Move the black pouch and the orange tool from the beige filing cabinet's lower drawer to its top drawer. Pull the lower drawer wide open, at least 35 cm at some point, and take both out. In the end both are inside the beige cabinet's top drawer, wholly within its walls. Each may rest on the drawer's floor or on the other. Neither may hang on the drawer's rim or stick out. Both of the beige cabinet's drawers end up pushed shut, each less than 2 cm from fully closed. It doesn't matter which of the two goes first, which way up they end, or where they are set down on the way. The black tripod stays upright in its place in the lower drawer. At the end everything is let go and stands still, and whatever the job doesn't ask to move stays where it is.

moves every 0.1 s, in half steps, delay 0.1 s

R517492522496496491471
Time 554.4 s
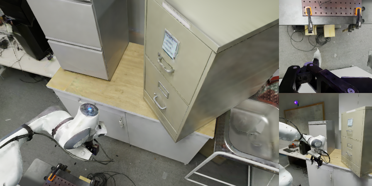C556 R426736319472595485412481543080e375635240

R534482547494490480471
R545478559493488474473
R554474575489486469482
R563472580486486465490
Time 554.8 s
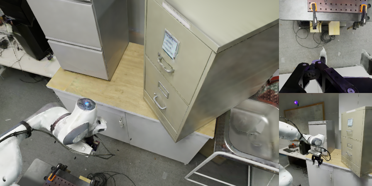C556 R429734324480596483409488539056e376634242

R566472582486486465500
R571474585486486465500
R573474586486486465500
R574476585486486465500
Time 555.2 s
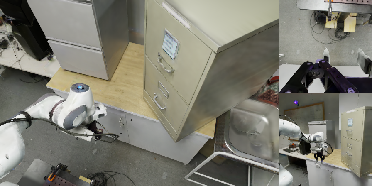C556 R438731334497597477405505532050e379633251

R574476585486484465500
R576478586487484464500
R574478585488486466500
R575478583488486466500
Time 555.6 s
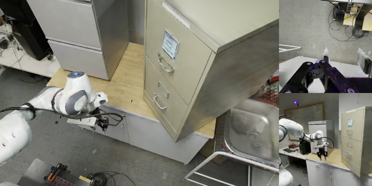C556 R447728344516595471405523523050e383632261

R579480585489484465500
R576480581489484465500
R578482582489484465500
R578482582489484465500
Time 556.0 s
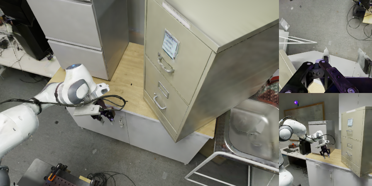C556 R458725354534589468409539513050e386634270

R577484580488486466500
R579486581488486466500
R582488580489484465500
R578488578490486468500
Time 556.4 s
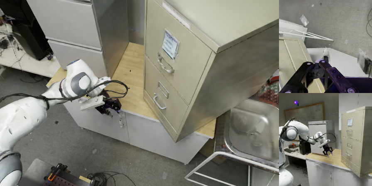C556 R469724363550580466416554502050e390636280

R580488576491484466500
R583488578489484465500
R581490575491486466500
R583492574489486465500
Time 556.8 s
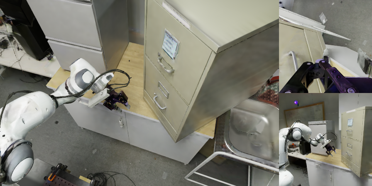C556 R480723372566568467426567491050e393639288

R585494575490486468500
R583494571490486468500
R563494557494490475500
R554494549495492478500
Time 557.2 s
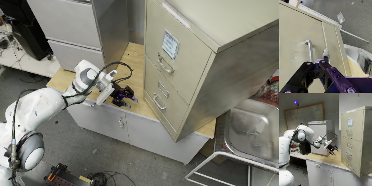C556 R491723379577555468438576481050e397644297

R548492544496492481500
R545488541496492481500
R540490537497492482500
R535492534498494485500
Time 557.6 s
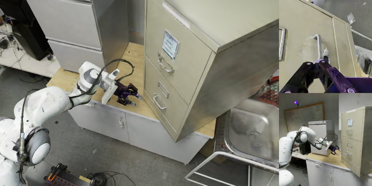C556 R497723384583547469445580476050e399647302

R530492531499494487500
R528492530500496488500
R527492529500496488500
R525492528500496488500
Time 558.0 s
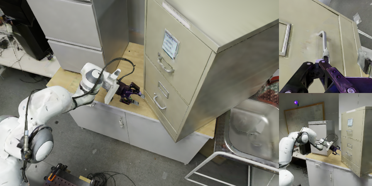C556 R501723386585543470449582474050e400649304

R523492527500496488500
R518492523501496491500
R513492520502496494500
R510490518503496495500
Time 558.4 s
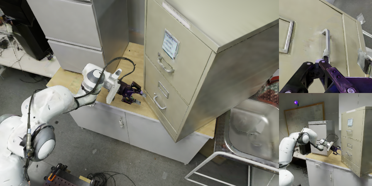C556 R503723387587540470452583472050e400651306

R509490515503498495500
R508490514503498495500
R508490514502498494500
R506494513
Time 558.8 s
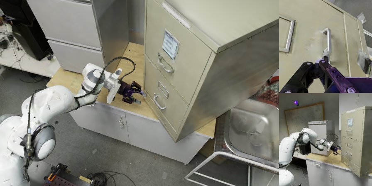C556 R503723388587539471453584472050e400651306

R504498509
R504500505
hold
hold
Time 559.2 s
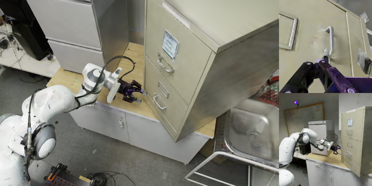C556 R504722389588538472455585472050e400652307

hold
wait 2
R526502486
R550506473
R571508462
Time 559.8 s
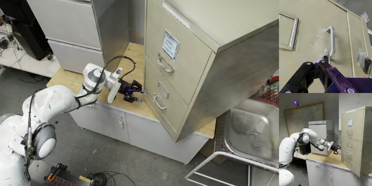C556 R506722389588538472455585473050e401652307

R575512460
R566512463
R550512473
R538512481
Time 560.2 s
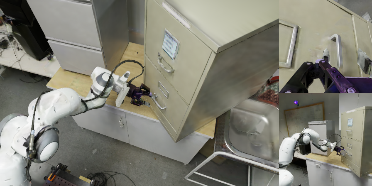C556 R517723383588537471455585473050e404652306

R529510488
R520508491
R519508493
R518508495
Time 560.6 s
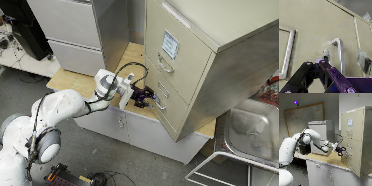C556 R521724381588537471455585473050e406653306

R519508496
R522508495
R523508493
R519508496
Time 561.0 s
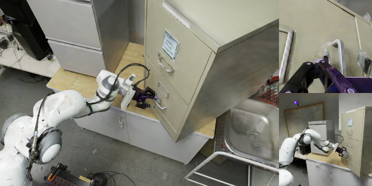C556 R523725380588537472455585473050e406653306

R514506497498500503460
R508504498498500503460
R504502500498500503460
R503502499498500503461
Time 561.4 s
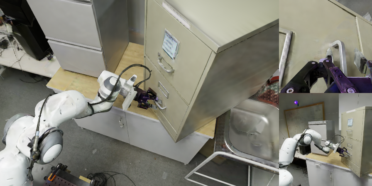C556 R525726380588537471455585473035e407654306

R504502498498500503470
R504504498498500503478
R501504498499500502486
R501502498499500502488
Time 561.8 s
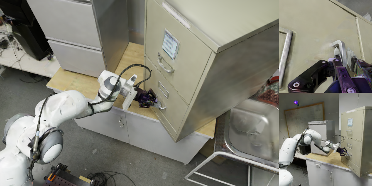C556 R525726380588537471455585473013e407654306

R501502498499500502488
R501502498499500502488
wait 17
R481502485
R459502474
R434502458
R409502442
R382502428
R364502416
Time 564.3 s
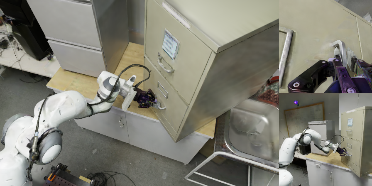C556 R523726379589537472455585472013e406653305

R378502423
R370502420
R369502419
R382502425
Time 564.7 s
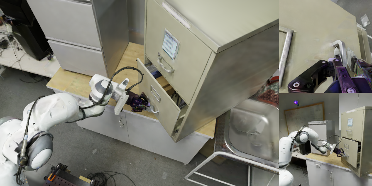C556 R513726373588538472455585472013e402647299

R377502422
R370502418
R362502415
R375502421
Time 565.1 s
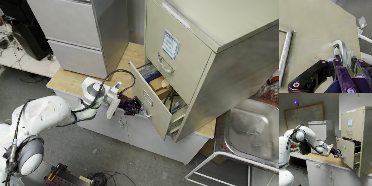C556 R503726367588538472454584472013e397642293

R372502419
R368502417
R363500413
R377500422
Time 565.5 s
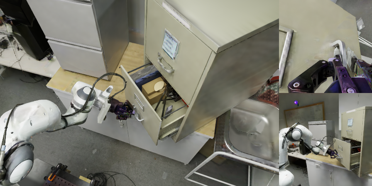C556 R493726361588538472455584471013e393638286

R373500420
R370500418
R365500414
R377500422
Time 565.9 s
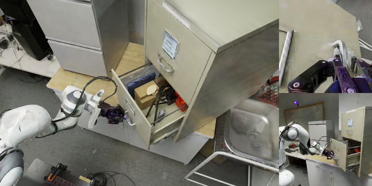C556 R482726355588537472455584471013e389636279

R373500420
R372500419
R368500417
R382500425
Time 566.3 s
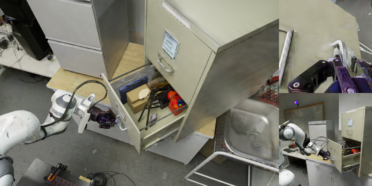C556 R471726348588537471455584471013e385634272

R378500423
R377500422
R373500420
R387500428
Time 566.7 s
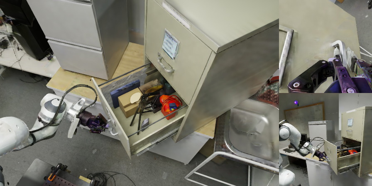C556 R460726341588538471454584471013e381633265

R385500427
R383500426506500499490
R378500423506500499490
R392498432507500500490
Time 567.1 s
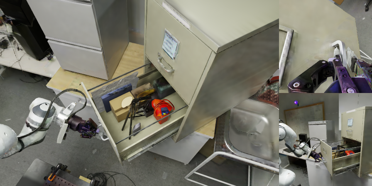C556 R448726335588538470454584471013e378632257

R390498430507498500490
R388498429507498500490
R385498427507498500490
R401498435507498500490
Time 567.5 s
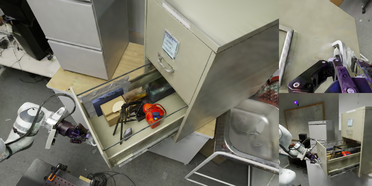C556 R437726328587538470454584471013e376633250

R403498436508498498490
R411498442508498498490
R418498446507498497490
R435498457507498497490
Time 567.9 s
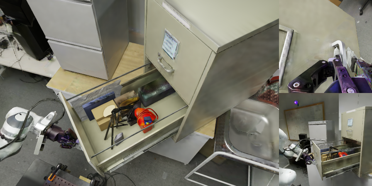C556 R426726322587538470453583471013e374634243

R442498461507498497490
R449498465508498498490
R450498466508498498490
R452498467508498498490
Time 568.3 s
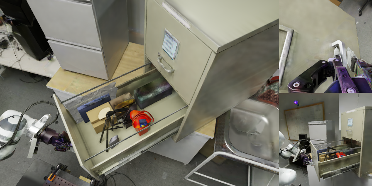C556 R421726319588538470454584470013e374634240

R454498468508500498490
R459498472508500498490
R465498473508500498490
R470498476508500498490
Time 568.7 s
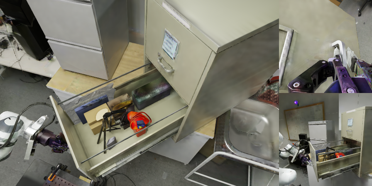C556 R418726317588538470454584470013e374635239

R478498482508500498490
R484498485508500498490
R489498488508500498490
R489498488508500498490
R489498488508500498490
R489498488508500498490
R489498488508500498490
R489498488508500498490
R489498488508500498490
R489498488508500498490
R489498488508500498490
R489498488508500498490
R489498488507500500490
R489498488506500499490
R489498488506500499490
R489498488506500499490
R489498488506500499533
R489498488506500499533
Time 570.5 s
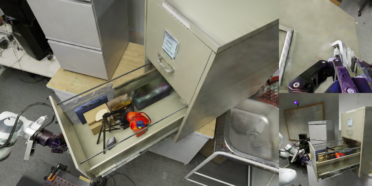C556 R418726317588538470454584471013e374635239

R490498489506500499532
R499496487506500499524
R505496484502502497516
R510498485501502498508
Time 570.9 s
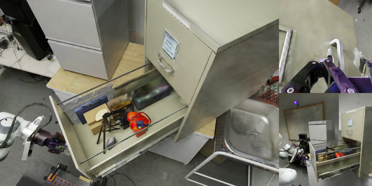C556 R416726317588539472454584472041e375635237

R507500488
R504502493
hold
hold
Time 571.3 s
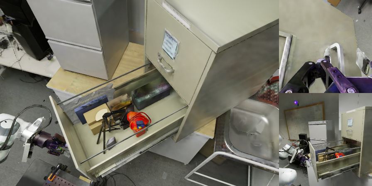C556 R416726315588539472454585473046e375636235

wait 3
R475486510500502500500
R451472518
R434462522503504499500
R430430517510516499500
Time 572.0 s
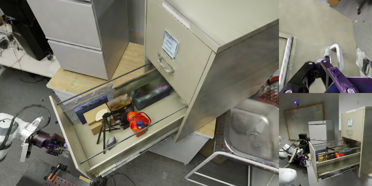C556 R414724315588539471454585474046e375636235

R434406510518528497500
R447388502523540498500
R454380497525546497500
R468378494527548495500
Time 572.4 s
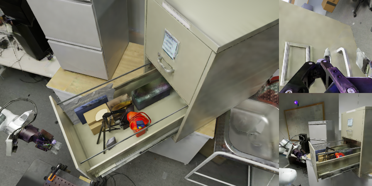C556 R405711314584540464453587488046e374636235

R477378492528548494500
R486382491530548493515
R493386493533548493515
R505390496535548494512
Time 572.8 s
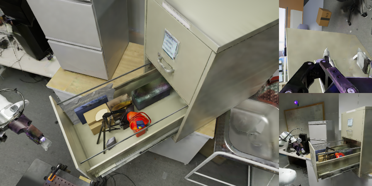C556 R403693311575544451456589512052e372636235

R514394497535546494500
R524400499535546494500
R535404501535546496500
R544406504535546496500
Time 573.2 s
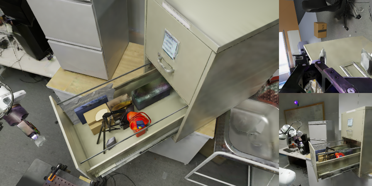C556 R405677309565550443466586537061e369636235

R551406506535546496500
R557410510534548495500
R562414513533548493500
R569424522530548493500
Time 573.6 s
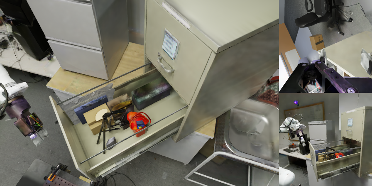C556 R412664307553561440478577559061e368636236

R573434530529548492500
R580448539527550491519
R584460546526550493519
R591478555526550493517
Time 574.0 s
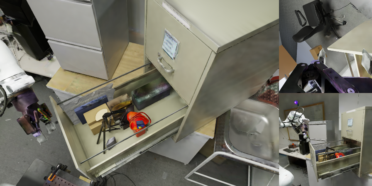C556 R421655308541569441497566575067e368635242

R595492563526550493509
R574502559521536497500
R574516563520532498500
R574526566521530497500
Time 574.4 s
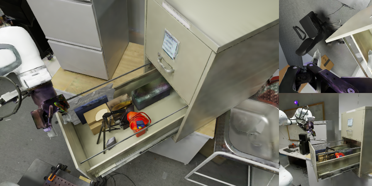C556 R433653312531575441516557581080e372633251

R576530567522530495500
R582538569522532495500
R587542569523532498500
R588546570523532498500
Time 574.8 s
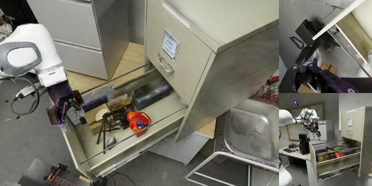C556 R442658318525580445530548583080e376632257

R569534556517524499500
R571534557515524498500
R573536560517526496500
R581540566520530498500
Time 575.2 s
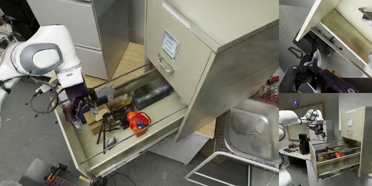C556 R451663324519584449541540582080e381632263

R568534553514524500500
R573536553514526500500
R578540556517530499500
R581542559520532498500
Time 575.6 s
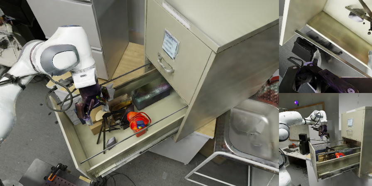C556 R459668330514588454551533579080e386633268

R589548558522536499500
R594552557523540498500
R582546550520534498500
R583548548520536498500
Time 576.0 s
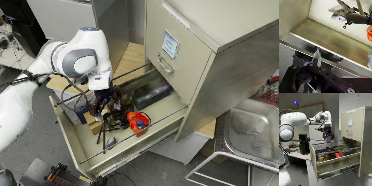C556 R469674336507592462565525572080e392635273

R586550547522540499500
R571540540519532500500
R576544536519536500500
R581548537523542501500
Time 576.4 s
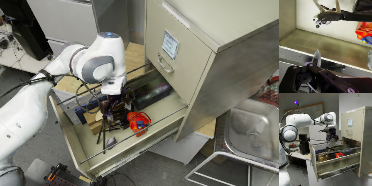C556 R478680340501595470576518562080e397636277

R587558538523546501500
R592566534523546501500
R582560528518538502500
R566562523513528499500
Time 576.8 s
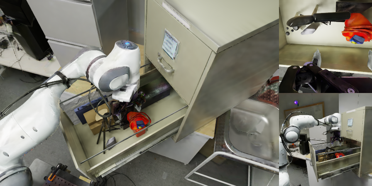C556 R487687344496598482588512547080e402638278

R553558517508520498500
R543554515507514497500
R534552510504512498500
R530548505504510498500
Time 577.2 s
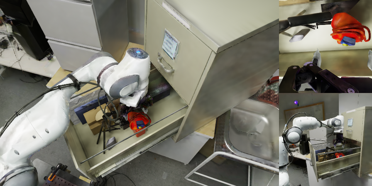C556 R493693346495599487592510539080e405639280

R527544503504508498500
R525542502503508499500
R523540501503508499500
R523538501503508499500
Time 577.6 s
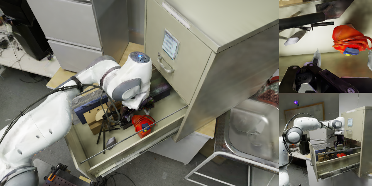C556 R495697346496599488593508537080e405640280

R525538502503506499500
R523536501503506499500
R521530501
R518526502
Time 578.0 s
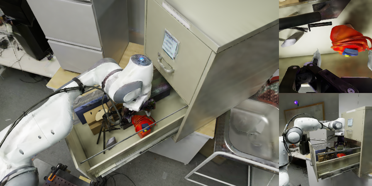C556 R496699346496599489593508535080e405640280

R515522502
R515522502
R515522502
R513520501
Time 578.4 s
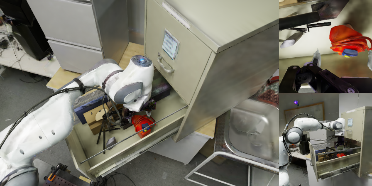C556 R497700346496599489594508534080e406640280

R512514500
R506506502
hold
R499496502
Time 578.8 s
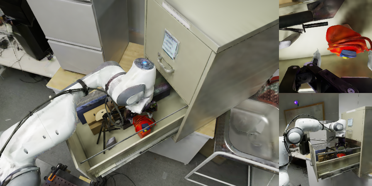C556 R498703346496599489594508533080e407640280

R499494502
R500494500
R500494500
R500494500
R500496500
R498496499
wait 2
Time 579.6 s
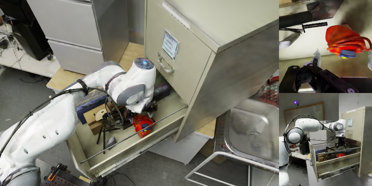C556 R499702346496599490594507533080e407640281

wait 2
R519512488487496494500
R540526478476492489500
R547554471473490487500
R547578471474492488500
R536570480484492492500
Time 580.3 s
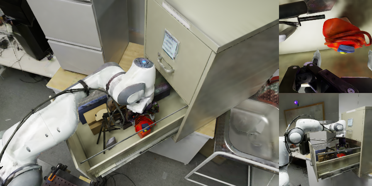C556 R502705344500598482594507534080e407641282

R526572478489494495500
R517568477493496496500
R511550479493496496500
R508548479493496496500
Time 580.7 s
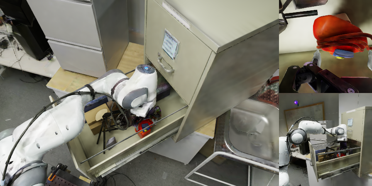C556 R505715342501598478593507535080e409642283

R507546481495496497500
R506536483496496495500
R506538483496496495500
R505536482496496495500
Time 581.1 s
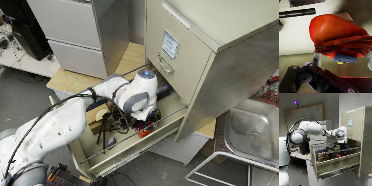C556 R505720341501598478593507535080e409642283

R505534482495496497500
R503526483495496497500
R503522483496496495500
R505522484496496495500
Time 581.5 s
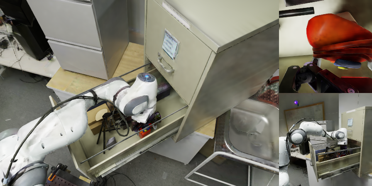C556 R505724340501597478593507535080e409642283

R505526484496496495500
R503526483496496495500
R503526483496496495500
R503520483495496497500
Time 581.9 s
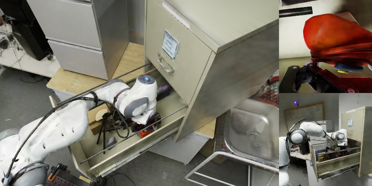C556 R506727339501598478593507535080e409642283

R502514485495496497500
R504508486496496495500
R505506489496496495500
R503506488496496495500
R503506488496496495500
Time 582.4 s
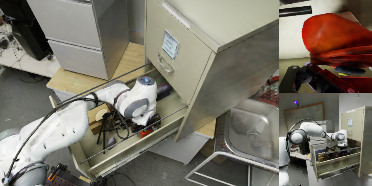C556 R506728339501597477593507536080e409642283

R502506489
R498502492
R496500495
R497496498
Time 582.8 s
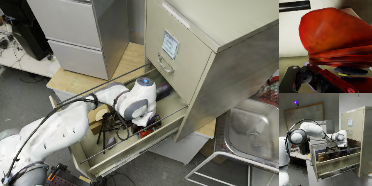C556 R506729337503597476593506537080e409642283

R497496501
hold
hold
hold
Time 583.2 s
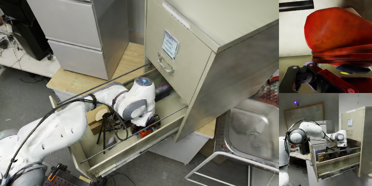C556 R506728337504597476593506537080e408641282

hold
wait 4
R502502501499502502460
R502502501499502502460
R502502501499502502460
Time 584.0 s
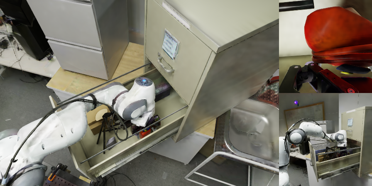C556 R506728337504597476593506537073e408641282

R502502501499502502460
R500504504501500503460
R500504504501500503460
R500504504501500503460
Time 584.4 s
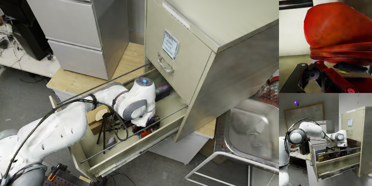C556 R506728337504597476593505537063e408641282

R500504504
R500504504
R500504504
R500504504
R500486507
R499468509
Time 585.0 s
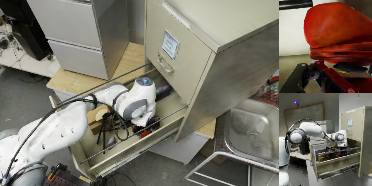C556 R506728337503597476593506537063e409642283

R502432520
R504396531
R509354541
R512324548503496495490
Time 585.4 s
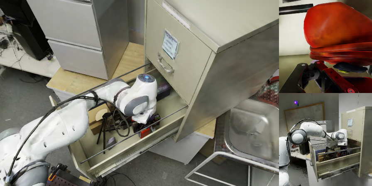C556 R506724339501597474593509536063e410643284

R513354536504496493490
R514352535507492493490
R515350533508486491490
R514334535511478486490
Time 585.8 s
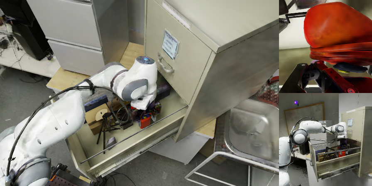C556 R506706345503597476593507537063e411644287

R513318539513472482490
R509356527510478485490
R507398511507486488490
R510438499503492492490
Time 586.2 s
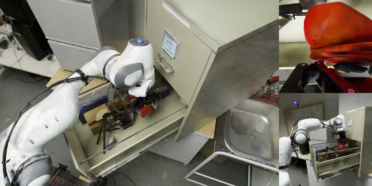C556 R506688351510598481589500546063e411645288

R513460491502496494490
R513466491502496494490
R512462489502498494490
R510460488502498494490
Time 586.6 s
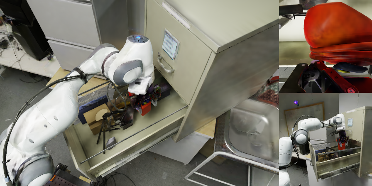C556 R507686352511598482588500548063e411645289

R506468487502498494490
R502480489
R497494493
R495500497
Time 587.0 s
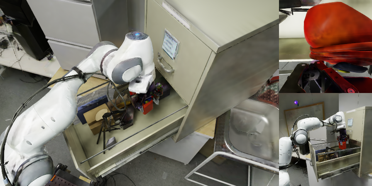C556 R508681351513598483587497549063e412645289

R494504498
R494504498
R494504498
R495504497
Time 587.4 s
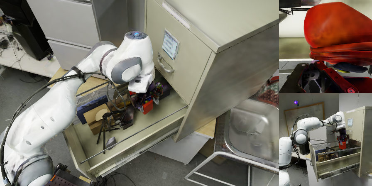C556 R508681351514598483587497549063e411645289

R495504497
hold
hold
hold
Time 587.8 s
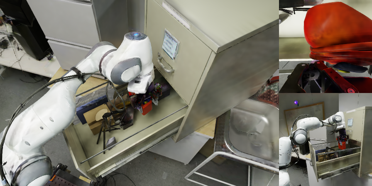C556 R507681350513598482587498549063e411645288

R505500503
R505500503
R505500503
hold
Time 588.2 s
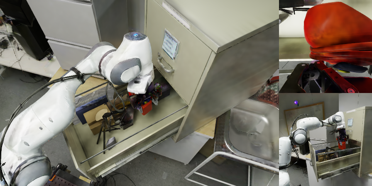C556 R507681350513598483587497549063e410644287

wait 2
R477482502506488494490
R455464504510474488490
R427448503514460485490
R402436497515452484490
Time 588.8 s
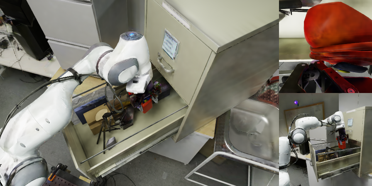C556 R507679353518597487584491554063e407642284

R393436494515448484490
R392444491515448481490
R397454494513446482490
R402464497511446483490
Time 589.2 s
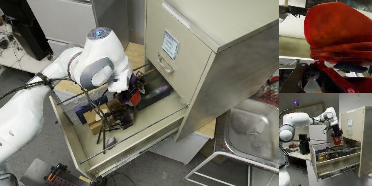C556 R493668355529596501567479571063e393635271

R431482497507460488490
R434482503509460489490
R436480512509456489490
R427474522512450489490
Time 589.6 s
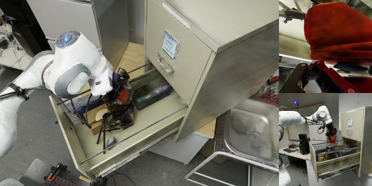C556 R481663355535593512549471582063e382632259

R415468529514446490490
R408468534517444492490
R408470534517444492490
R411472536517444492490
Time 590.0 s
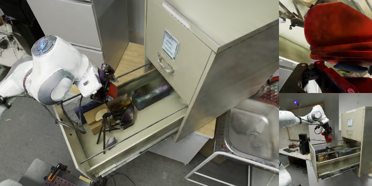C556 R470658359537590525524464590063e376633250

R414474538519444493490
R417476542519444493490
R418476543520444491490
R420478544518446490490
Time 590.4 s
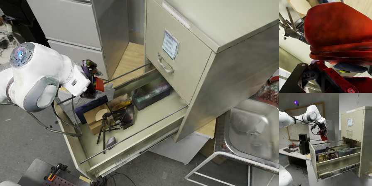C556 R456655365533585541497458591063e372634241

R419480546519446488490
R419484550517446487490
R419488553517444487490
R421494557515444488490
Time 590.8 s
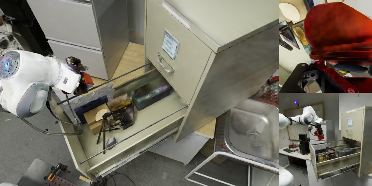C556 R443653371527580554470454584063e372636235

R423500558513444487490
R449498543510460492490
R451502547510462492490
R448504552508458491490
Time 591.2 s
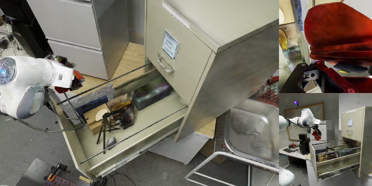C556 R432655378519576562448455572063e374637231

R458500547509466494490
R454508554506464494490
R453514563506460494490
R463512559505464496490
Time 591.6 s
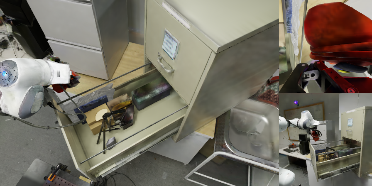C556 R424658383513574565433458561063e376637231

R462522568503464495490
R463528574500462496490
R466526573500464496490
R465532577499462497490
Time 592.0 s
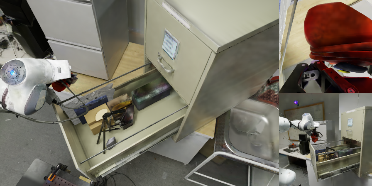C556 R417664390504575566421462548063e380636234

R466534580499462497490
R469530580501464498490
R468530584501462498490
R468530588501460498490
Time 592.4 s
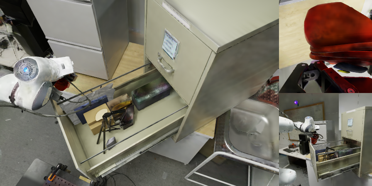C556 R410673397494577564413465534063e384634240

R469526587501462498490
R469530590501462498490
R467532593504462498490
R469530590504464498490
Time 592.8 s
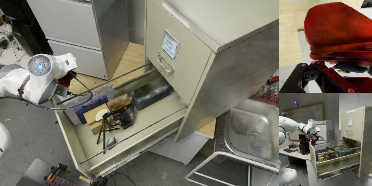C556 R404681405483578561407467517063e387633249

R469536590503464495490
R469538590503464495490
R468540588503464495490
R469546587503464492490
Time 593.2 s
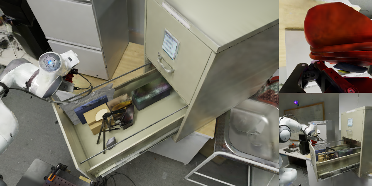C556 R398690413475578557405470500063e387633260

R470550585502464489490
R468554584500464488490
R478532569500472493490
R481536568500474493490
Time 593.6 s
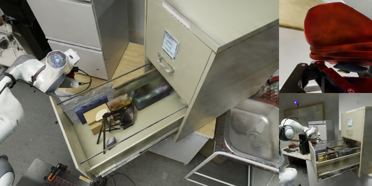C556 R393701421471580552404476484063e385634272

R482540566499472490490
R478550569500470488490
R482538562501476491490
R481546564499476487490
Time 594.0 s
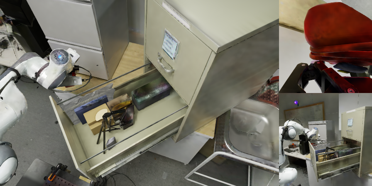C556 R391710427470583547406482472063e383636282

R481552564497476486490
R478560564496472483490
R483546558497478486490
R486554555495478482490
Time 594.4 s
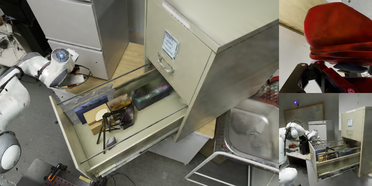C556 R388720432472586543408488463063e381639290

R489560555494478480490
R491568556492474476490
R495550549493480481490
R494556551493480481490
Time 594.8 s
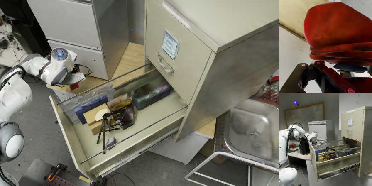C556 R386730436476590537411495454063e378643299

R496560552491478480490
R494572555489474476490
R494554546490480482490
R493560548490480482490
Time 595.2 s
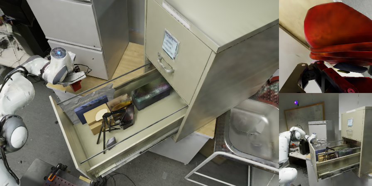C556 R384740440481593531416501446063e376648306

R493564548490478479490
R496558544490478482490
R497554543491480485490
R500548538491484487490
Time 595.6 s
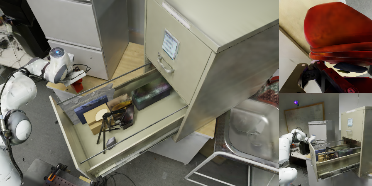C556 R383750444487596526421506439063e374654314

R501544532493488489490
R502542527494490491490
R503528521496492495490
R504526519498492496490
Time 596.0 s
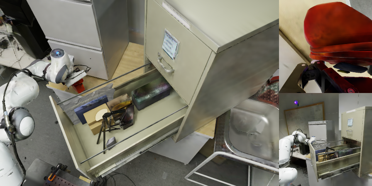C556 R382758446490597522424507436063e373659318

R505524518498494496490
R505522518499494497490
R504516519
R506516520
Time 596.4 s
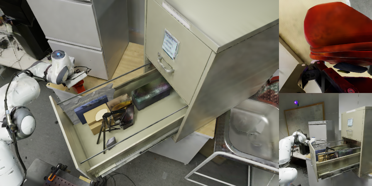C556 R382761446490597521425507435063e373661320

R506516520
R506516520
R506518520
R506518520
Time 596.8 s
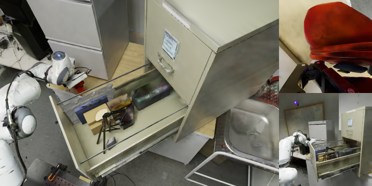C556 R382764446491597521425507434063e373662321

R504514519
R504508519
R505504518
R505504518
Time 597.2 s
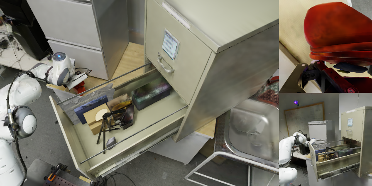C556 R382765446491597521425507434063e373662321

R505504518
R505504518
R504504517
R501504513
R500506507
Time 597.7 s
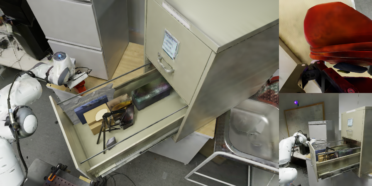C556 R383765448491597521426508433063e373663322

R498506503
R497506498
R496504495
R496504495
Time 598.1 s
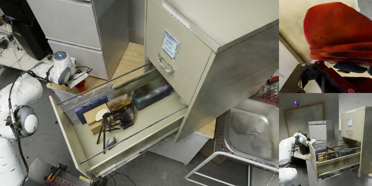C556 R383765449491597522426509433063e373664323

R496504495
R496504495
R496504495
R496504495
R496504495
R497504493498500499518
R497504493498500499517
R499504494498500499517
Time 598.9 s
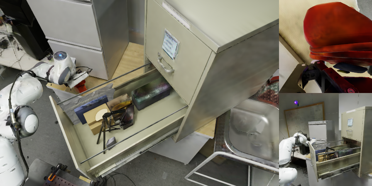C556 R383765449491597522426508433066e373664323

R499504497500500500511
R504502498
R506502499
R506502499
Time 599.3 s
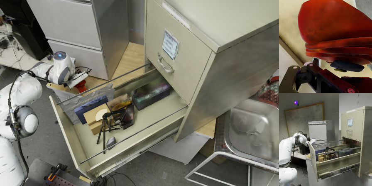C556 R382766448491597521426507433080e373664323

R506502499
R506502499
R506502499
R506500499
hold
R503474495
R505448489
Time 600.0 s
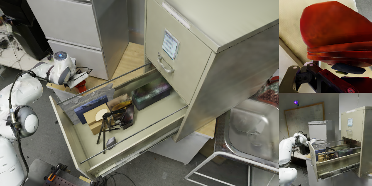C556 R383766448491597521426507433080e373664323

R506420483
R507400474
R516372463496502500500
R528354456492504497500
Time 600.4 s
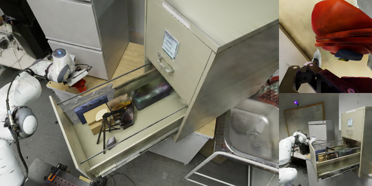C556 R384757449490597524426508433080e374661320

R550346458489512495500
R567346462487520494500
R583358458489532498500
R597370452489542502500
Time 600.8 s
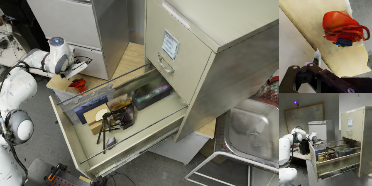C556 R390735445491597521422506437080e376654314

R603380442490548505500
R604382436490550505500
R603382430491552506500
R600382428491552506500
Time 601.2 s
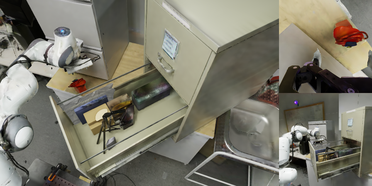C556 R406718438491597521410501457080e381649308

R598384424492552505479
R598386420494552506479
R597388417495552504481
R597390414497552505490
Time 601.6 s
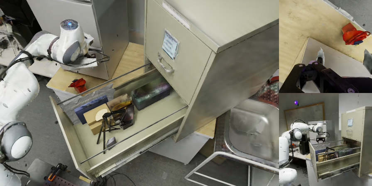C556 R421701429491597522402495481064e385645302

R599392411498552503500
R598394408500552504500
R599400404500552504500
R600404402498552506500
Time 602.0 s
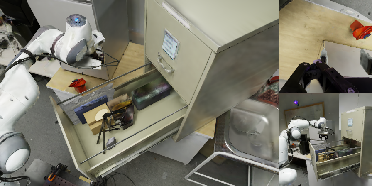C556 R437686417493596527401491506058e389641294

R589426407497548508500
R578446414496542507500
R569462421494538506500
R547476440492530505500
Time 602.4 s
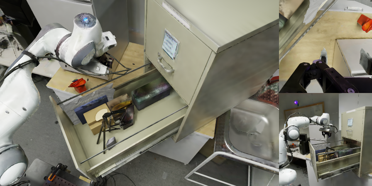C556 R451675405495595530405486528058e392639287

R547490440492530505500
R552498433491530506500
R558502423492532509500
R547504430492526509500
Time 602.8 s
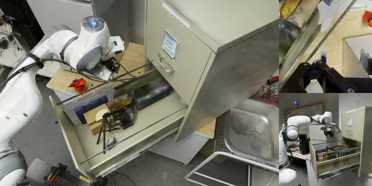C556 R460673398496595530410483541058e393638285

R543512428492526509500
R539520427493528512500
R542526422491530514500
R533522433493524512500
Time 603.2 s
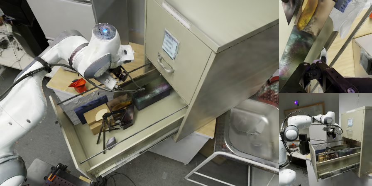C556 R469676389496596528417481552058e395638283

R533528433491524511500
R534532434491526511500
R538538432490528512500
R530532441491524511500
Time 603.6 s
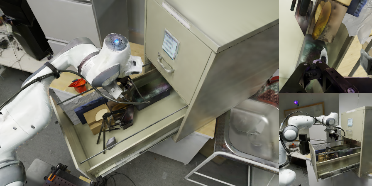C556 R477681380495596526425479562058e396637281

R533538448489524510500
R535546451486526508500
R539554454483528508500
R536548461484524506500
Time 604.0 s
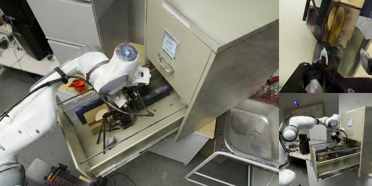C556 R483687373493597523433479571058e397637281

R535548470483522504500
R530544479485520502500
R525540483486518500500
R524534484486516500500
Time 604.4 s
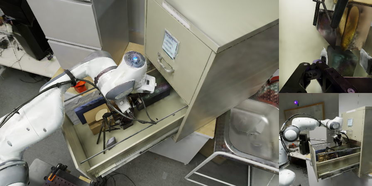C556 R488695368493598517440482578058e399639283

R523528486487514499500
R520520487488514497500
R519516488489512498500
R519512488490510496500
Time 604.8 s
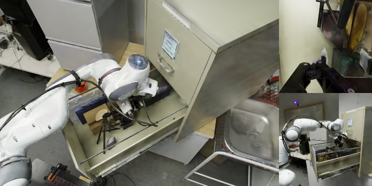C556 R490700367492599514445484582058e400640286

R522512488490510496500
R522512488490510496500
R520508491490510496500
R516504494492508495500
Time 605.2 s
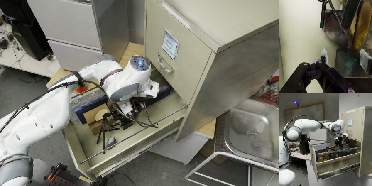C556 R491702366492599512447486583058e400640287

R515498495493506496500
R512494496493506496500
R512494496493506496500
R512494496494506494500
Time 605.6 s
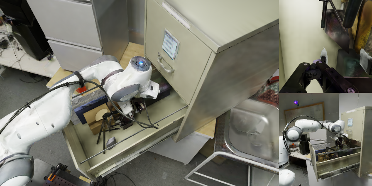C556 R492703366492599511448486584058e401641287

R510494495494504494500
R509496496495502497500
R506496499
hold
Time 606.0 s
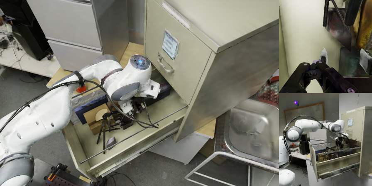C556 R493702366494599510449489585058e401641288

hold
R496500495
R493500496
R495498497
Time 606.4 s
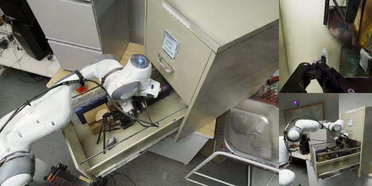C556 R494702366495599509449490586058e401641289

R497498498
hold
hold
hold
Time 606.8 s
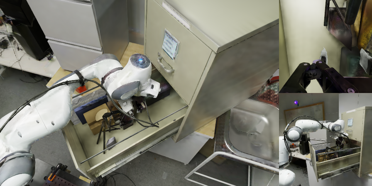C556 R493702365494599508449490586058e401641289

hold
R498530496505500508500
R495560492509500515500
R491588492511500524500
R488604493513498527500
R482600498511498528500
R476590504509498527500
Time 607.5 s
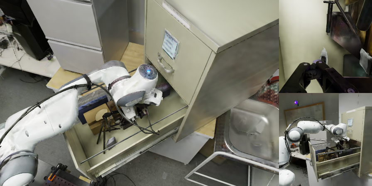C556 R493713363484598510452483586058e403643290

R477560509509496520500
R474546512507496519500
R471538512505496518500
R472532511506498516500
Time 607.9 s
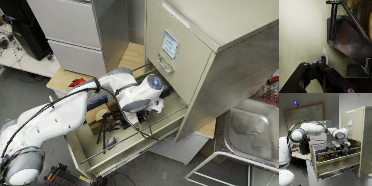C556 R490723362475596510453478586058e406645293

R474528507505498515500
R475524506506498513500
R476522504504498512500
R480516506506498509500
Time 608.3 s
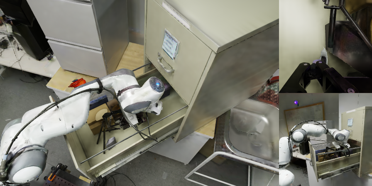C556 R487726362469595509454477586058e407646295

R480516506506498509500
R475516506505498510500
R473516505505498510500
R471518505504498512500
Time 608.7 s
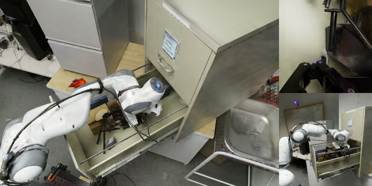C556 R486727361467594508455477586058e407646295

R474518507505498510500
R477516507506498509500
R480516509507498507500
R480514509507498507500
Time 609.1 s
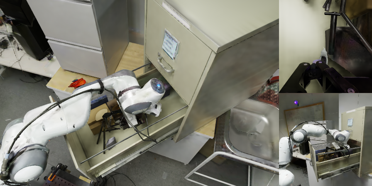C556 R485728361465594507455477586058e407647295

R482514510507498507500
R482514510507498507500
R483512508506498506500
R485512505
R485510505
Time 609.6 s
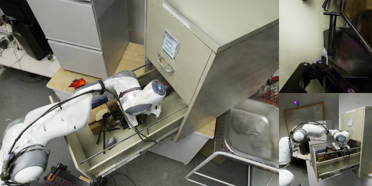C556 R484728362463593510455473585058e408647295

R486510503
R486510503
R486510503
R486510503
R486510503
R486510503
R486510503
R486510503
R486510503
R491510504502500504492
R493510503506500506492
R494510501505500508494
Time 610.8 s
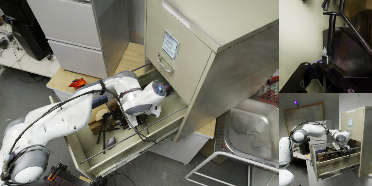C556 R484728362463592511455472585053e408647295

R498514496
R499512494
R499512497
R499512497
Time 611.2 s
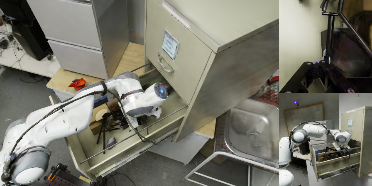C556 R483728362460591513456469584050e409647294

R499512497
R499510497
R499510497
R499510497
R499510497
R499510497
R499510497
R499510497
R499510497
R499510497
R500504500500500500507
R502492501502500501507
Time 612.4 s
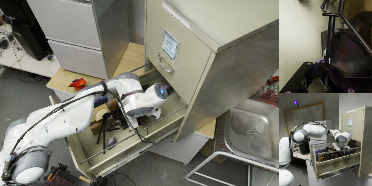C556 R483729362460591513456469584051e409647295

R503486502
R504480505
R505482503
R505486503
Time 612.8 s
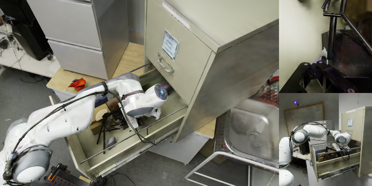C556 R482731362458590512456469584057e409647295

R503490502
R503492502
R505490503
R507488504
R508486505505502496500
R508486505505502496500
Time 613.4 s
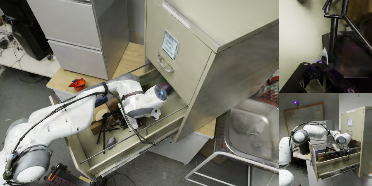C556 R482731362458590512456469584057e409647295

R508484505505502496500
R508484505505502496500
R508484505505502496500
R505486503
R502488501
R500492500
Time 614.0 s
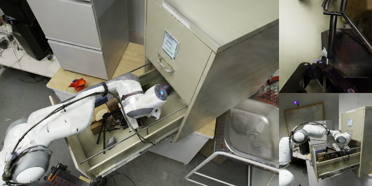C556 R483730362459590513456468584057e409647295

hold
hold
R498506496
R498506496
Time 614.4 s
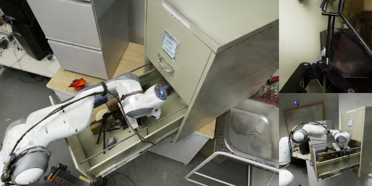C556 R483729363460590514456467584057e408647294

R499506497
R499504497
hold
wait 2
R500500500498500499460
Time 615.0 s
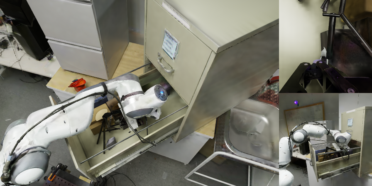C556 R482729362459590514456467584057e408647294

R500500500498500499460
R500500500498500499460
R500502500498500499460
R501502498497500501460
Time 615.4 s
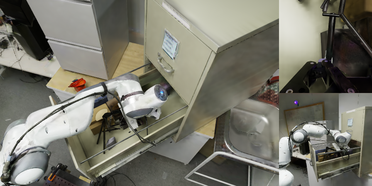C556 R483729362459590514456467584043e408646294

R501502498497500501460
R501502498497500501460
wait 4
R511498505
R520494510
R533488516499500497490
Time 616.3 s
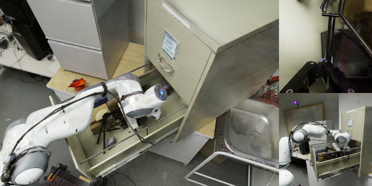C556 R483729363459590514457467584042e409647294

R544484521503500495490
R555478525507500488490
R562474530511502483490
R563460523511502476490
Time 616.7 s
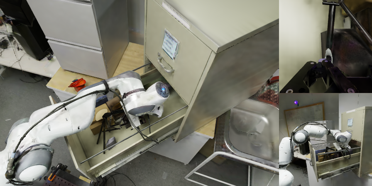C556 R487729364463592514455469584042e410648296

R561446512511502471490
R550426496508502469490
R538408484503502469490
R521382482502502471490
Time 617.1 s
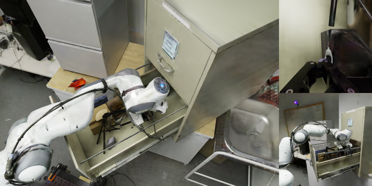C556 R496724366476596516452474584042e409648295

R510364485501502472490
R504356486499502471490
R504354486499502471490
R502394489500502481490
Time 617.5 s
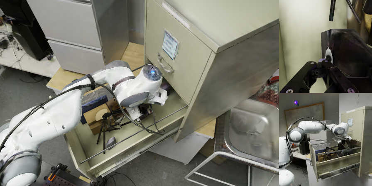C556 R499706364491599514450483585042e405643290

R500436493502502489490
R499472490
R501490491
R500492493
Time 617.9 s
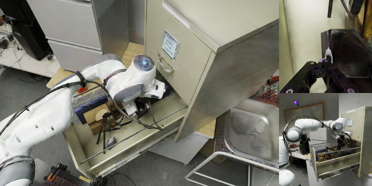C556 R499697364497599514449486585042e402641286

R500492493
R499492494
R498492496
R497494498
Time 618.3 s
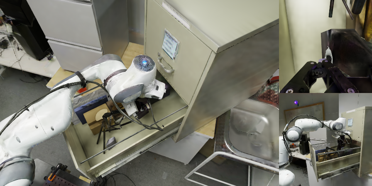C556 R499697363497599514450486585042e402641286

R494494498
R497494498
R497496498
hold
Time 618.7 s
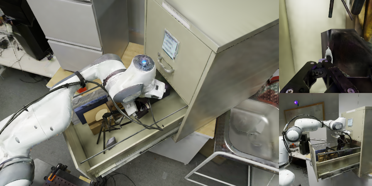C556 R499696363497599514450486585042e402641286

hold
hold
hold
R491466511505504496490
R481428523510510492490
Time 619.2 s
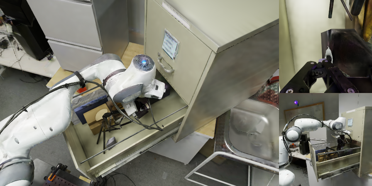C556 R499695363497599515450486585042e402640285

R469388537515518488490
R460360548519522486490
R445358557520524487490
R433366564521524490490
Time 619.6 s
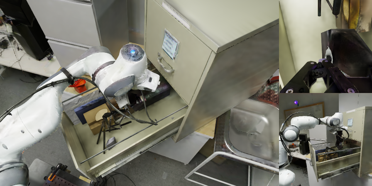C556 R494681367504598520455483588042e399638282

R429396567518522495490
R431424565514518497490
R435444561510516499490
R456464548507512500490
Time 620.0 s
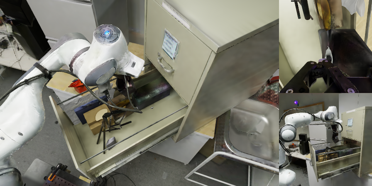C556 R482664376508596528464477590042e396636277

R453472548506512502490
R446474551505512503490
R433472557505512503490
R444476547503510502490
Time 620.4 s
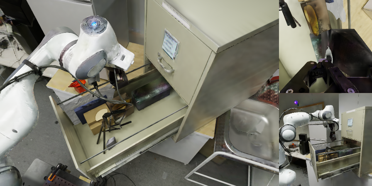C556 R474660382508595530469473591042e394636277

R440480547503510502490
R437482548504512505490
R426484553505512508490
R441486545504510505490
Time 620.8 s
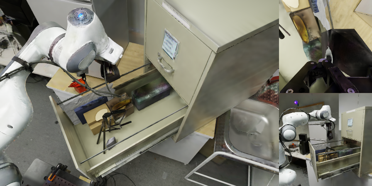C556 R465658389507595532474471592042e393636277

R440492547504510505490
R436498549503512507490
R427502556503514507490
R441502548504512505490
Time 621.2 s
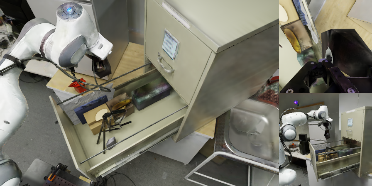C556 R454657395505594533480469593042e391636278

R440512550504512505490
R441520552504514505490
R435530558503516507490
R446528551504512505490
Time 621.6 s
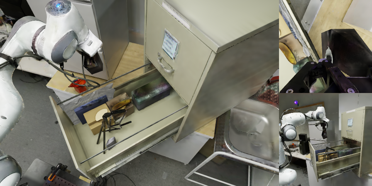C556 R444658401504594533486468594042e390635279

R446538551503514507490
R446546551503516507490
R441554555503516507490
R453546548504514505490
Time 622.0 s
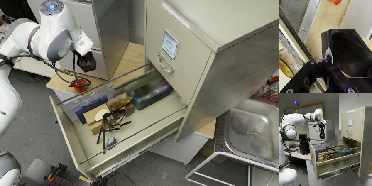C556 R435662407503595533493468594042e388635279

R451552547503514507490
R451556547503516507490
R446564551502518508490
R458554544501514506490
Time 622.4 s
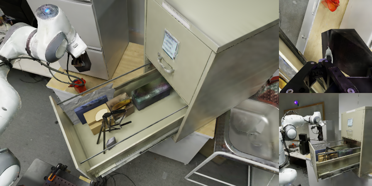C556 R427669412501595532500468595042e387636280

R455558545501514506490
R454560547501516506490
R447566550503518507490
R458556544502514504490
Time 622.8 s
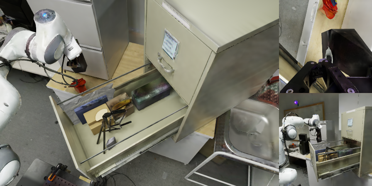C556 R419677417500595532508468595042e385636282

R457560546501516506490
R454562547501516506490
R449568551502518508490
R458556544503516507490
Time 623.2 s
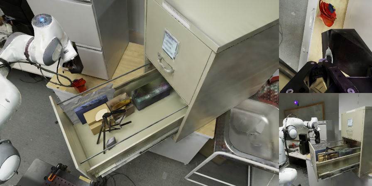C556 R411685421500595531515469594042e384637284

R457558546503516507490
R454560547502518508490
R446566551501518510490
R455556545502516508490
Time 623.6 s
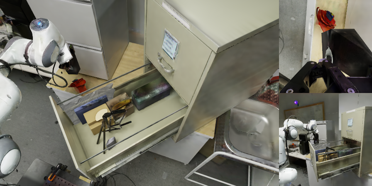C556 R404693426500595530522470593041e382638287

R453560548502516508490
R450562549502516511490
R444568552502518511490
R452558546502516511490
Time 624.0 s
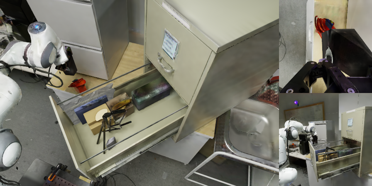C556 R396700430500596530528472592041e380639291

R451562547502516511490
R447564550503518514490
R442570554503520514490
R454560547502516511490
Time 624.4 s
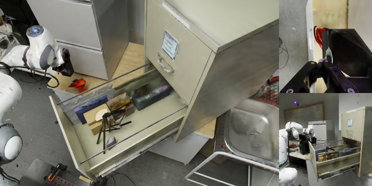C556 R389709435499596529535473590041e378641296

R453564548502516511490
R452566550504518512490
R447572554504520512490
R457562546504518512490
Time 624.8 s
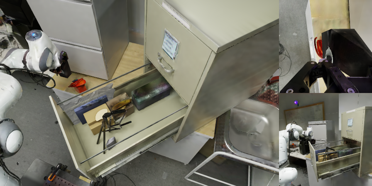C556 R382717439499596529542474587041e376644300

R457568546505518510490
R456572548507520511490
R453578548507522511490
R462568542505518510490
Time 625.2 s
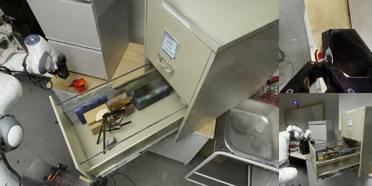C556 R375726444499595531549474583041e373647305

R463574540506518509490
R463578540508520510490
R459586543510522511490
R467574534508520510490
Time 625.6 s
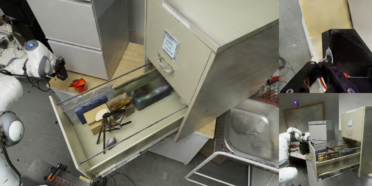C556 R369735448500594533555472579041e370650309

R467578534509520508490
R467582534509520508490
R466588535509522508490
R472588532509520508490
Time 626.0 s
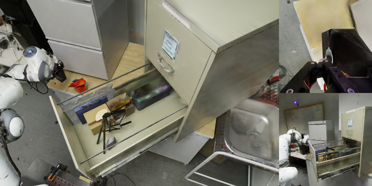C556 R362745451501593536561471574041e366655313

R479582529507518507490
R491572525506516506490
R499564521506514506490
R504556519506510506490
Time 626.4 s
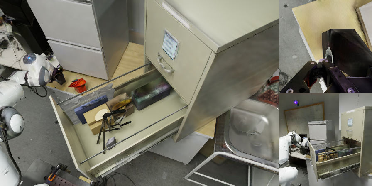C556 R357756454502592538566470569041e363659317

R508550517504508505490
R510544514503508507490
R509534513503508507490
R509530513503508507490
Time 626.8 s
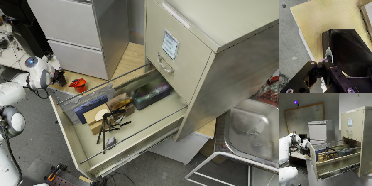C556 R357762454502592539567470568041e362662319

R509528513504506505490
R509532513504506505490
R509534513502506504490
R508536510501506506490
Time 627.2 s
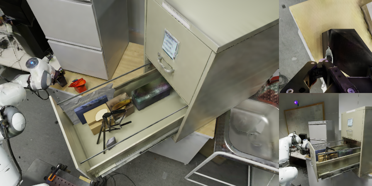C556 R357764455502592539567469568041e361663320

R508530510503506507490
R507524511503506507490
R507522511503506507490
R508522510501506506490
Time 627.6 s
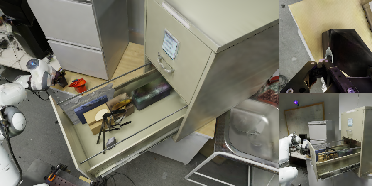C556 R357765455502592539567469568041e361663320

R508522510501506506490
R508522510501506506490
R508520510502504504490
R507520507
R507518504
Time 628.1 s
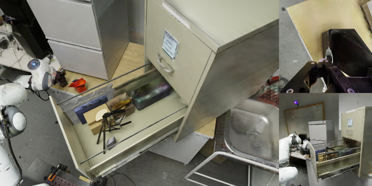C556 R357766455501592540569470566041e361664320

R503518502
R502516501
R502512501
R502510501
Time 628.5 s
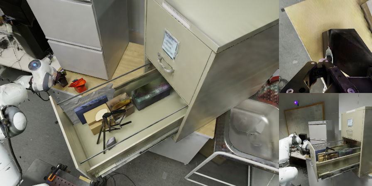C556 R358767456501591541570470565041e361664321

R502510501
R502510501
R502510501
R502508501
R503506499
R503506499
R503506499
R503506499
R503506499
R502506501
R502506501
R502506501
R503506499
R503506499
R503506499498498499524
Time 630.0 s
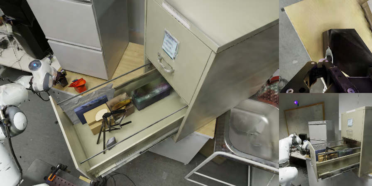C556 R358767456501591540570470565041e361665321

R503506499498498499524
R503506499498498499524
R500500500500498500517
R493488503502498501509
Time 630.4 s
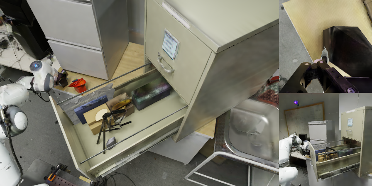C556 R359770455502592539569470566059e361666322

R491478504
R492478502
R497484498
R500490493
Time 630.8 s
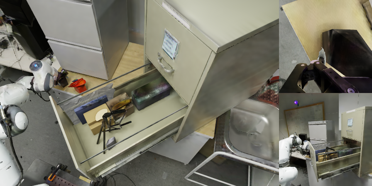C556 R358769457501591541569470566064e361666322

R499494490
R499496490
R500498488
R500500488
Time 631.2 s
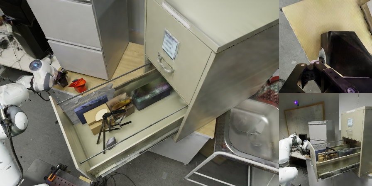C556 R358768457501591541569469566064e361666322

R501480479
R500458469
R500434462
R498420454
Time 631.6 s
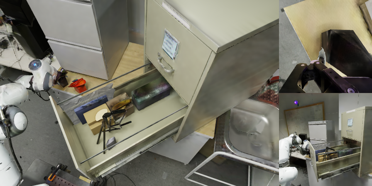C556 R358765456500591541569470566064e362663320

R501398439491496499500
R506386423487494499500
R519382403479484496460
R528386388473478495460
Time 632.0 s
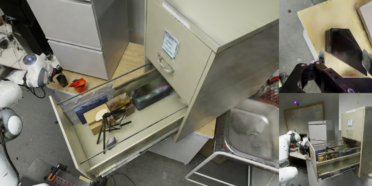C556 R356750449497593537568475569063e364655312

R538410387471476489460
R543432395475478487468
R547452404480478483476
R538476432486486484484
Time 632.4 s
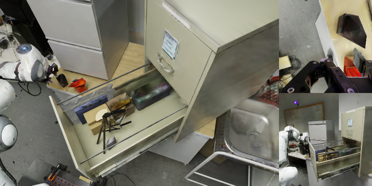C556 R359735433495597524558483580032e369645301

R539478435486486484493
R541474431485484483500
R544466423483482482500
R539470442488486485500
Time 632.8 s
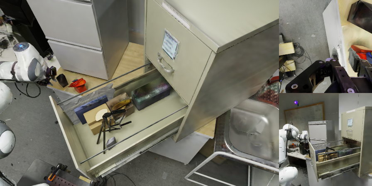C556 R363731422498599515549488586020e372641295

R540466440490486486500
R542464434488484485500
R545460425485482483500
R538468444490486486500
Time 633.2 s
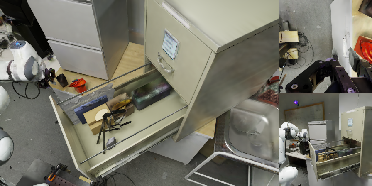C556 R367726412502600508540492591020e374638289

R538466444491486485500
R540466437491484485500
R543462428489480484500
R535470444492486486500
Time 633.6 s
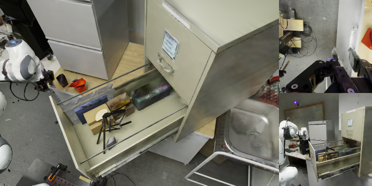C556 R371720402506600501531497595020e377636282

R536466443494484484480
R540464437494482484480
R542460430493480481483
R534468446495484485491
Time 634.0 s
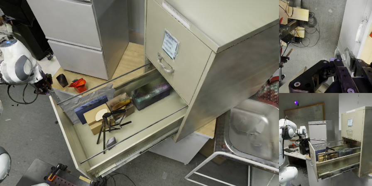C556 R375715392511599497521501598005e380634275

R535466444497484486500
R538464439496482483500
R541460431497478482500
R535468449498484485500
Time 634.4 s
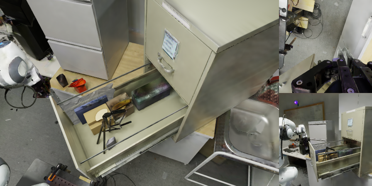C556 R379710382516598494511504599000e383633267

R535466444501482484500
R538464439499480483500
R543460432498478480500
R535466449501484484500
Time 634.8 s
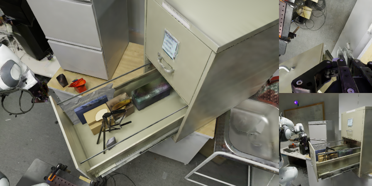C556 R382705372523597494500506600000e386633258

R536464447501484484500
R541462443499482483500
R545458436497480482500
R539466454498486485500
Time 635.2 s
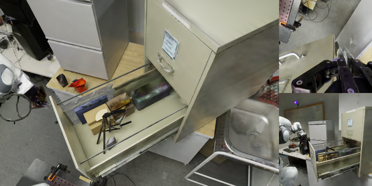C556 R386700362529595494490509599000e389634248

R542464453498488485500
R546460449497490482500
R550458447497490482500
R543464458498494485500
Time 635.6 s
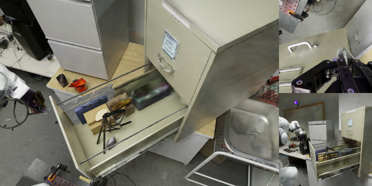C556 R390695352535593493483514598000e392635240

R543466466500496486500
R541470472499500487500
R540472478499500487500
R537474486500502488500
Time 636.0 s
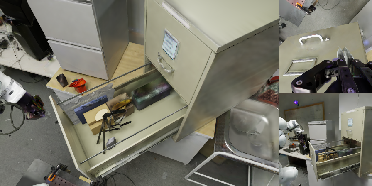C556 R394690344540591492481517597000e394637234

R534476491500502488500
R531478496500502488500
R529480499502502489500
R528482501501502491500
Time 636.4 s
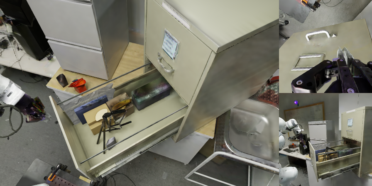C556 R397688340542590490481519596000e394638231

R528482501501502491500
R528480501501502491500
R526482504503502492500
R522486509503502492500
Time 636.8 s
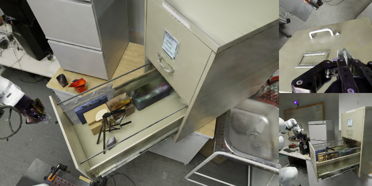C556 R398687338543590490481520596000e394639230

R519488512503502492500
R519490515503502492500
R518490516503502492500
R518488516503502492500
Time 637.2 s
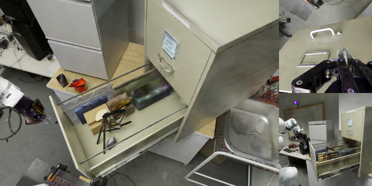C556 R399686337544589490481520596000e394639229

R514490516503502495500
R508494514
R504496512
R500496512
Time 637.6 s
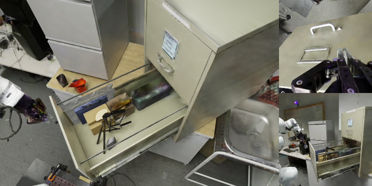C556 R401686338547588490482520596000e394639229

R500498512
R498498511
R499500509
R500500504
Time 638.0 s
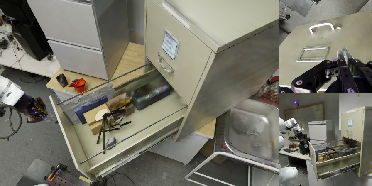C556 R401685339547588491482520596000e394639230

hold
hold
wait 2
R514502509
R530502516
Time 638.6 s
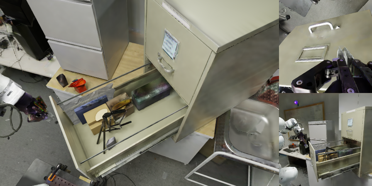C556 R401685339547588490483520597000e394638231

R538500522
R541500521
R538498522
R538498522497496498500
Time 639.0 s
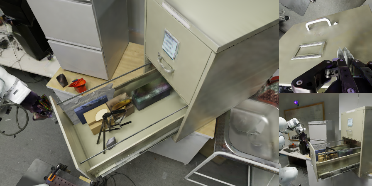C556 R406685342546589491484518597000e394638232

R552496530496492495500
R572496543495490492500
R596496558494484487500
R617496569494478480500
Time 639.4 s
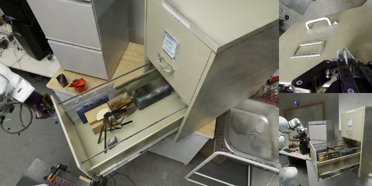C556 R409686343545589490482520596000e394638233

R622496573493476477500
R623496575491474473500
R619494573490472475500
R616494571488472474500
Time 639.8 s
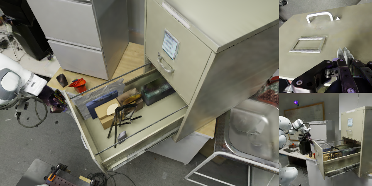C556 R422686351553584493475524594000e393636237

R613494572488472474500
R613494572488472474500
R613492572487474473500
R613492572486474474500
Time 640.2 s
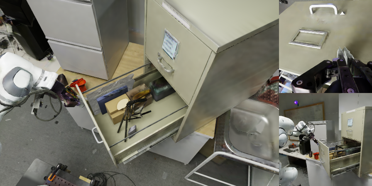C556 R435686358563578495467532589000e392635242

R614492574484474473500
R612492573484474473500
R612492573484474473500
R611490575484476473500
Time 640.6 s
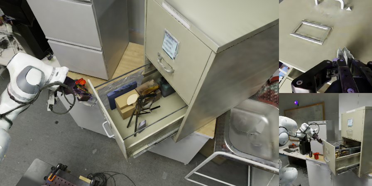C556 R448686366571570498462541583000e391634248

R609490574484476473500
R611490575482476472500
R611490575480476471500
R609490574480478471500
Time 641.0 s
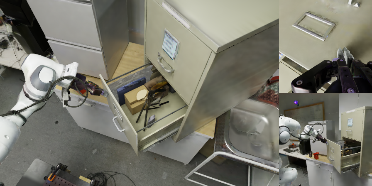C556 R461686373579562500459551576000e390633255

R608490576480478471500
R608490576479480473500
R608490576479480473500
R608490576478480472500
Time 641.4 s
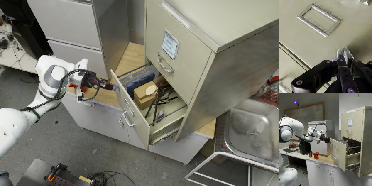C556 R474685381585552503460562568000e389633264

R609488578476480471500
R607488577476482471500
R606488579476482471500
R608486580476482471500
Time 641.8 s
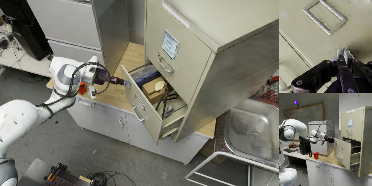C556 R487685388590543504463572559000e389634274

R605486581476482471500
R605486581476484471500
R599486579476484471500
R591486574479486473500
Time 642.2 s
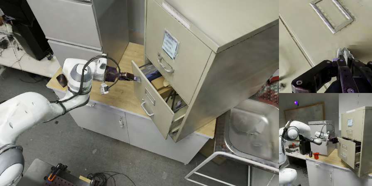C556 R500685395594532506469581549000e389638286

R566486561485488479500
R555486556488490485500
R547486549490492489500
R545486545492492490500
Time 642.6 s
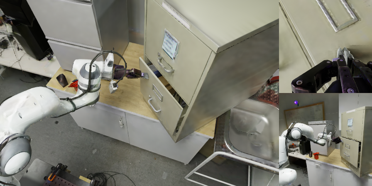C556 R508685401597525507475586543000e390642295

R538488538493492493500
R536488537494492494500
R532488535494494494500
R534488533494494494500
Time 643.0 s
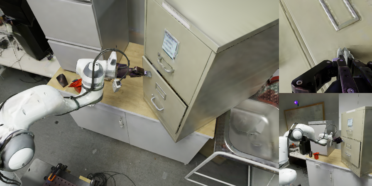C556 R512685403597523507476588542000e391644299

R534488533494494494500
R534488533496494495500
R534488533495494497500
R528488530497494498500
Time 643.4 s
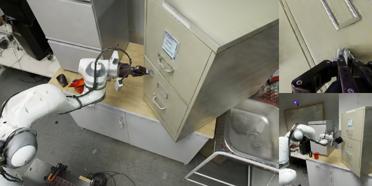C556 R514685405597521507478589540000e392645301

R523490527497494498500
R520490524497494498500
R520490524497494498500
R520490524497494498500
R520490524497494498500
R520490524498494496500
R520490524498494496500
R520490524498494496500
R520490524498494496500
R520490524498494496500
R520490524498494496500
R520490524498494496500
R520490524498494496500
R499476509497496498500
R475462494495496497500
R461452483492496497500
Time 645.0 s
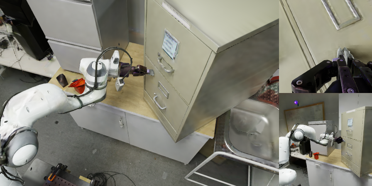C556 R515685406597521507478589540000e392646301

R450424456479502499540
R443406429466510502540
R454400416455514504540
R463406413449518510539
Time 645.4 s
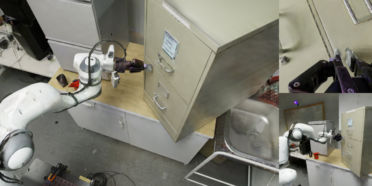C556 R510672403598517503483593532015e390643298

R474414417445518512531
R480414426445520512524
R488412433445520512516
R493412436446520511508
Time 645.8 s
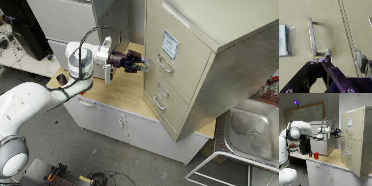C556 R508657391598518489483598508046e389640293

R522432450456516510500
R542458463469512509500
R555480476480508506500
R558496483487506506500
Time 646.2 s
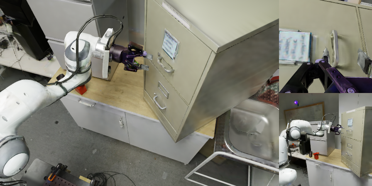C556 R511645384596518479480598491051e390641293

R555504492492504505500
R546506498495500504500
R537506502
R529506502
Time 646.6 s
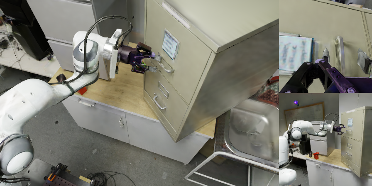C556 R519645381596517476480597488051e392643296

R523506501497500505500
R522506499497500505500
R522506499
R523508501
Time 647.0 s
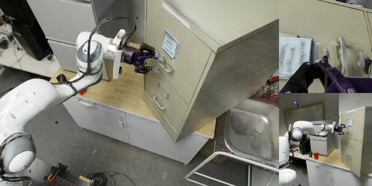C556 R522645381595517475480597487051e393644297

R523508501
R519508500498498506460
R512506500498498506460
R506504502498498506460
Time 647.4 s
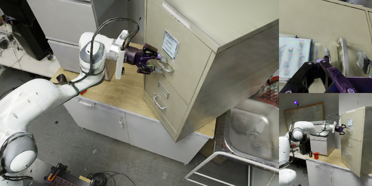C556 R524646381595517475480597487044e394644298

R505504503500498504461
R503504502500498504469
R504506500497498505478
R504502500498500503486
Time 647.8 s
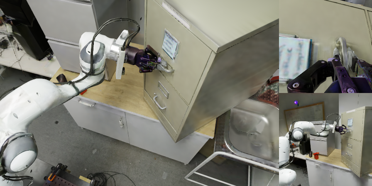C556 R524646381595518476479597488013e394644298

R504498500496498502489
R504498500497500501489
R504498500497500501489
R504498500
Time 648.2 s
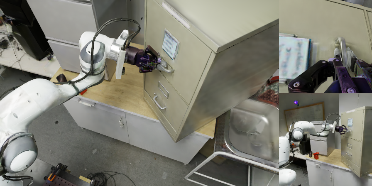C556 R524647381595519476477597487012e394644298

R504498500
R504498500
R504498500
R504498500
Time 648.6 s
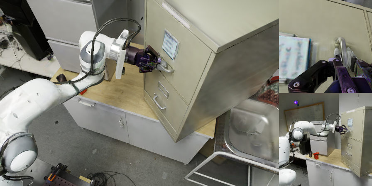C556 R524647381595519476477596486012e394644298

R504498500
R504498500
R504498500
R504498500
R504498500
R504498500
R504498500
R504498500
R504498500
R504498500
R504498500
R504498500
R484498488
R466498476
R439498462
R414498445
R392500432
R372500421
R364500416
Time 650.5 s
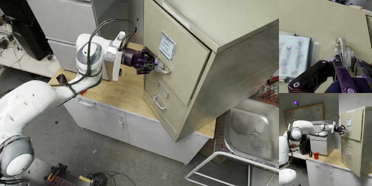C556 R520647378595517476478596484012e392642294

R359500413506500502490
R380498424506500502490
R380498424506500502490
R380498424506500499490
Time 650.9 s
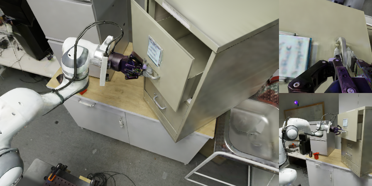C556 R508647371595519475477596484012e389636282

R373498420507500497490
R388498429507500497490
R383498426507500497490
R380498424507500497490
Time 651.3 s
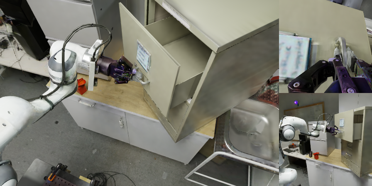C556 R498647365595520475476596484012e389634271

R373496420505500496490
R387496428506500494490
R383496426506498494490
R382496425506498494490
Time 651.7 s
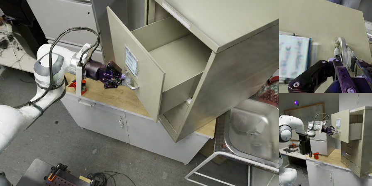C556 R487647359594521475475595484012e388633262

R375496421506498494490
R391496429507498493490
R386496426507498493490
R382496425507498493490
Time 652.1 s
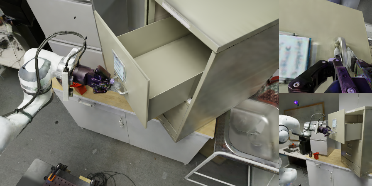C556 R477647353594521475475595484012e388633253

R375496421507500493490
R390496428506500494490
R386496426506500494490
R383496423507500493490
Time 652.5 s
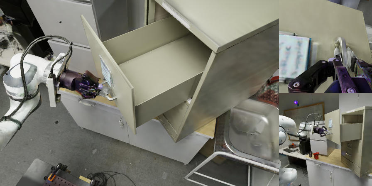C556 R467647347594521475475595484012e387634246

R375496421507500493490
R391496429507498493490
R388496427507498493490
R384496425507498493490
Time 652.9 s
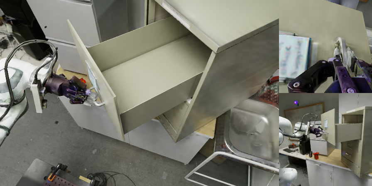C556 R456647341594521474474595484012e387635240

R378496420507498493490
R393496430507498493490
R391496429507498493490
R390494428508498491490
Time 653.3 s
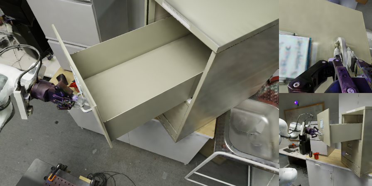C556 R445647334594521474474595484012e386636234

R383494423508498491490
R398494433508498491490
R400494434508498491490
R406494438508498491490
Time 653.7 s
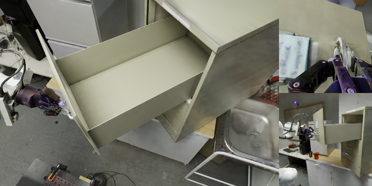C556 R435647328594522474473595483012e385637230

R413494443508498491490
R420494447509498489490
R427494451509498489490
R435494454509498489490
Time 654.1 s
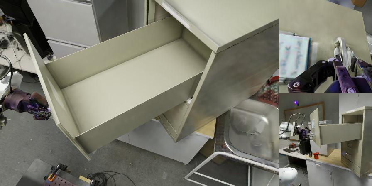C556 R427647323594522474473595483012e385638228

R440494457509498489490
R445494460509498489490
R450494463509498489490
R457494468509498489490
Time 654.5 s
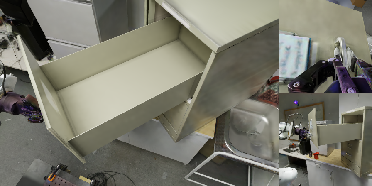C556 R424647321594522474473595483012e385639227

R460494470509498489490
R468494475509498489490
R473494478509498489490
R478494482509498489490
R478494482509498489490
R478494482509498489490
R478494482509498489490
R478494482509498489490
R478494482509498489490
R480494483509498489490
R480494483508498491490
R480494483508498491490
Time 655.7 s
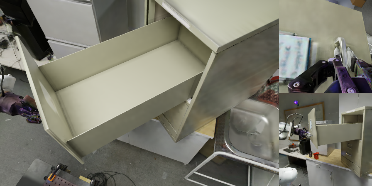C556 R423647321594522474473595484012e385639227

R480494483508498491490
R480494483508498491490
R480494483508498491490
R480494483508498491490
R480494483508498491490
R480494483508498491490
R480494483508498491533
R480494483508498491533
R481494481508498491532
R493498481505500492524
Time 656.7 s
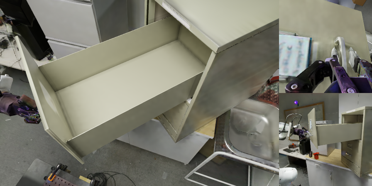C556 R420646321595521476475596485025e385639226

R508502484503502495516
R514502490502502497508
R513500494
R510498499
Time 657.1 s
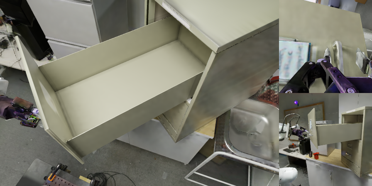C556 R419647318595519477477597487046e386640224

R508498503
R507498504
R504498505
R501498506
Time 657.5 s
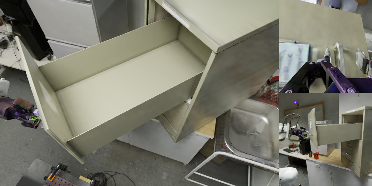C556 R420646318595518476478597487045e386640224

R498498506
R470496517
R442492525498498503500
R424490530
R416506546499496513515
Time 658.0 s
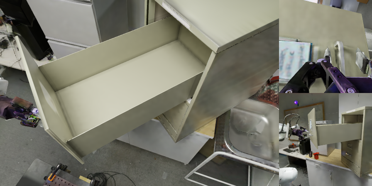C556 R418646319596517477479597487045e386640225

R418522559498494522515
R421534568498494529513
R436530559498494525505
R438536565499490528500
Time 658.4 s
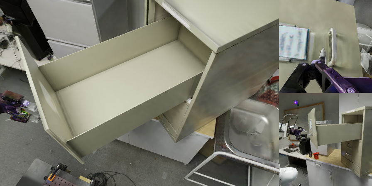C556 R408648326595524481473595485061e383637231

R437542569501488529500
R433550576500484533500
R442540562501488529500
R445544565501486529500
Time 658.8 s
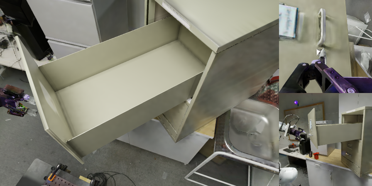C556 R402653336593534488464591482061e381635237

R449548569500486531500
R446556577497484534500
R455546564498488529500
R456548567495488530519
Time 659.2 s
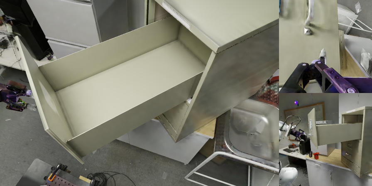C556 R397660345589545495455587479061e381634241

R457552572494486532519
R455558578495484535517
R461546565493486529509
R464548565492486531500
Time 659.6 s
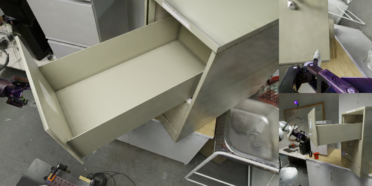C556 R394667355583556501446581475080e381633245

R465552570491484532500
R465558577490482534500
R469548563492486528500
R468550565492486528500
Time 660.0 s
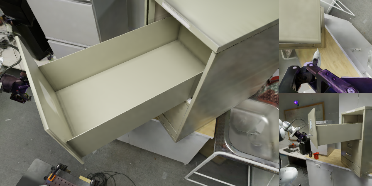C556 R392675365575566506439573469080e381633249

R465552570491484530500
R465558577491480532500
R470546566492484528500
R472548567493484529500
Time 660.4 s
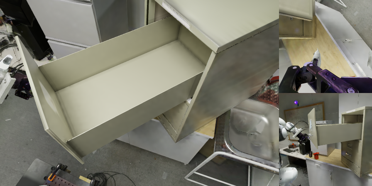C556 R390683374566574510433564462080e381632254

R468550572493484529500
R469554580494482532500
R472544567493486526500
R472546570493486526500
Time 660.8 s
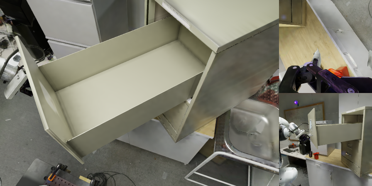C556 R388690384556582513430555455080e381632259

R471546576495486527500
R470552585495484530500
R475542574494488525500
R475544577494488525500
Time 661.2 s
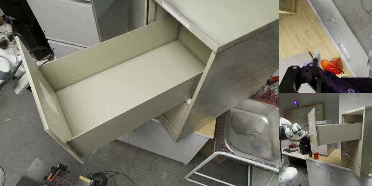C556 R387698393545588516427546450080e380633265

R472544582493488526500
R469550590493488529500
R475540577494490525500
R476542582494490525500
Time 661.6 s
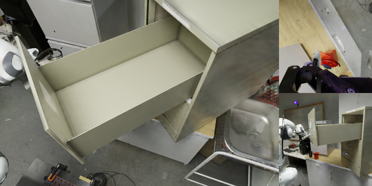C556 R385705403534593515425537445080e379634274

R474542586493490526500
R472546593493490529500
R475538584494492525500
R476540587494492525500
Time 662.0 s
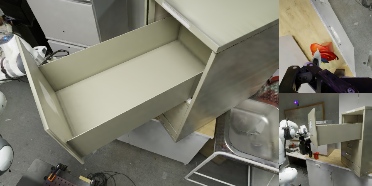C556 R384711412523596514424526441080e378636284

R473544592494492525500
R473546599495492527500
R474540586495492523500
R479546586496492521500
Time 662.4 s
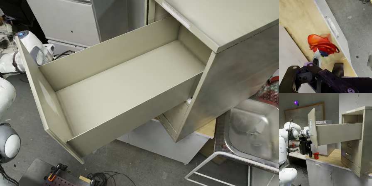C556 R383718423512599512423517438080e377641295

R480552584496492521500
R479556586496494521500
R479548574497494517500
R480548565497496512500
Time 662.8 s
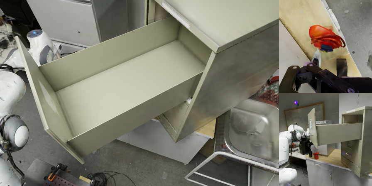C556 R384726432505599510424510436080e377647306

R480542554499496509500
R480536547499496509500
R480532542502496508500
R481526538502496508500
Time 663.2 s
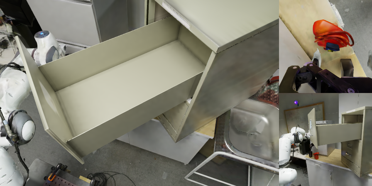C556 R385733438504599509424509436080e378653313

R480522532502498508500
R479518529502498508500
R477516528502498508500
R477516528502498508500
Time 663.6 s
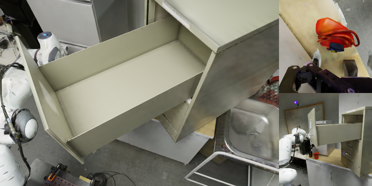C556 R386736441504599510424509436080e378655315

R477518528502496508500
R477514526502496508500
R476510523502498508500
R476506520502498508500
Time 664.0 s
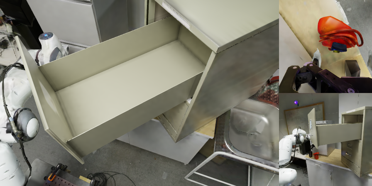C556 R387738442504599510424510435080e378657317

R475502517502498508500
R474502514501498510500
R474502514501498510500
R480502513502498508500
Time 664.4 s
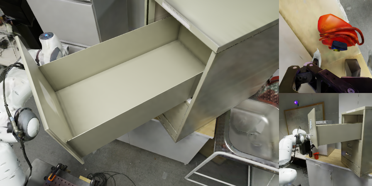C556 R386738443503599510424509435080e378658318

R487504509
R493502503
hold
hold
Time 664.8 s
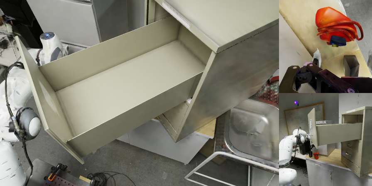C556 R384739445500599511425507435080e378659319

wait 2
R502528501
R502558504500498500500
R503566507
R503584507500496500500
R503586507
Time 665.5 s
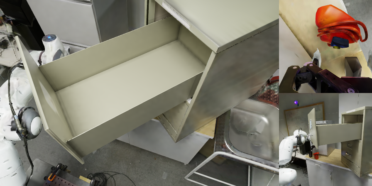C556 R384745446500599511425507434080e378661320

R503568502500496500500
R502558501
R500548500
R499532497
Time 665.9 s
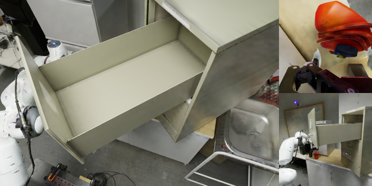C556 R385756448499599510426506433080e379665324

R498530496
R498530496
R499532494
R499526494
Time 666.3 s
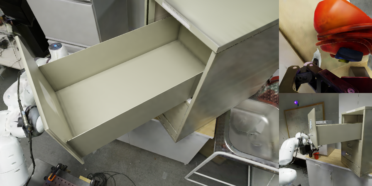C556 R385760448499599510426507433080e379667325

R499524494
R499520494
R499520494
R499522494
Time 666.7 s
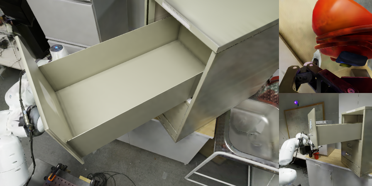C556 R385763449499599510426507433080e379668326

R499524494
R500520493
R500514493
R500508493
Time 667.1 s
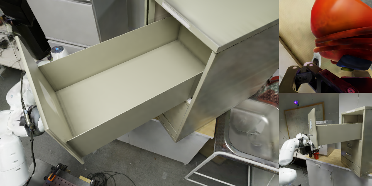C556 R385766449499599510426507433080e379669327

R498504492
R498504492
R498504492
R498502492
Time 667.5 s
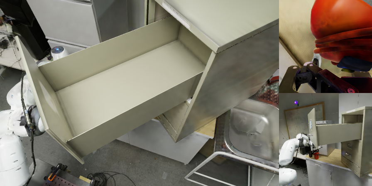C556 R385766449499599511426507433080e379669327

R498500492
R498498492
R500494493
R500492493
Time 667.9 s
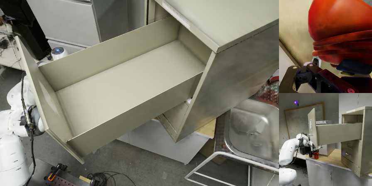C556 R384768449499599511426507433080e379669327

R499492494
R500494496
hold
hold
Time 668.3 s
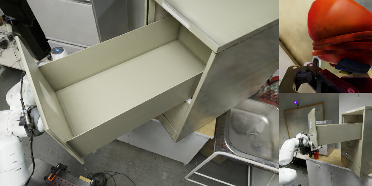C556 R385766448499599511426507433080e379668326

hold
hold
hold
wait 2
R499500502501500498460
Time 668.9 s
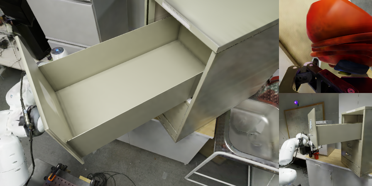C556 R385766448499599511426507433080e379668326

R499500502501500498460
R499500502501500498460
R501502503500500500460
R503504499498500499460
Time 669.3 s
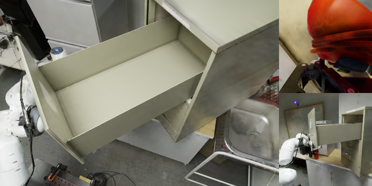C556 R384766448499599511427507432062e379668326

R503504499498500499460
R503504499498500499460
R503504499
R503504499
R503502499
R503502499
R503490499
R503478499
R502458497
R503440495
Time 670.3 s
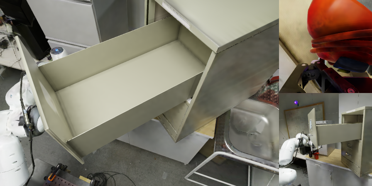C556 R384766448499599511427507432062e379668326

R503408495
R502376497
R503382502
R504402505
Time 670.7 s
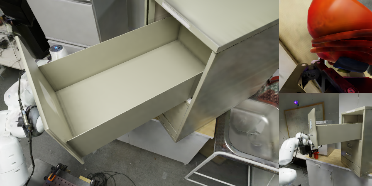C556 R384761446499600509427505432062e379666325

R504432505
R506454506
R506462506
R505464508
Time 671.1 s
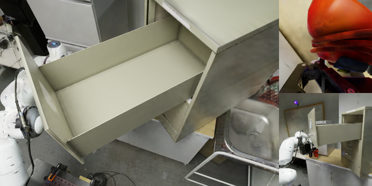C556 R384755446498600509427505432062e379664323

R506464506
R504468505
R502478501
R500490500
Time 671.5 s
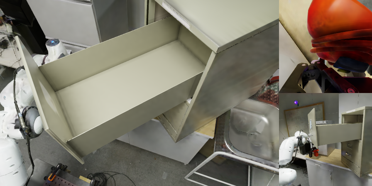C556 R384751447499599511427507432062e379663322

hold
R500508500
R499508502
R499508502
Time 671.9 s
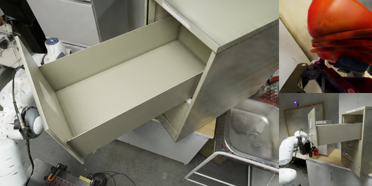C556 R385749447500599511427507432062e379662322

R499508502
R499508502
R499508502
R499506502
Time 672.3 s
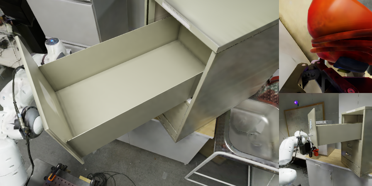C556 R385750447500599510427507432062e379663322

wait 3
R501498503
R501498503
R501498503
hold
hold
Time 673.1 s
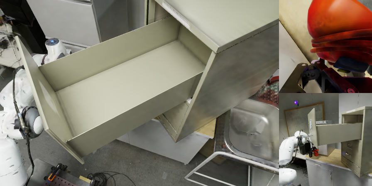C556 R384751447500599510427507432062e379663322

hold
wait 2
R494462491502514501490
R487424483504530505490
R482384472506542506490
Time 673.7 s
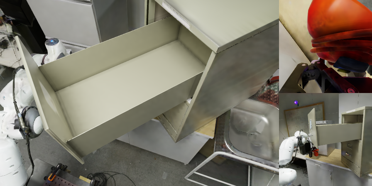C556 R384749447500599511424507435062e379662321

R476354459506548509490
R476342445502552511490
R474344436501554513490
R478352434501554513490
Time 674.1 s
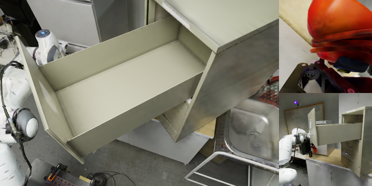C556 R381729446500599517410508456062e377655315

R479360437503554514490
R484364440503554514490
R488366440504554512490
R495366445506554513490
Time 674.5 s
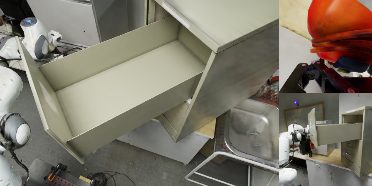C556 R379707440500598521401503484062e377648306

R500366448507554511490
R508364450510552511490
R512362455510552511490
R517362459511552512490
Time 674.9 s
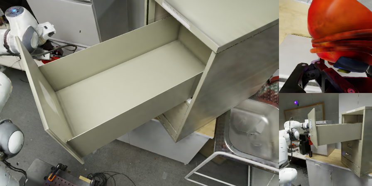C556 R380686434501596527401497512062e377642298

R520362461514550511490
R524364466514550511490
R526364467516550512490
R526366467518550513490
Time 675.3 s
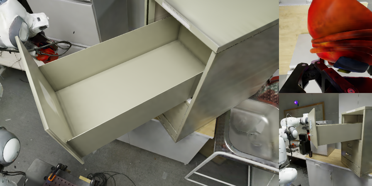C556 R384665429504594535408489538062e378639291

R526366469518548513490
R526366469519548515490
R527364472519546515490
R531368470521546516490
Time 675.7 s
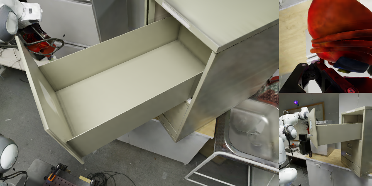C556 R390645424508590544422478559062e380637287

R534372469520546517490
R541380465520548517490
R548386462519548519490
R558396456519548519490
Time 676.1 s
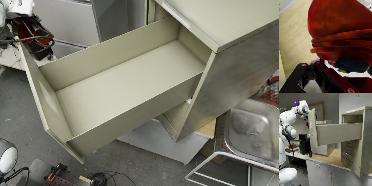C556 R397626418512585551442464573062e381637285

R563404452517546518490
R564420451515542517490
R560434453514538516490
R555446459513534513490
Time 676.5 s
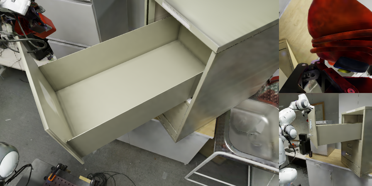C556 R408611409517582555465453581062e382636284

R555458459511532512490
R553464458511530512490
R555466454509530513490
R537478467505520510490
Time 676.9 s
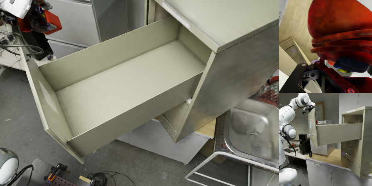C556 R419604401523579556483446583062e384636281

R539480465506520509490
R543478466508522510490
R552476459510524511490
R539482468508518510490
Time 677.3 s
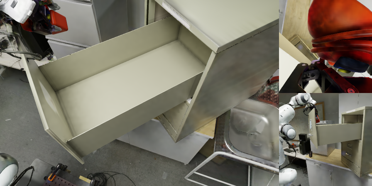C556 R427601394527578556497443582062e386635278

R541482465508520510490
R543482461510522511490
R550480458511524512490
R536484469508518510490
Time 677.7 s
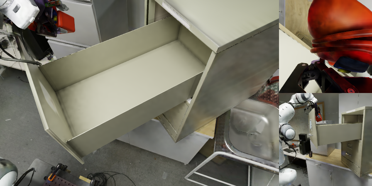C556 R437597387531577556511439578062e387634275

R539486465510518511490
R541488462510522514490
R546488458511524516490
R545496448508528521490
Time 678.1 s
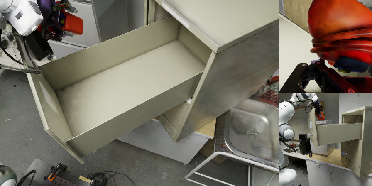C556 R446595379534576555524436573062e388634272

R540506440506530525490
R521506459505522522490
R507516459502524527490
R498528458500526533490
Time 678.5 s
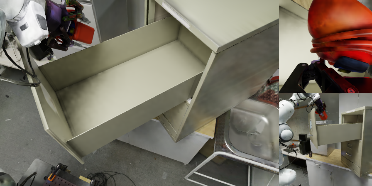C556 R455596367536579550543439566062e390634269

R488544455494528539490
R482550453492530540490
R473556457487528539490
R465560461485528538490
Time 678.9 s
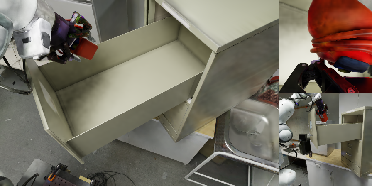C556 R456604356528587540565452560062e391634268

R467542481489518529490
R467544484487518527490
R467552481486520529490
R473542490488516523490
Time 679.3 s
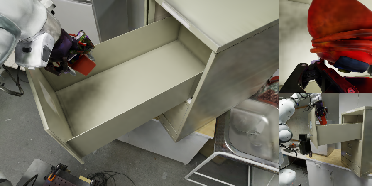C556 R453612348519594528579468553062e391634268

R469552492487514525490
R465564492482516529490
R467556500486512526490
R463566510483508527490
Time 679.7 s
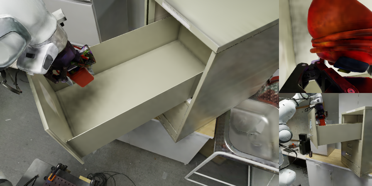C556 R451620342511598517587483546062e392634268

R460574518481504530490
R460572522482502529490
R461574528482500529490
R463568529485500528490
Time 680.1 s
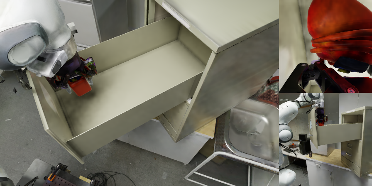C556 R448630341499600505591499542062e392634270

R463562529486498526490
R469542523493496519490
R471534520497496517490
R472528515500496514490
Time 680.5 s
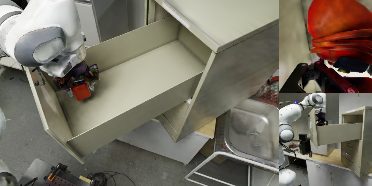C556 R446640343490599497591510540062e393635272

R470526514501496513490
R473518513502496511490
R473516513505496510490
R472514515506494509490
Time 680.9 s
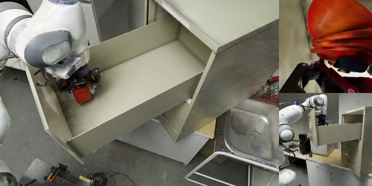C556 R445644343487599493591514539062e393635272

R472514515508494510490
R469514516506494509490
R469516516506494509490
R469512516507494507490
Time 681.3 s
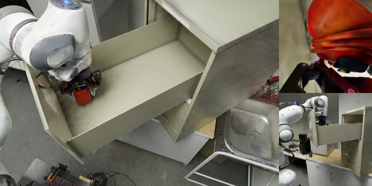C556 R445646343485599493591516539062e392634271

R470506517507494507490
R472502515507494507490
R472498515508496505490
R472496518507496504490
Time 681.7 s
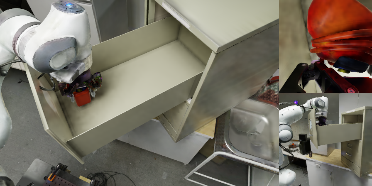C556 R445648343484598493590517539062e392634269

R472496518507496504490
R474496514507496504490
R484496511505496503490
R492498505
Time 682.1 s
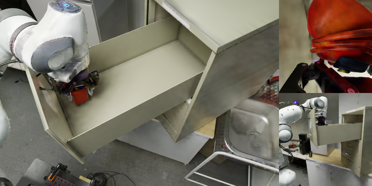C556 R442648344483598495590517541062e392634268

hold
hold
hold
hold
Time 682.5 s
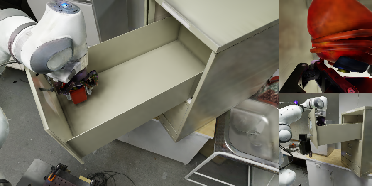C556 R441647345483598496589518542062e391634267

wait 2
R502500501500500500515
R502500501500500500515
R502500501500500500515
R503502499497500501509
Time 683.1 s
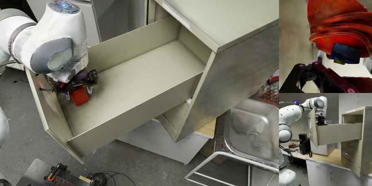C556 R441647345483598497589517542072e391634267

R503506499
R504508500
R504508500
R504508500
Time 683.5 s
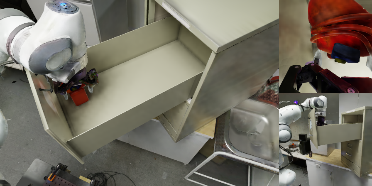C556 R441647345483598497589517542077e391634267

R504506498
R502504497
R503500495
R503496495
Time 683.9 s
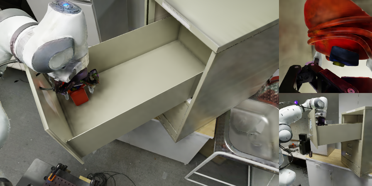C556 R441648345482598495589518541077e391634268

R506472499503500495500
R510450504506500490500
R515424507513498482500
R522408509517498477500
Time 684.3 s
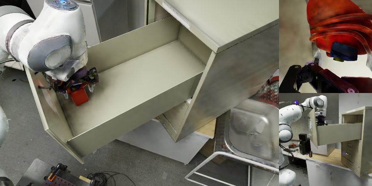C556 R442644345484599497590515541077e392634269

R528392515524498470500
R535380520528498463500
R528384553535500460500
R525392584537504460500
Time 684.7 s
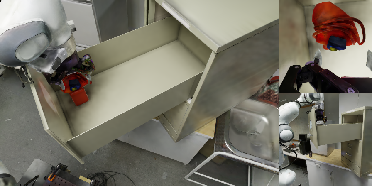C556 R444628347497599510591499542077e392634272

R513420603535506468500
R502442610529508473500
R495458608526510478500
R496472581520508484500
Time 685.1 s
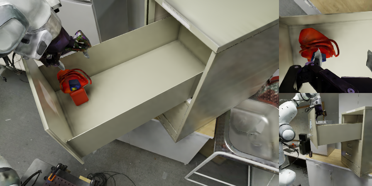C556 R445616360511595528589478539077e392635275

R488474575519508486500
R478472576520506487500
R468470584522506488500
R472478567518504490500
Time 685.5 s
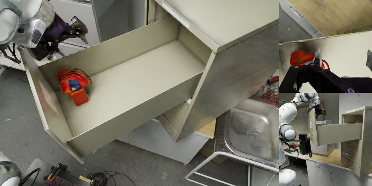C556 R443612372518591536588469535077e390635277

R464484565514502490489
R457488565514502490489
R444486573515502488492
R451490559511502490500
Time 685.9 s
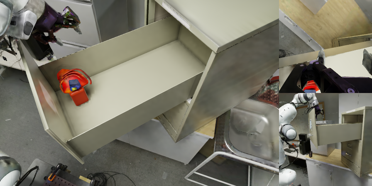C556 R437609382522588543587462532066e389635279

R442494554508500491500
R439496551506498490500
R429494557506498490500
R440496547505498492500
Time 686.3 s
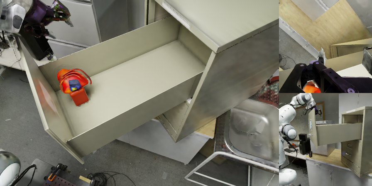C556 R428608390525586545585458532066e386636281

R438498549505498492500
R436500552506498490500
R426502557505498489500
R438500546506500490500
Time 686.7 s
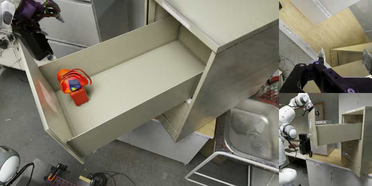C556 R419609396526585546583456534066e384636283

R438510549504498490500
R440518550503498492500
R434528555503498492500
R447524547503498492500
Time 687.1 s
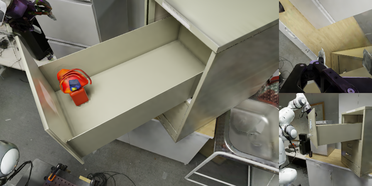C556 R410612403527584546581454536066e381637286

R448536545502498494500
R450548542500498496500
R447558542499496497500
R456548532
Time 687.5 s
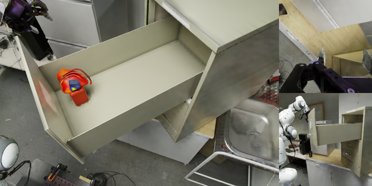C556 R402618410528585545580454538066e380638288

R457556530499498497500
R459562528498498499500
R457574530497496498500
R463560524
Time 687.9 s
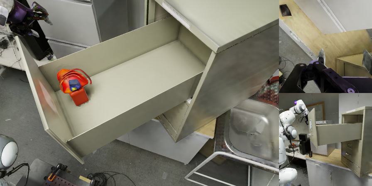C556 R397627415527586543580455541066e379638288

R462564523498496499500
R459568524498496499500
R454576528497496501500
R460562522
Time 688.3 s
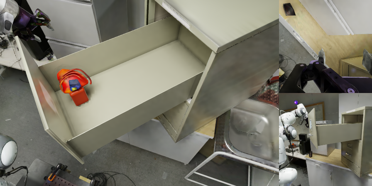C556 R394638419526588540579457544066e378638288

R458566525499496502500
R455570526499496502500
R450578530496494502500
R455564523
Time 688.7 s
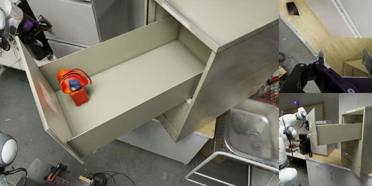C556 R390648423525590537579459546066e377638289

R452566527498496503500
R450570527500496504500
R446578530498494506500
R452564524500494504500
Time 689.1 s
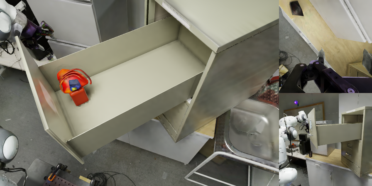C556 R386659427524591534578461549066e376640292

R451566526498494506500
R450568527498494506500
R445576531498494506500
R451562526500496504500
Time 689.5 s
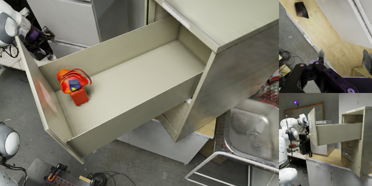C556 R382669431522593531578465551066e376641295

R451566526498496506500
R448570526498494506500
R445576531498494506500
R451562526498494506500
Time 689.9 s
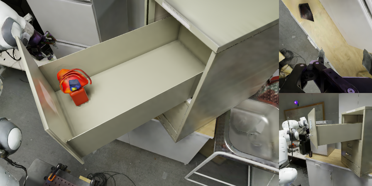C556 R378680435520594528578468554066e374644300

R449566525498494506500
R448568526498494506500
R445574531498494506500
R451560526500494504500
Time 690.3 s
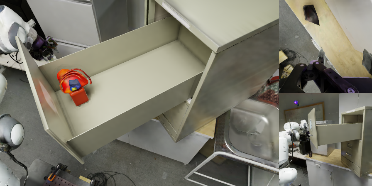C556 R374691439518595525577471556066e373647304

R450564527500494504500e476516520
R447566528500494504500e474518522
R446572530500492504500
R455556526501490503500
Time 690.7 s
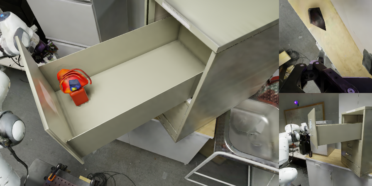C556 R369702442516596522577474558066e371650308

R457560527502490501500
R459562528500488500500
R453572529499488502500
R456556524501490503500
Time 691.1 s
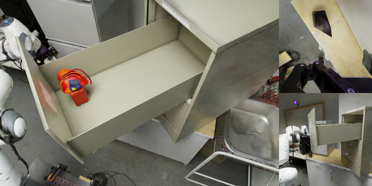C556 R365713445515597520576476560066e369653312

R455560526502488501500
R453564525502488501500
R449568525499486502500
R451558521501488503500
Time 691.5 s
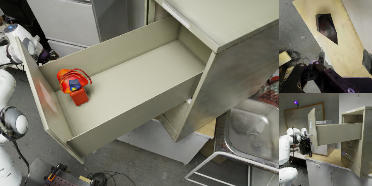C556 R362723448515597518574477563066e367657316

R454552521502488501500e476524516
R457544520503488502500e476520511
R460536518502488501500
R464530515503490499500
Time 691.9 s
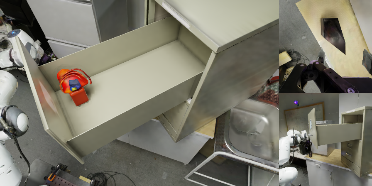C556 R358733450514598517572478566066e365661319

R470524514504492500500
R473518513504492500500
R476514511503492502500
R476512511503492502500
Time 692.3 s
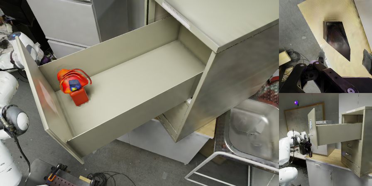C556 R356738451515598517570478568066e364664321

R475510510503492502500
R475512510503492502500
R475508510503494502500
R476504508504494500500
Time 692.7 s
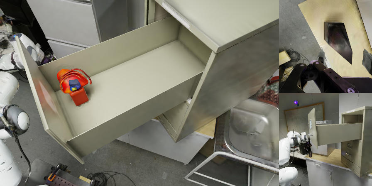C556 R355740451514598516569478569066e363665322

R479500508504494500500
R479496508506494502500
R480494506506494502500
R482494505503496502500
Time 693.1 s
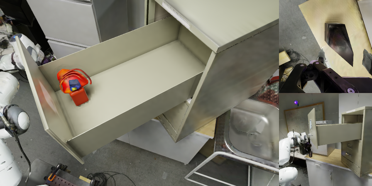C556 R354741452514598517569478569066e363665322

R486496500
R489498498
R496498500
hold
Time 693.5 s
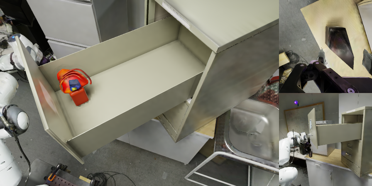C556 R352741452513597518568478570066e362665322

hold
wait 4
R505528503
R511558512
R513564513
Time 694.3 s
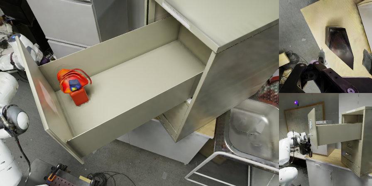C556 R352741453513597518568478570066e362666322

R517582518500502500500
R519586519
R515570517
R514562516
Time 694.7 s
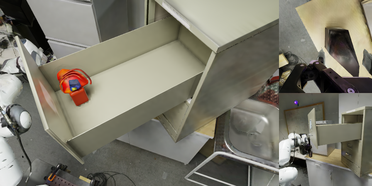C556 R354752455514597518568478570066e362669325

R510552514
R505534510
R505534510
R505532510
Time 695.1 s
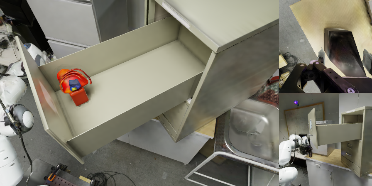C556 R356759456514597518569478569066e362673327

R505532510
R504526509e493518507
R504524509e493518507
R502522511
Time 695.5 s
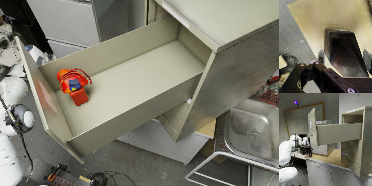C556 R356763456513598518569478569066e362674328

R501524510
R500526512
R500526512
R500520512
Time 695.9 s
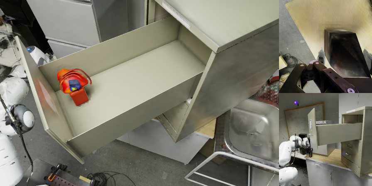C556 R357766457513598517569478569066e362676328

R501514510
R501508510
R499506509
R499506509
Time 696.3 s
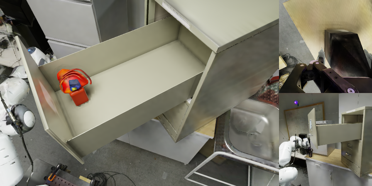C556 R357767457513598518569478569066e361676329

R499506509
R499506509
R500504507
R500502504
hold
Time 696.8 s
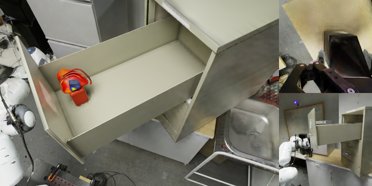C556 R357768458513597518569478569066e361677329

hold
hold
hold
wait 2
R502500497500502500460
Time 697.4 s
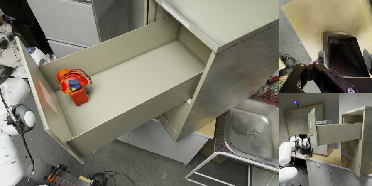C556 R357768459513597518569477569066e361678330

R499500497500500500460
R499500497500500500460
R499500497500500500460
R499500497500500500460
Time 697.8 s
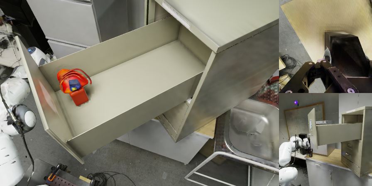C556 R357768459513597518569477569043e361678330

R500502496500500500461
R500502496500500500461
R500502496500500500461
R500502496
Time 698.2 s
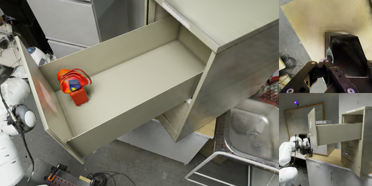C556 R357767459513597518569477569040e361678329

R500502496
R500502496
R500502496
R500488496
R500476496
R497458493
R496440491
R492410486
R490388479
R492406479
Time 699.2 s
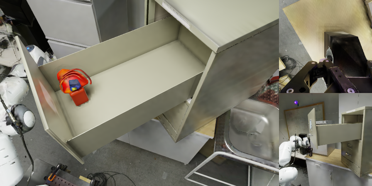C556 R356762459513597520569477569040e362676328

R496434481
R501464487
R505486489
R505492492
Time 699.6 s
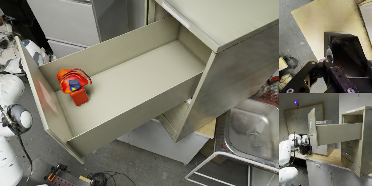C556 R355753457512597520569478569040e362671326

R504488493
R505486496
R504484498
R503488499
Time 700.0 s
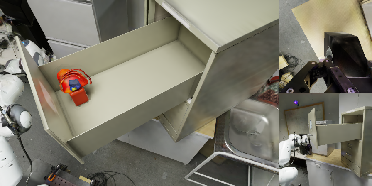C556 R355753456513597518569478569040e362671326

R502492501
hold
hold
hold
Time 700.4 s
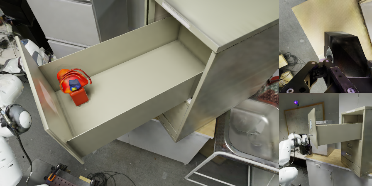C556 R355751456513597518569478569040e361670325

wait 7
R497462493499488494490
R493424481498476489490
R488380466498464485490
R484348454497456482490
R485334445496452481490
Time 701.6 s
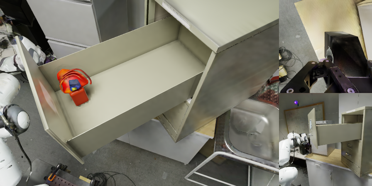C556 R355742455517596520558474577040e361667323

R489334439493450481490
R498342435491450480490
R505348437491448480490
R513354438492448479490
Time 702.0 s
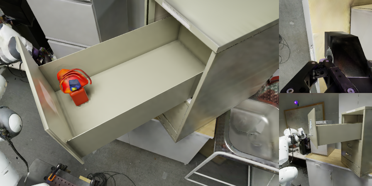C556 R353716448523595523535470589040e361658315

R519356436492448479490
R527358434492448479490
R534360431491448480490
R544366431493448481490
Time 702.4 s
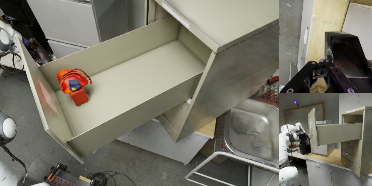C556 R357693441528592526508471595039e364650307

R550370428493450481490
R559376429494450480490
R566380426494450480490
R569384425493450481490
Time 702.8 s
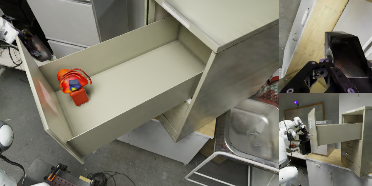C556 R366671432531590531482473595039e368643298

R570386426493452481490
R570386426494452480490
R569386428493452477490
R568386430493452477490
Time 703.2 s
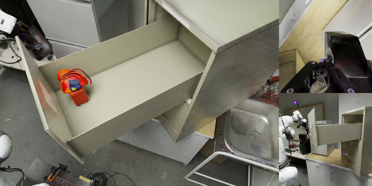C556 R378651423533587536459479589039e373638289

R567386431492452476490
R568382437493452474490
R568378441494454472490
R571376443494454472490
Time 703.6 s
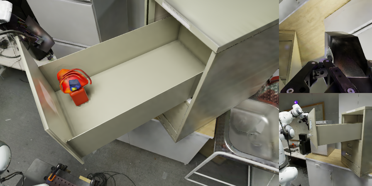C556 R389633412534585541438488578039e377636281

R573376444494454472490
R578382440492454471490
R582386438492454471490
R587398434491454473490
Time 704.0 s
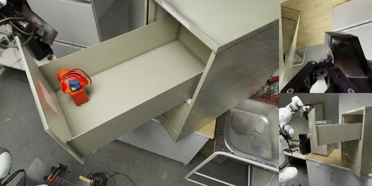C556 R402615401536581546422499563039e379635278

R589406431493452474490
R578428436492456479490
R569444444494460484490
R558458449494462487490
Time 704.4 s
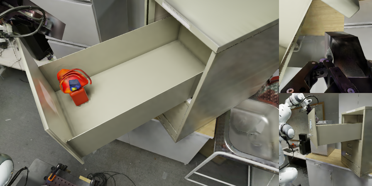C556 R418601389538579549412513546039e382634275

R539470468495470490490
R539476468495472490490
R543480466496472488490
R552478459496470488490
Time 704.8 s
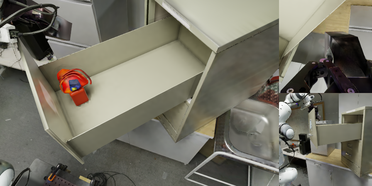C556 R427596381536578551408520534039e385634272

R540482466498472492490
R543484461498472492490
R546486458498470492490
R553490453496468491490
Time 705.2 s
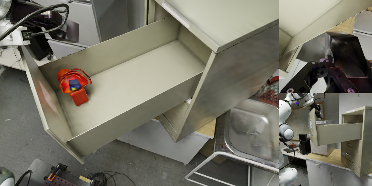C556 R436593374535578553406526524039e387633268

R542494463497472493490
R542502460494472494490
R541510457492470495490
R547514452489468495490
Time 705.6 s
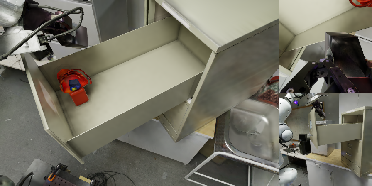C556 R445592365532578554405530513039e390633265

R538510462493472496490
R536516459490474496490
R531522455488472497490
R532532449484470499490
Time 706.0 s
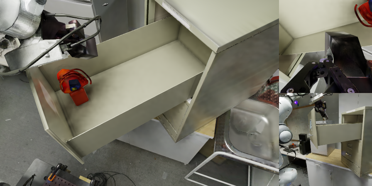C556 R452596356527581551405532500039e392633262

R525524461488474500490
R522530462487476501490
R517538461485476502490
R519550455482474503490
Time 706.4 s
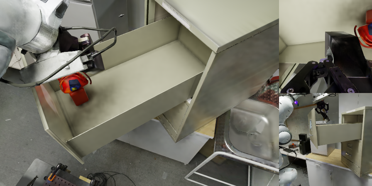C556 R458602347521587546405530487039e394634261

R515540469486478503490
R515548469485478505490e500500500
R514556466483476508490
R518564460480476509490
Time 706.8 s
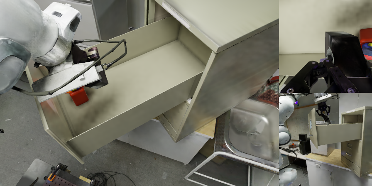C556 R461609339515591538406525475039e395634260

R514552474484480506490
R507558478485480509490
R499566478481478514490
R498570477479478515490
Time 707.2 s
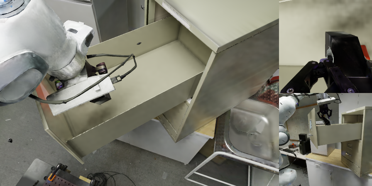C556 R462618331507596528408517465038e395634260

R487576483477480521490
R475580491475482524490
R474570500479486522490
R471566505480488520490
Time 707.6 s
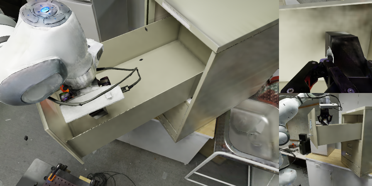C556 R460630325494599514410501456038e395634261

R471562508483490520490
R471556508485490519490
R477550509490492515490
R482542510497492512490
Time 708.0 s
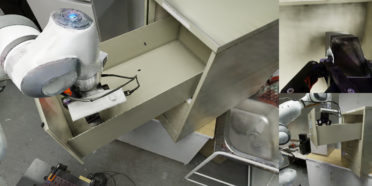C556 R456639324484599501412487454038e395634263

R486536510499494509490
R486524510503494507490
R487520509505494503490
R489518510506496502490
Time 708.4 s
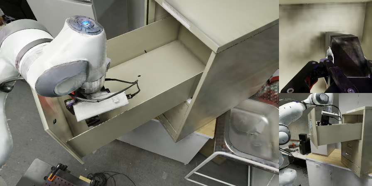C556 R455644324480598497413481454038e395634262

R492518509506496502490
R494520510506498502490
R495522511507498500490
R496520514506500499490
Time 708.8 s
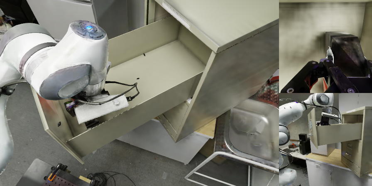C556 R453646323477597496415478453038e395634260

R498514515507500497490
R498508515507500497490
R498504515507500497490
R499502516507500497490
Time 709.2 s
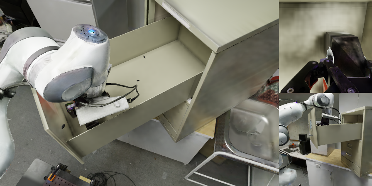C556 R453648323476597496415477453038e395634259

R499502516507500497490
R500502512505500496490
R498502506
hold
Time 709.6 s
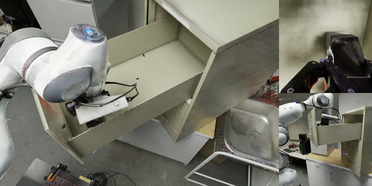C556 R453648325478598498415480452038e395634258

hold
hold
hold
hold
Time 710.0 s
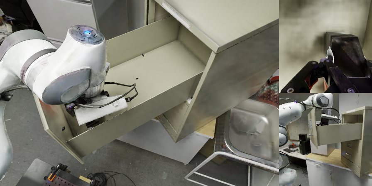C556 R453648325478598499415480452038e395634256

hold
R502500501500500500523
R502500501500500500523
R502500501500500500523
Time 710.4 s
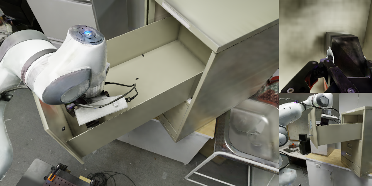C556 R453648325478598499414480452041e395634256

R502500501500500500516
R502500501500500500508
hold
hold
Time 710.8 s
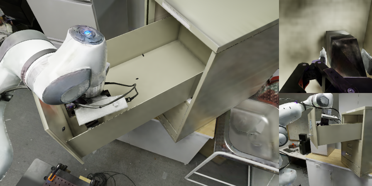C556 R453648325478598499414481452060e395634256

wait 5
R505476503502500497500
R508454505504500493500
R521430508514502485500
R529414507521504482500
R539402510529504476500
R548396514536506473500
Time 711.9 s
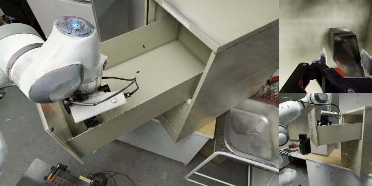C556 R456640326486599506412491453060e395634257

R537386531538506470500
R526378545537508467500
R508370562535508463500
R492364576532510464500
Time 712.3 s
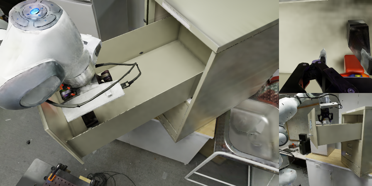C556 R463624330503597525411514457060e394634258

R476362575529514462500
R470362571527518461500
R450364553526524459470
R432366537526528462470
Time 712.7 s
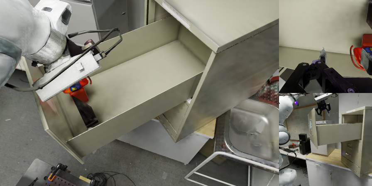C556 R460603341524588540414538467059e392633260

R411378510525530468473
R396388489526528474482
R397412475522526481490
R405432471519524486500
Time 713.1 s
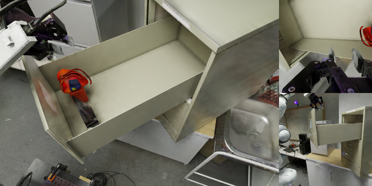C556 R447585344546577545419557486031e387633260

R415448470516522489500
R442474475509518494500
R441498474505520496470
R435514471501524498470
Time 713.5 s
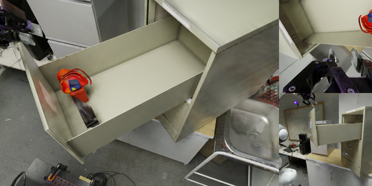C556 R434575342555568548422563499029e383632256

R422524467501528498473
R438524470498522499481
R444540469497524501490
R449556468494528501500
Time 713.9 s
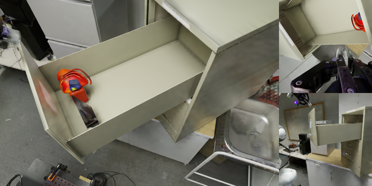C556 R423576340560567544423564509001e380632253

R443570466493530503500
R455560469493524500500
R462568471493524500500
R464576470492526502500
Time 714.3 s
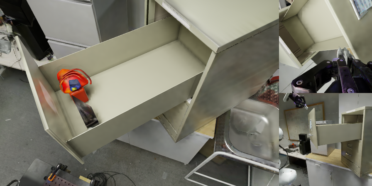C556 R414583338564568536424562516000e378633249

R462588471492530502500
R472570473493524500500
R480576480493522500500
R486584484494520498500
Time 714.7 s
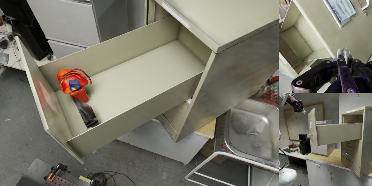C556 R408592338566570528424561523000e376633246

R487598487493522500500e487512449
R490580486493516500500e487510456
R495584497494514501500
R501588506497512501500
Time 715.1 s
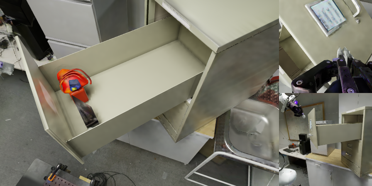C556 R405603338568571520427563528000e375634242

R504594509499510502500
R504582505499508502500
R506576502498506503500
R507566500500506504500
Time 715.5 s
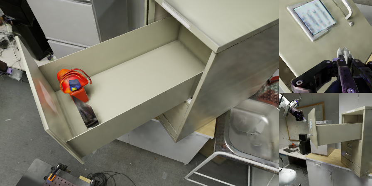C556 R405614342569570515429563530000e375635239

R510560499500504504500
R508554498
R508548498500504504500
R506540494
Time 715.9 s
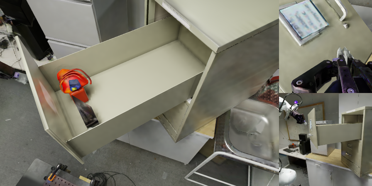C556 R405621344570571513430564531000e375635237

R505536496
R505532496
R506532494
R506532494501502506500
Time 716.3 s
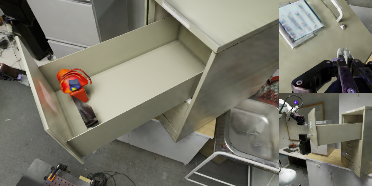C556 R405624345570570512430564532000e375635237

R504528493
R505522492
R504516490
R504514490
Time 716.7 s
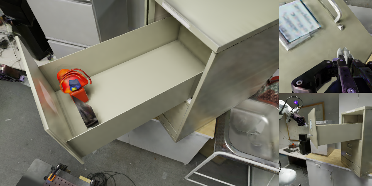C556 R405626345570571512430564532000e375635236

R504512490
R504514490
R504510490
R502508494
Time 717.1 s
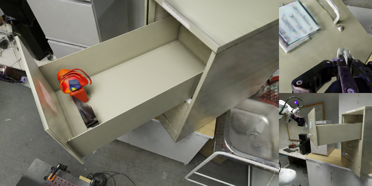C556 R406627344569572512429563533000e375636235

R499504497
hold
hold
hold
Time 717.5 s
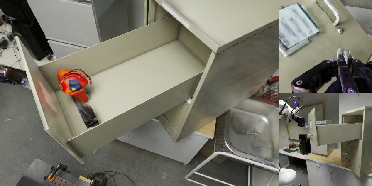C556 R406628344568572512429562533000e375636234

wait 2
R516498512
R535498522
R542500527
R544500528
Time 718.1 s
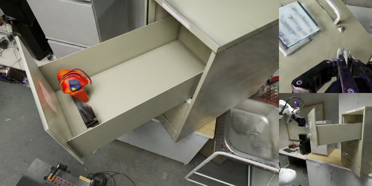C556 R408628345568572513428561534000e376636234

R542498527
R541494526495498497500
R559492535497498493500
R581492549497500493500
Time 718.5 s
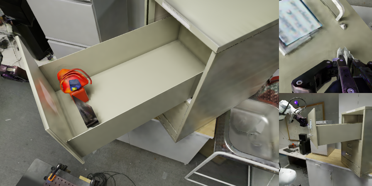C556 R411629347567573513428560534000e376636235

R604492564499500490500
R620490571500502486500
R626490575499502483500
R627490576500502481500
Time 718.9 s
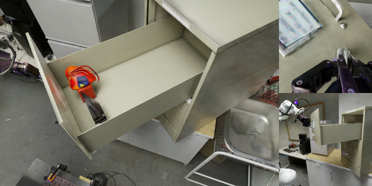C556 R419629352567573514428560536000e377635237

R627490576501502479500
R624490574501502479500
R624490574501502479500
R622488573501502479500
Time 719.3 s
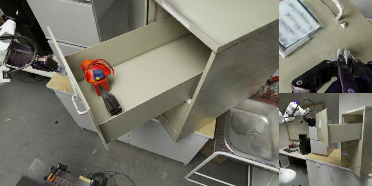C556 R433629360571569515432562539000e378634242

R622488573501502479500
R596488558499500483500
R597488559498502485500
R600486559499502483500
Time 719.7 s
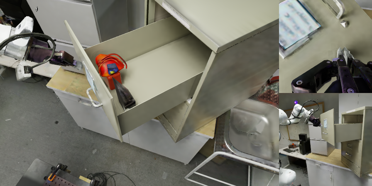C556 R444630367575564517435564541000e380633246

R610484565499502483500
R620484571500502481500
R627484576501504479500
R632482576501504479500
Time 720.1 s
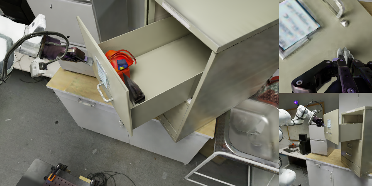C556 R454630373577561518438565543000e381633251

R605482562499504483500
R604482561499504483500
R604482561501504484500
R612482566502504482500
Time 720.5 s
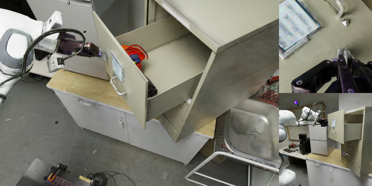C556 R466630380580557519441567545000e383632258

R595482555501502484500
R602482560500504481500
R605482562500504481500
R614482567501504479500
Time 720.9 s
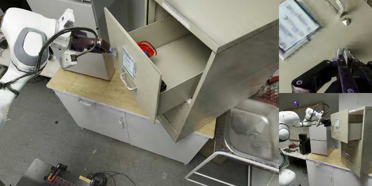C556 R475630385582554520443568547000e385633265

R622480573504504479500
R627480576504504479500
R629480577504504479500
R604480561501504479500
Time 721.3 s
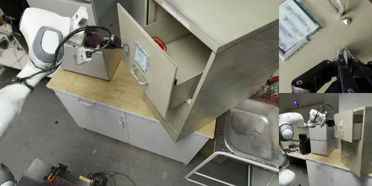C556 R487630392584550521447569549000e388634273

R604480561503504481500
R600480559502504482500
R600480559502504482500
R588480551502504485500
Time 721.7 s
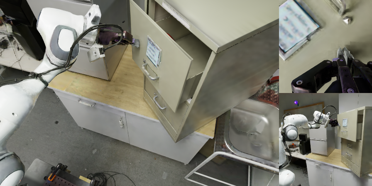C556 R497630398586545521450570551000e391637281

R583480548502504485500
R575480545501502487500
R570480542500502488500
R560480536500500488500
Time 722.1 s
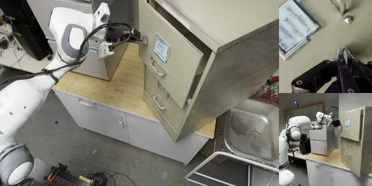C556 R505630403588542521453571553000e395640288

R555480533499500490500
R550480529498500489500
R548480528496498491500
R548480528496498491500
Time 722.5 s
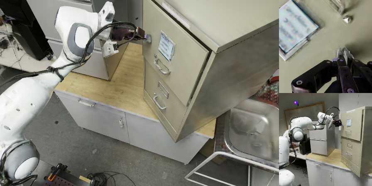C556 R509630405589541521454570555000e397642293

R548480528496498491500
R548480528496498491500
R543482525496498491500
R538482522495498490500
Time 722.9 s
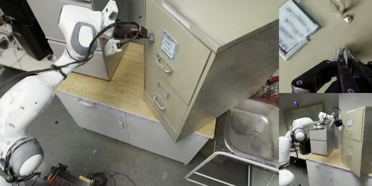C556 R511630407589542521454570555000e399644295

R533484519495498490500
R528484515496498491500
R528484515496498491500
R528484515496498491500
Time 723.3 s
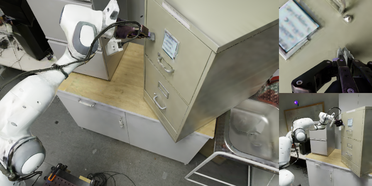C556 R512629408589541521455570555000e399645296

R528484515496498491500
R528484515496498491500
R528484515496498491500
R528484515496498491500
R528484515496498491500
R528484515496498491500
R528484515496498491500
R528484515496498491500
R501488503496498491540
R474490493496498491540
R460492484496498491540
R438500468494500494540
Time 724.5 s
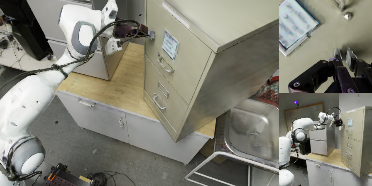C556 R511628408589539522456571555015e399644296

R419504456495500497540
R410508448495502497540
R424512447494502498540
R431516449493502500537
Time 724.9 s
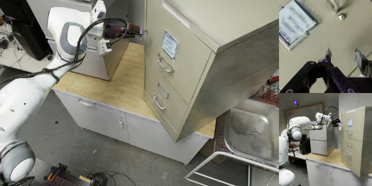C556 R501627406590537523457571555046e394640289

R440516453493502500530
R447514457494504498522
R451510462494504498514
R458508466495504497506
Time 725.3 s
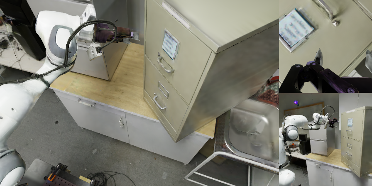C556 R493629402589538523456571555077e390636281

R465506469495504497500
R472504470495504497500
R475502472495504497500
R475500472493504496500
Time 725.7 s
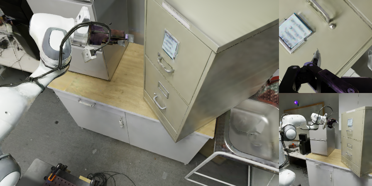C556 R489630400589539523455571555080e389635277

R474500474493504496500
R479498477493504496500
R484498480496504495500
R490496482496504495500
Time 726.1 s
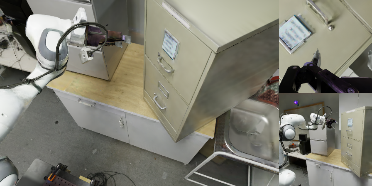C556 R486630399589539523455571554080e388635275

R495496482496504495500
R494496484496504495500
R495496485494504494500
R494496487495504497500
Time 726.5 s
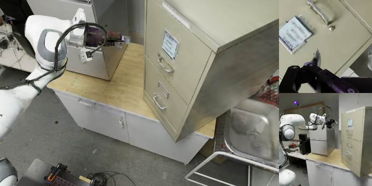C556 R486630398590538523456571554080e388634275

R495498492
R498498496
hold
hold
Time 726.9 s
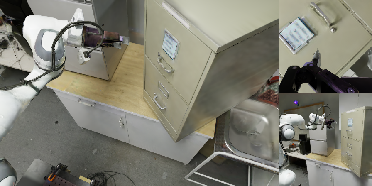C556 R485630397590538521457573554080e387634274

hold
hold
hold
hold
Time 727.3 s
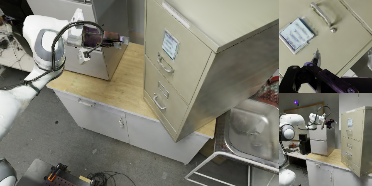C556 R485630397590538520457573554080e387634274

hold
hold
hold
hold
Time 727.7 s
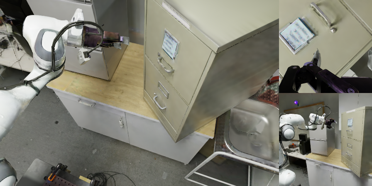C556 R485630397590538520457573554080e387634274

hold
hold
hold
hold
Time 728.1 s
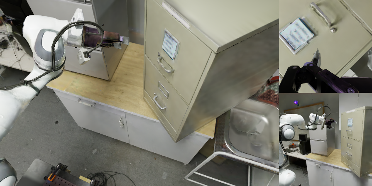C556 R485630397590538520457573554080e387634274

done
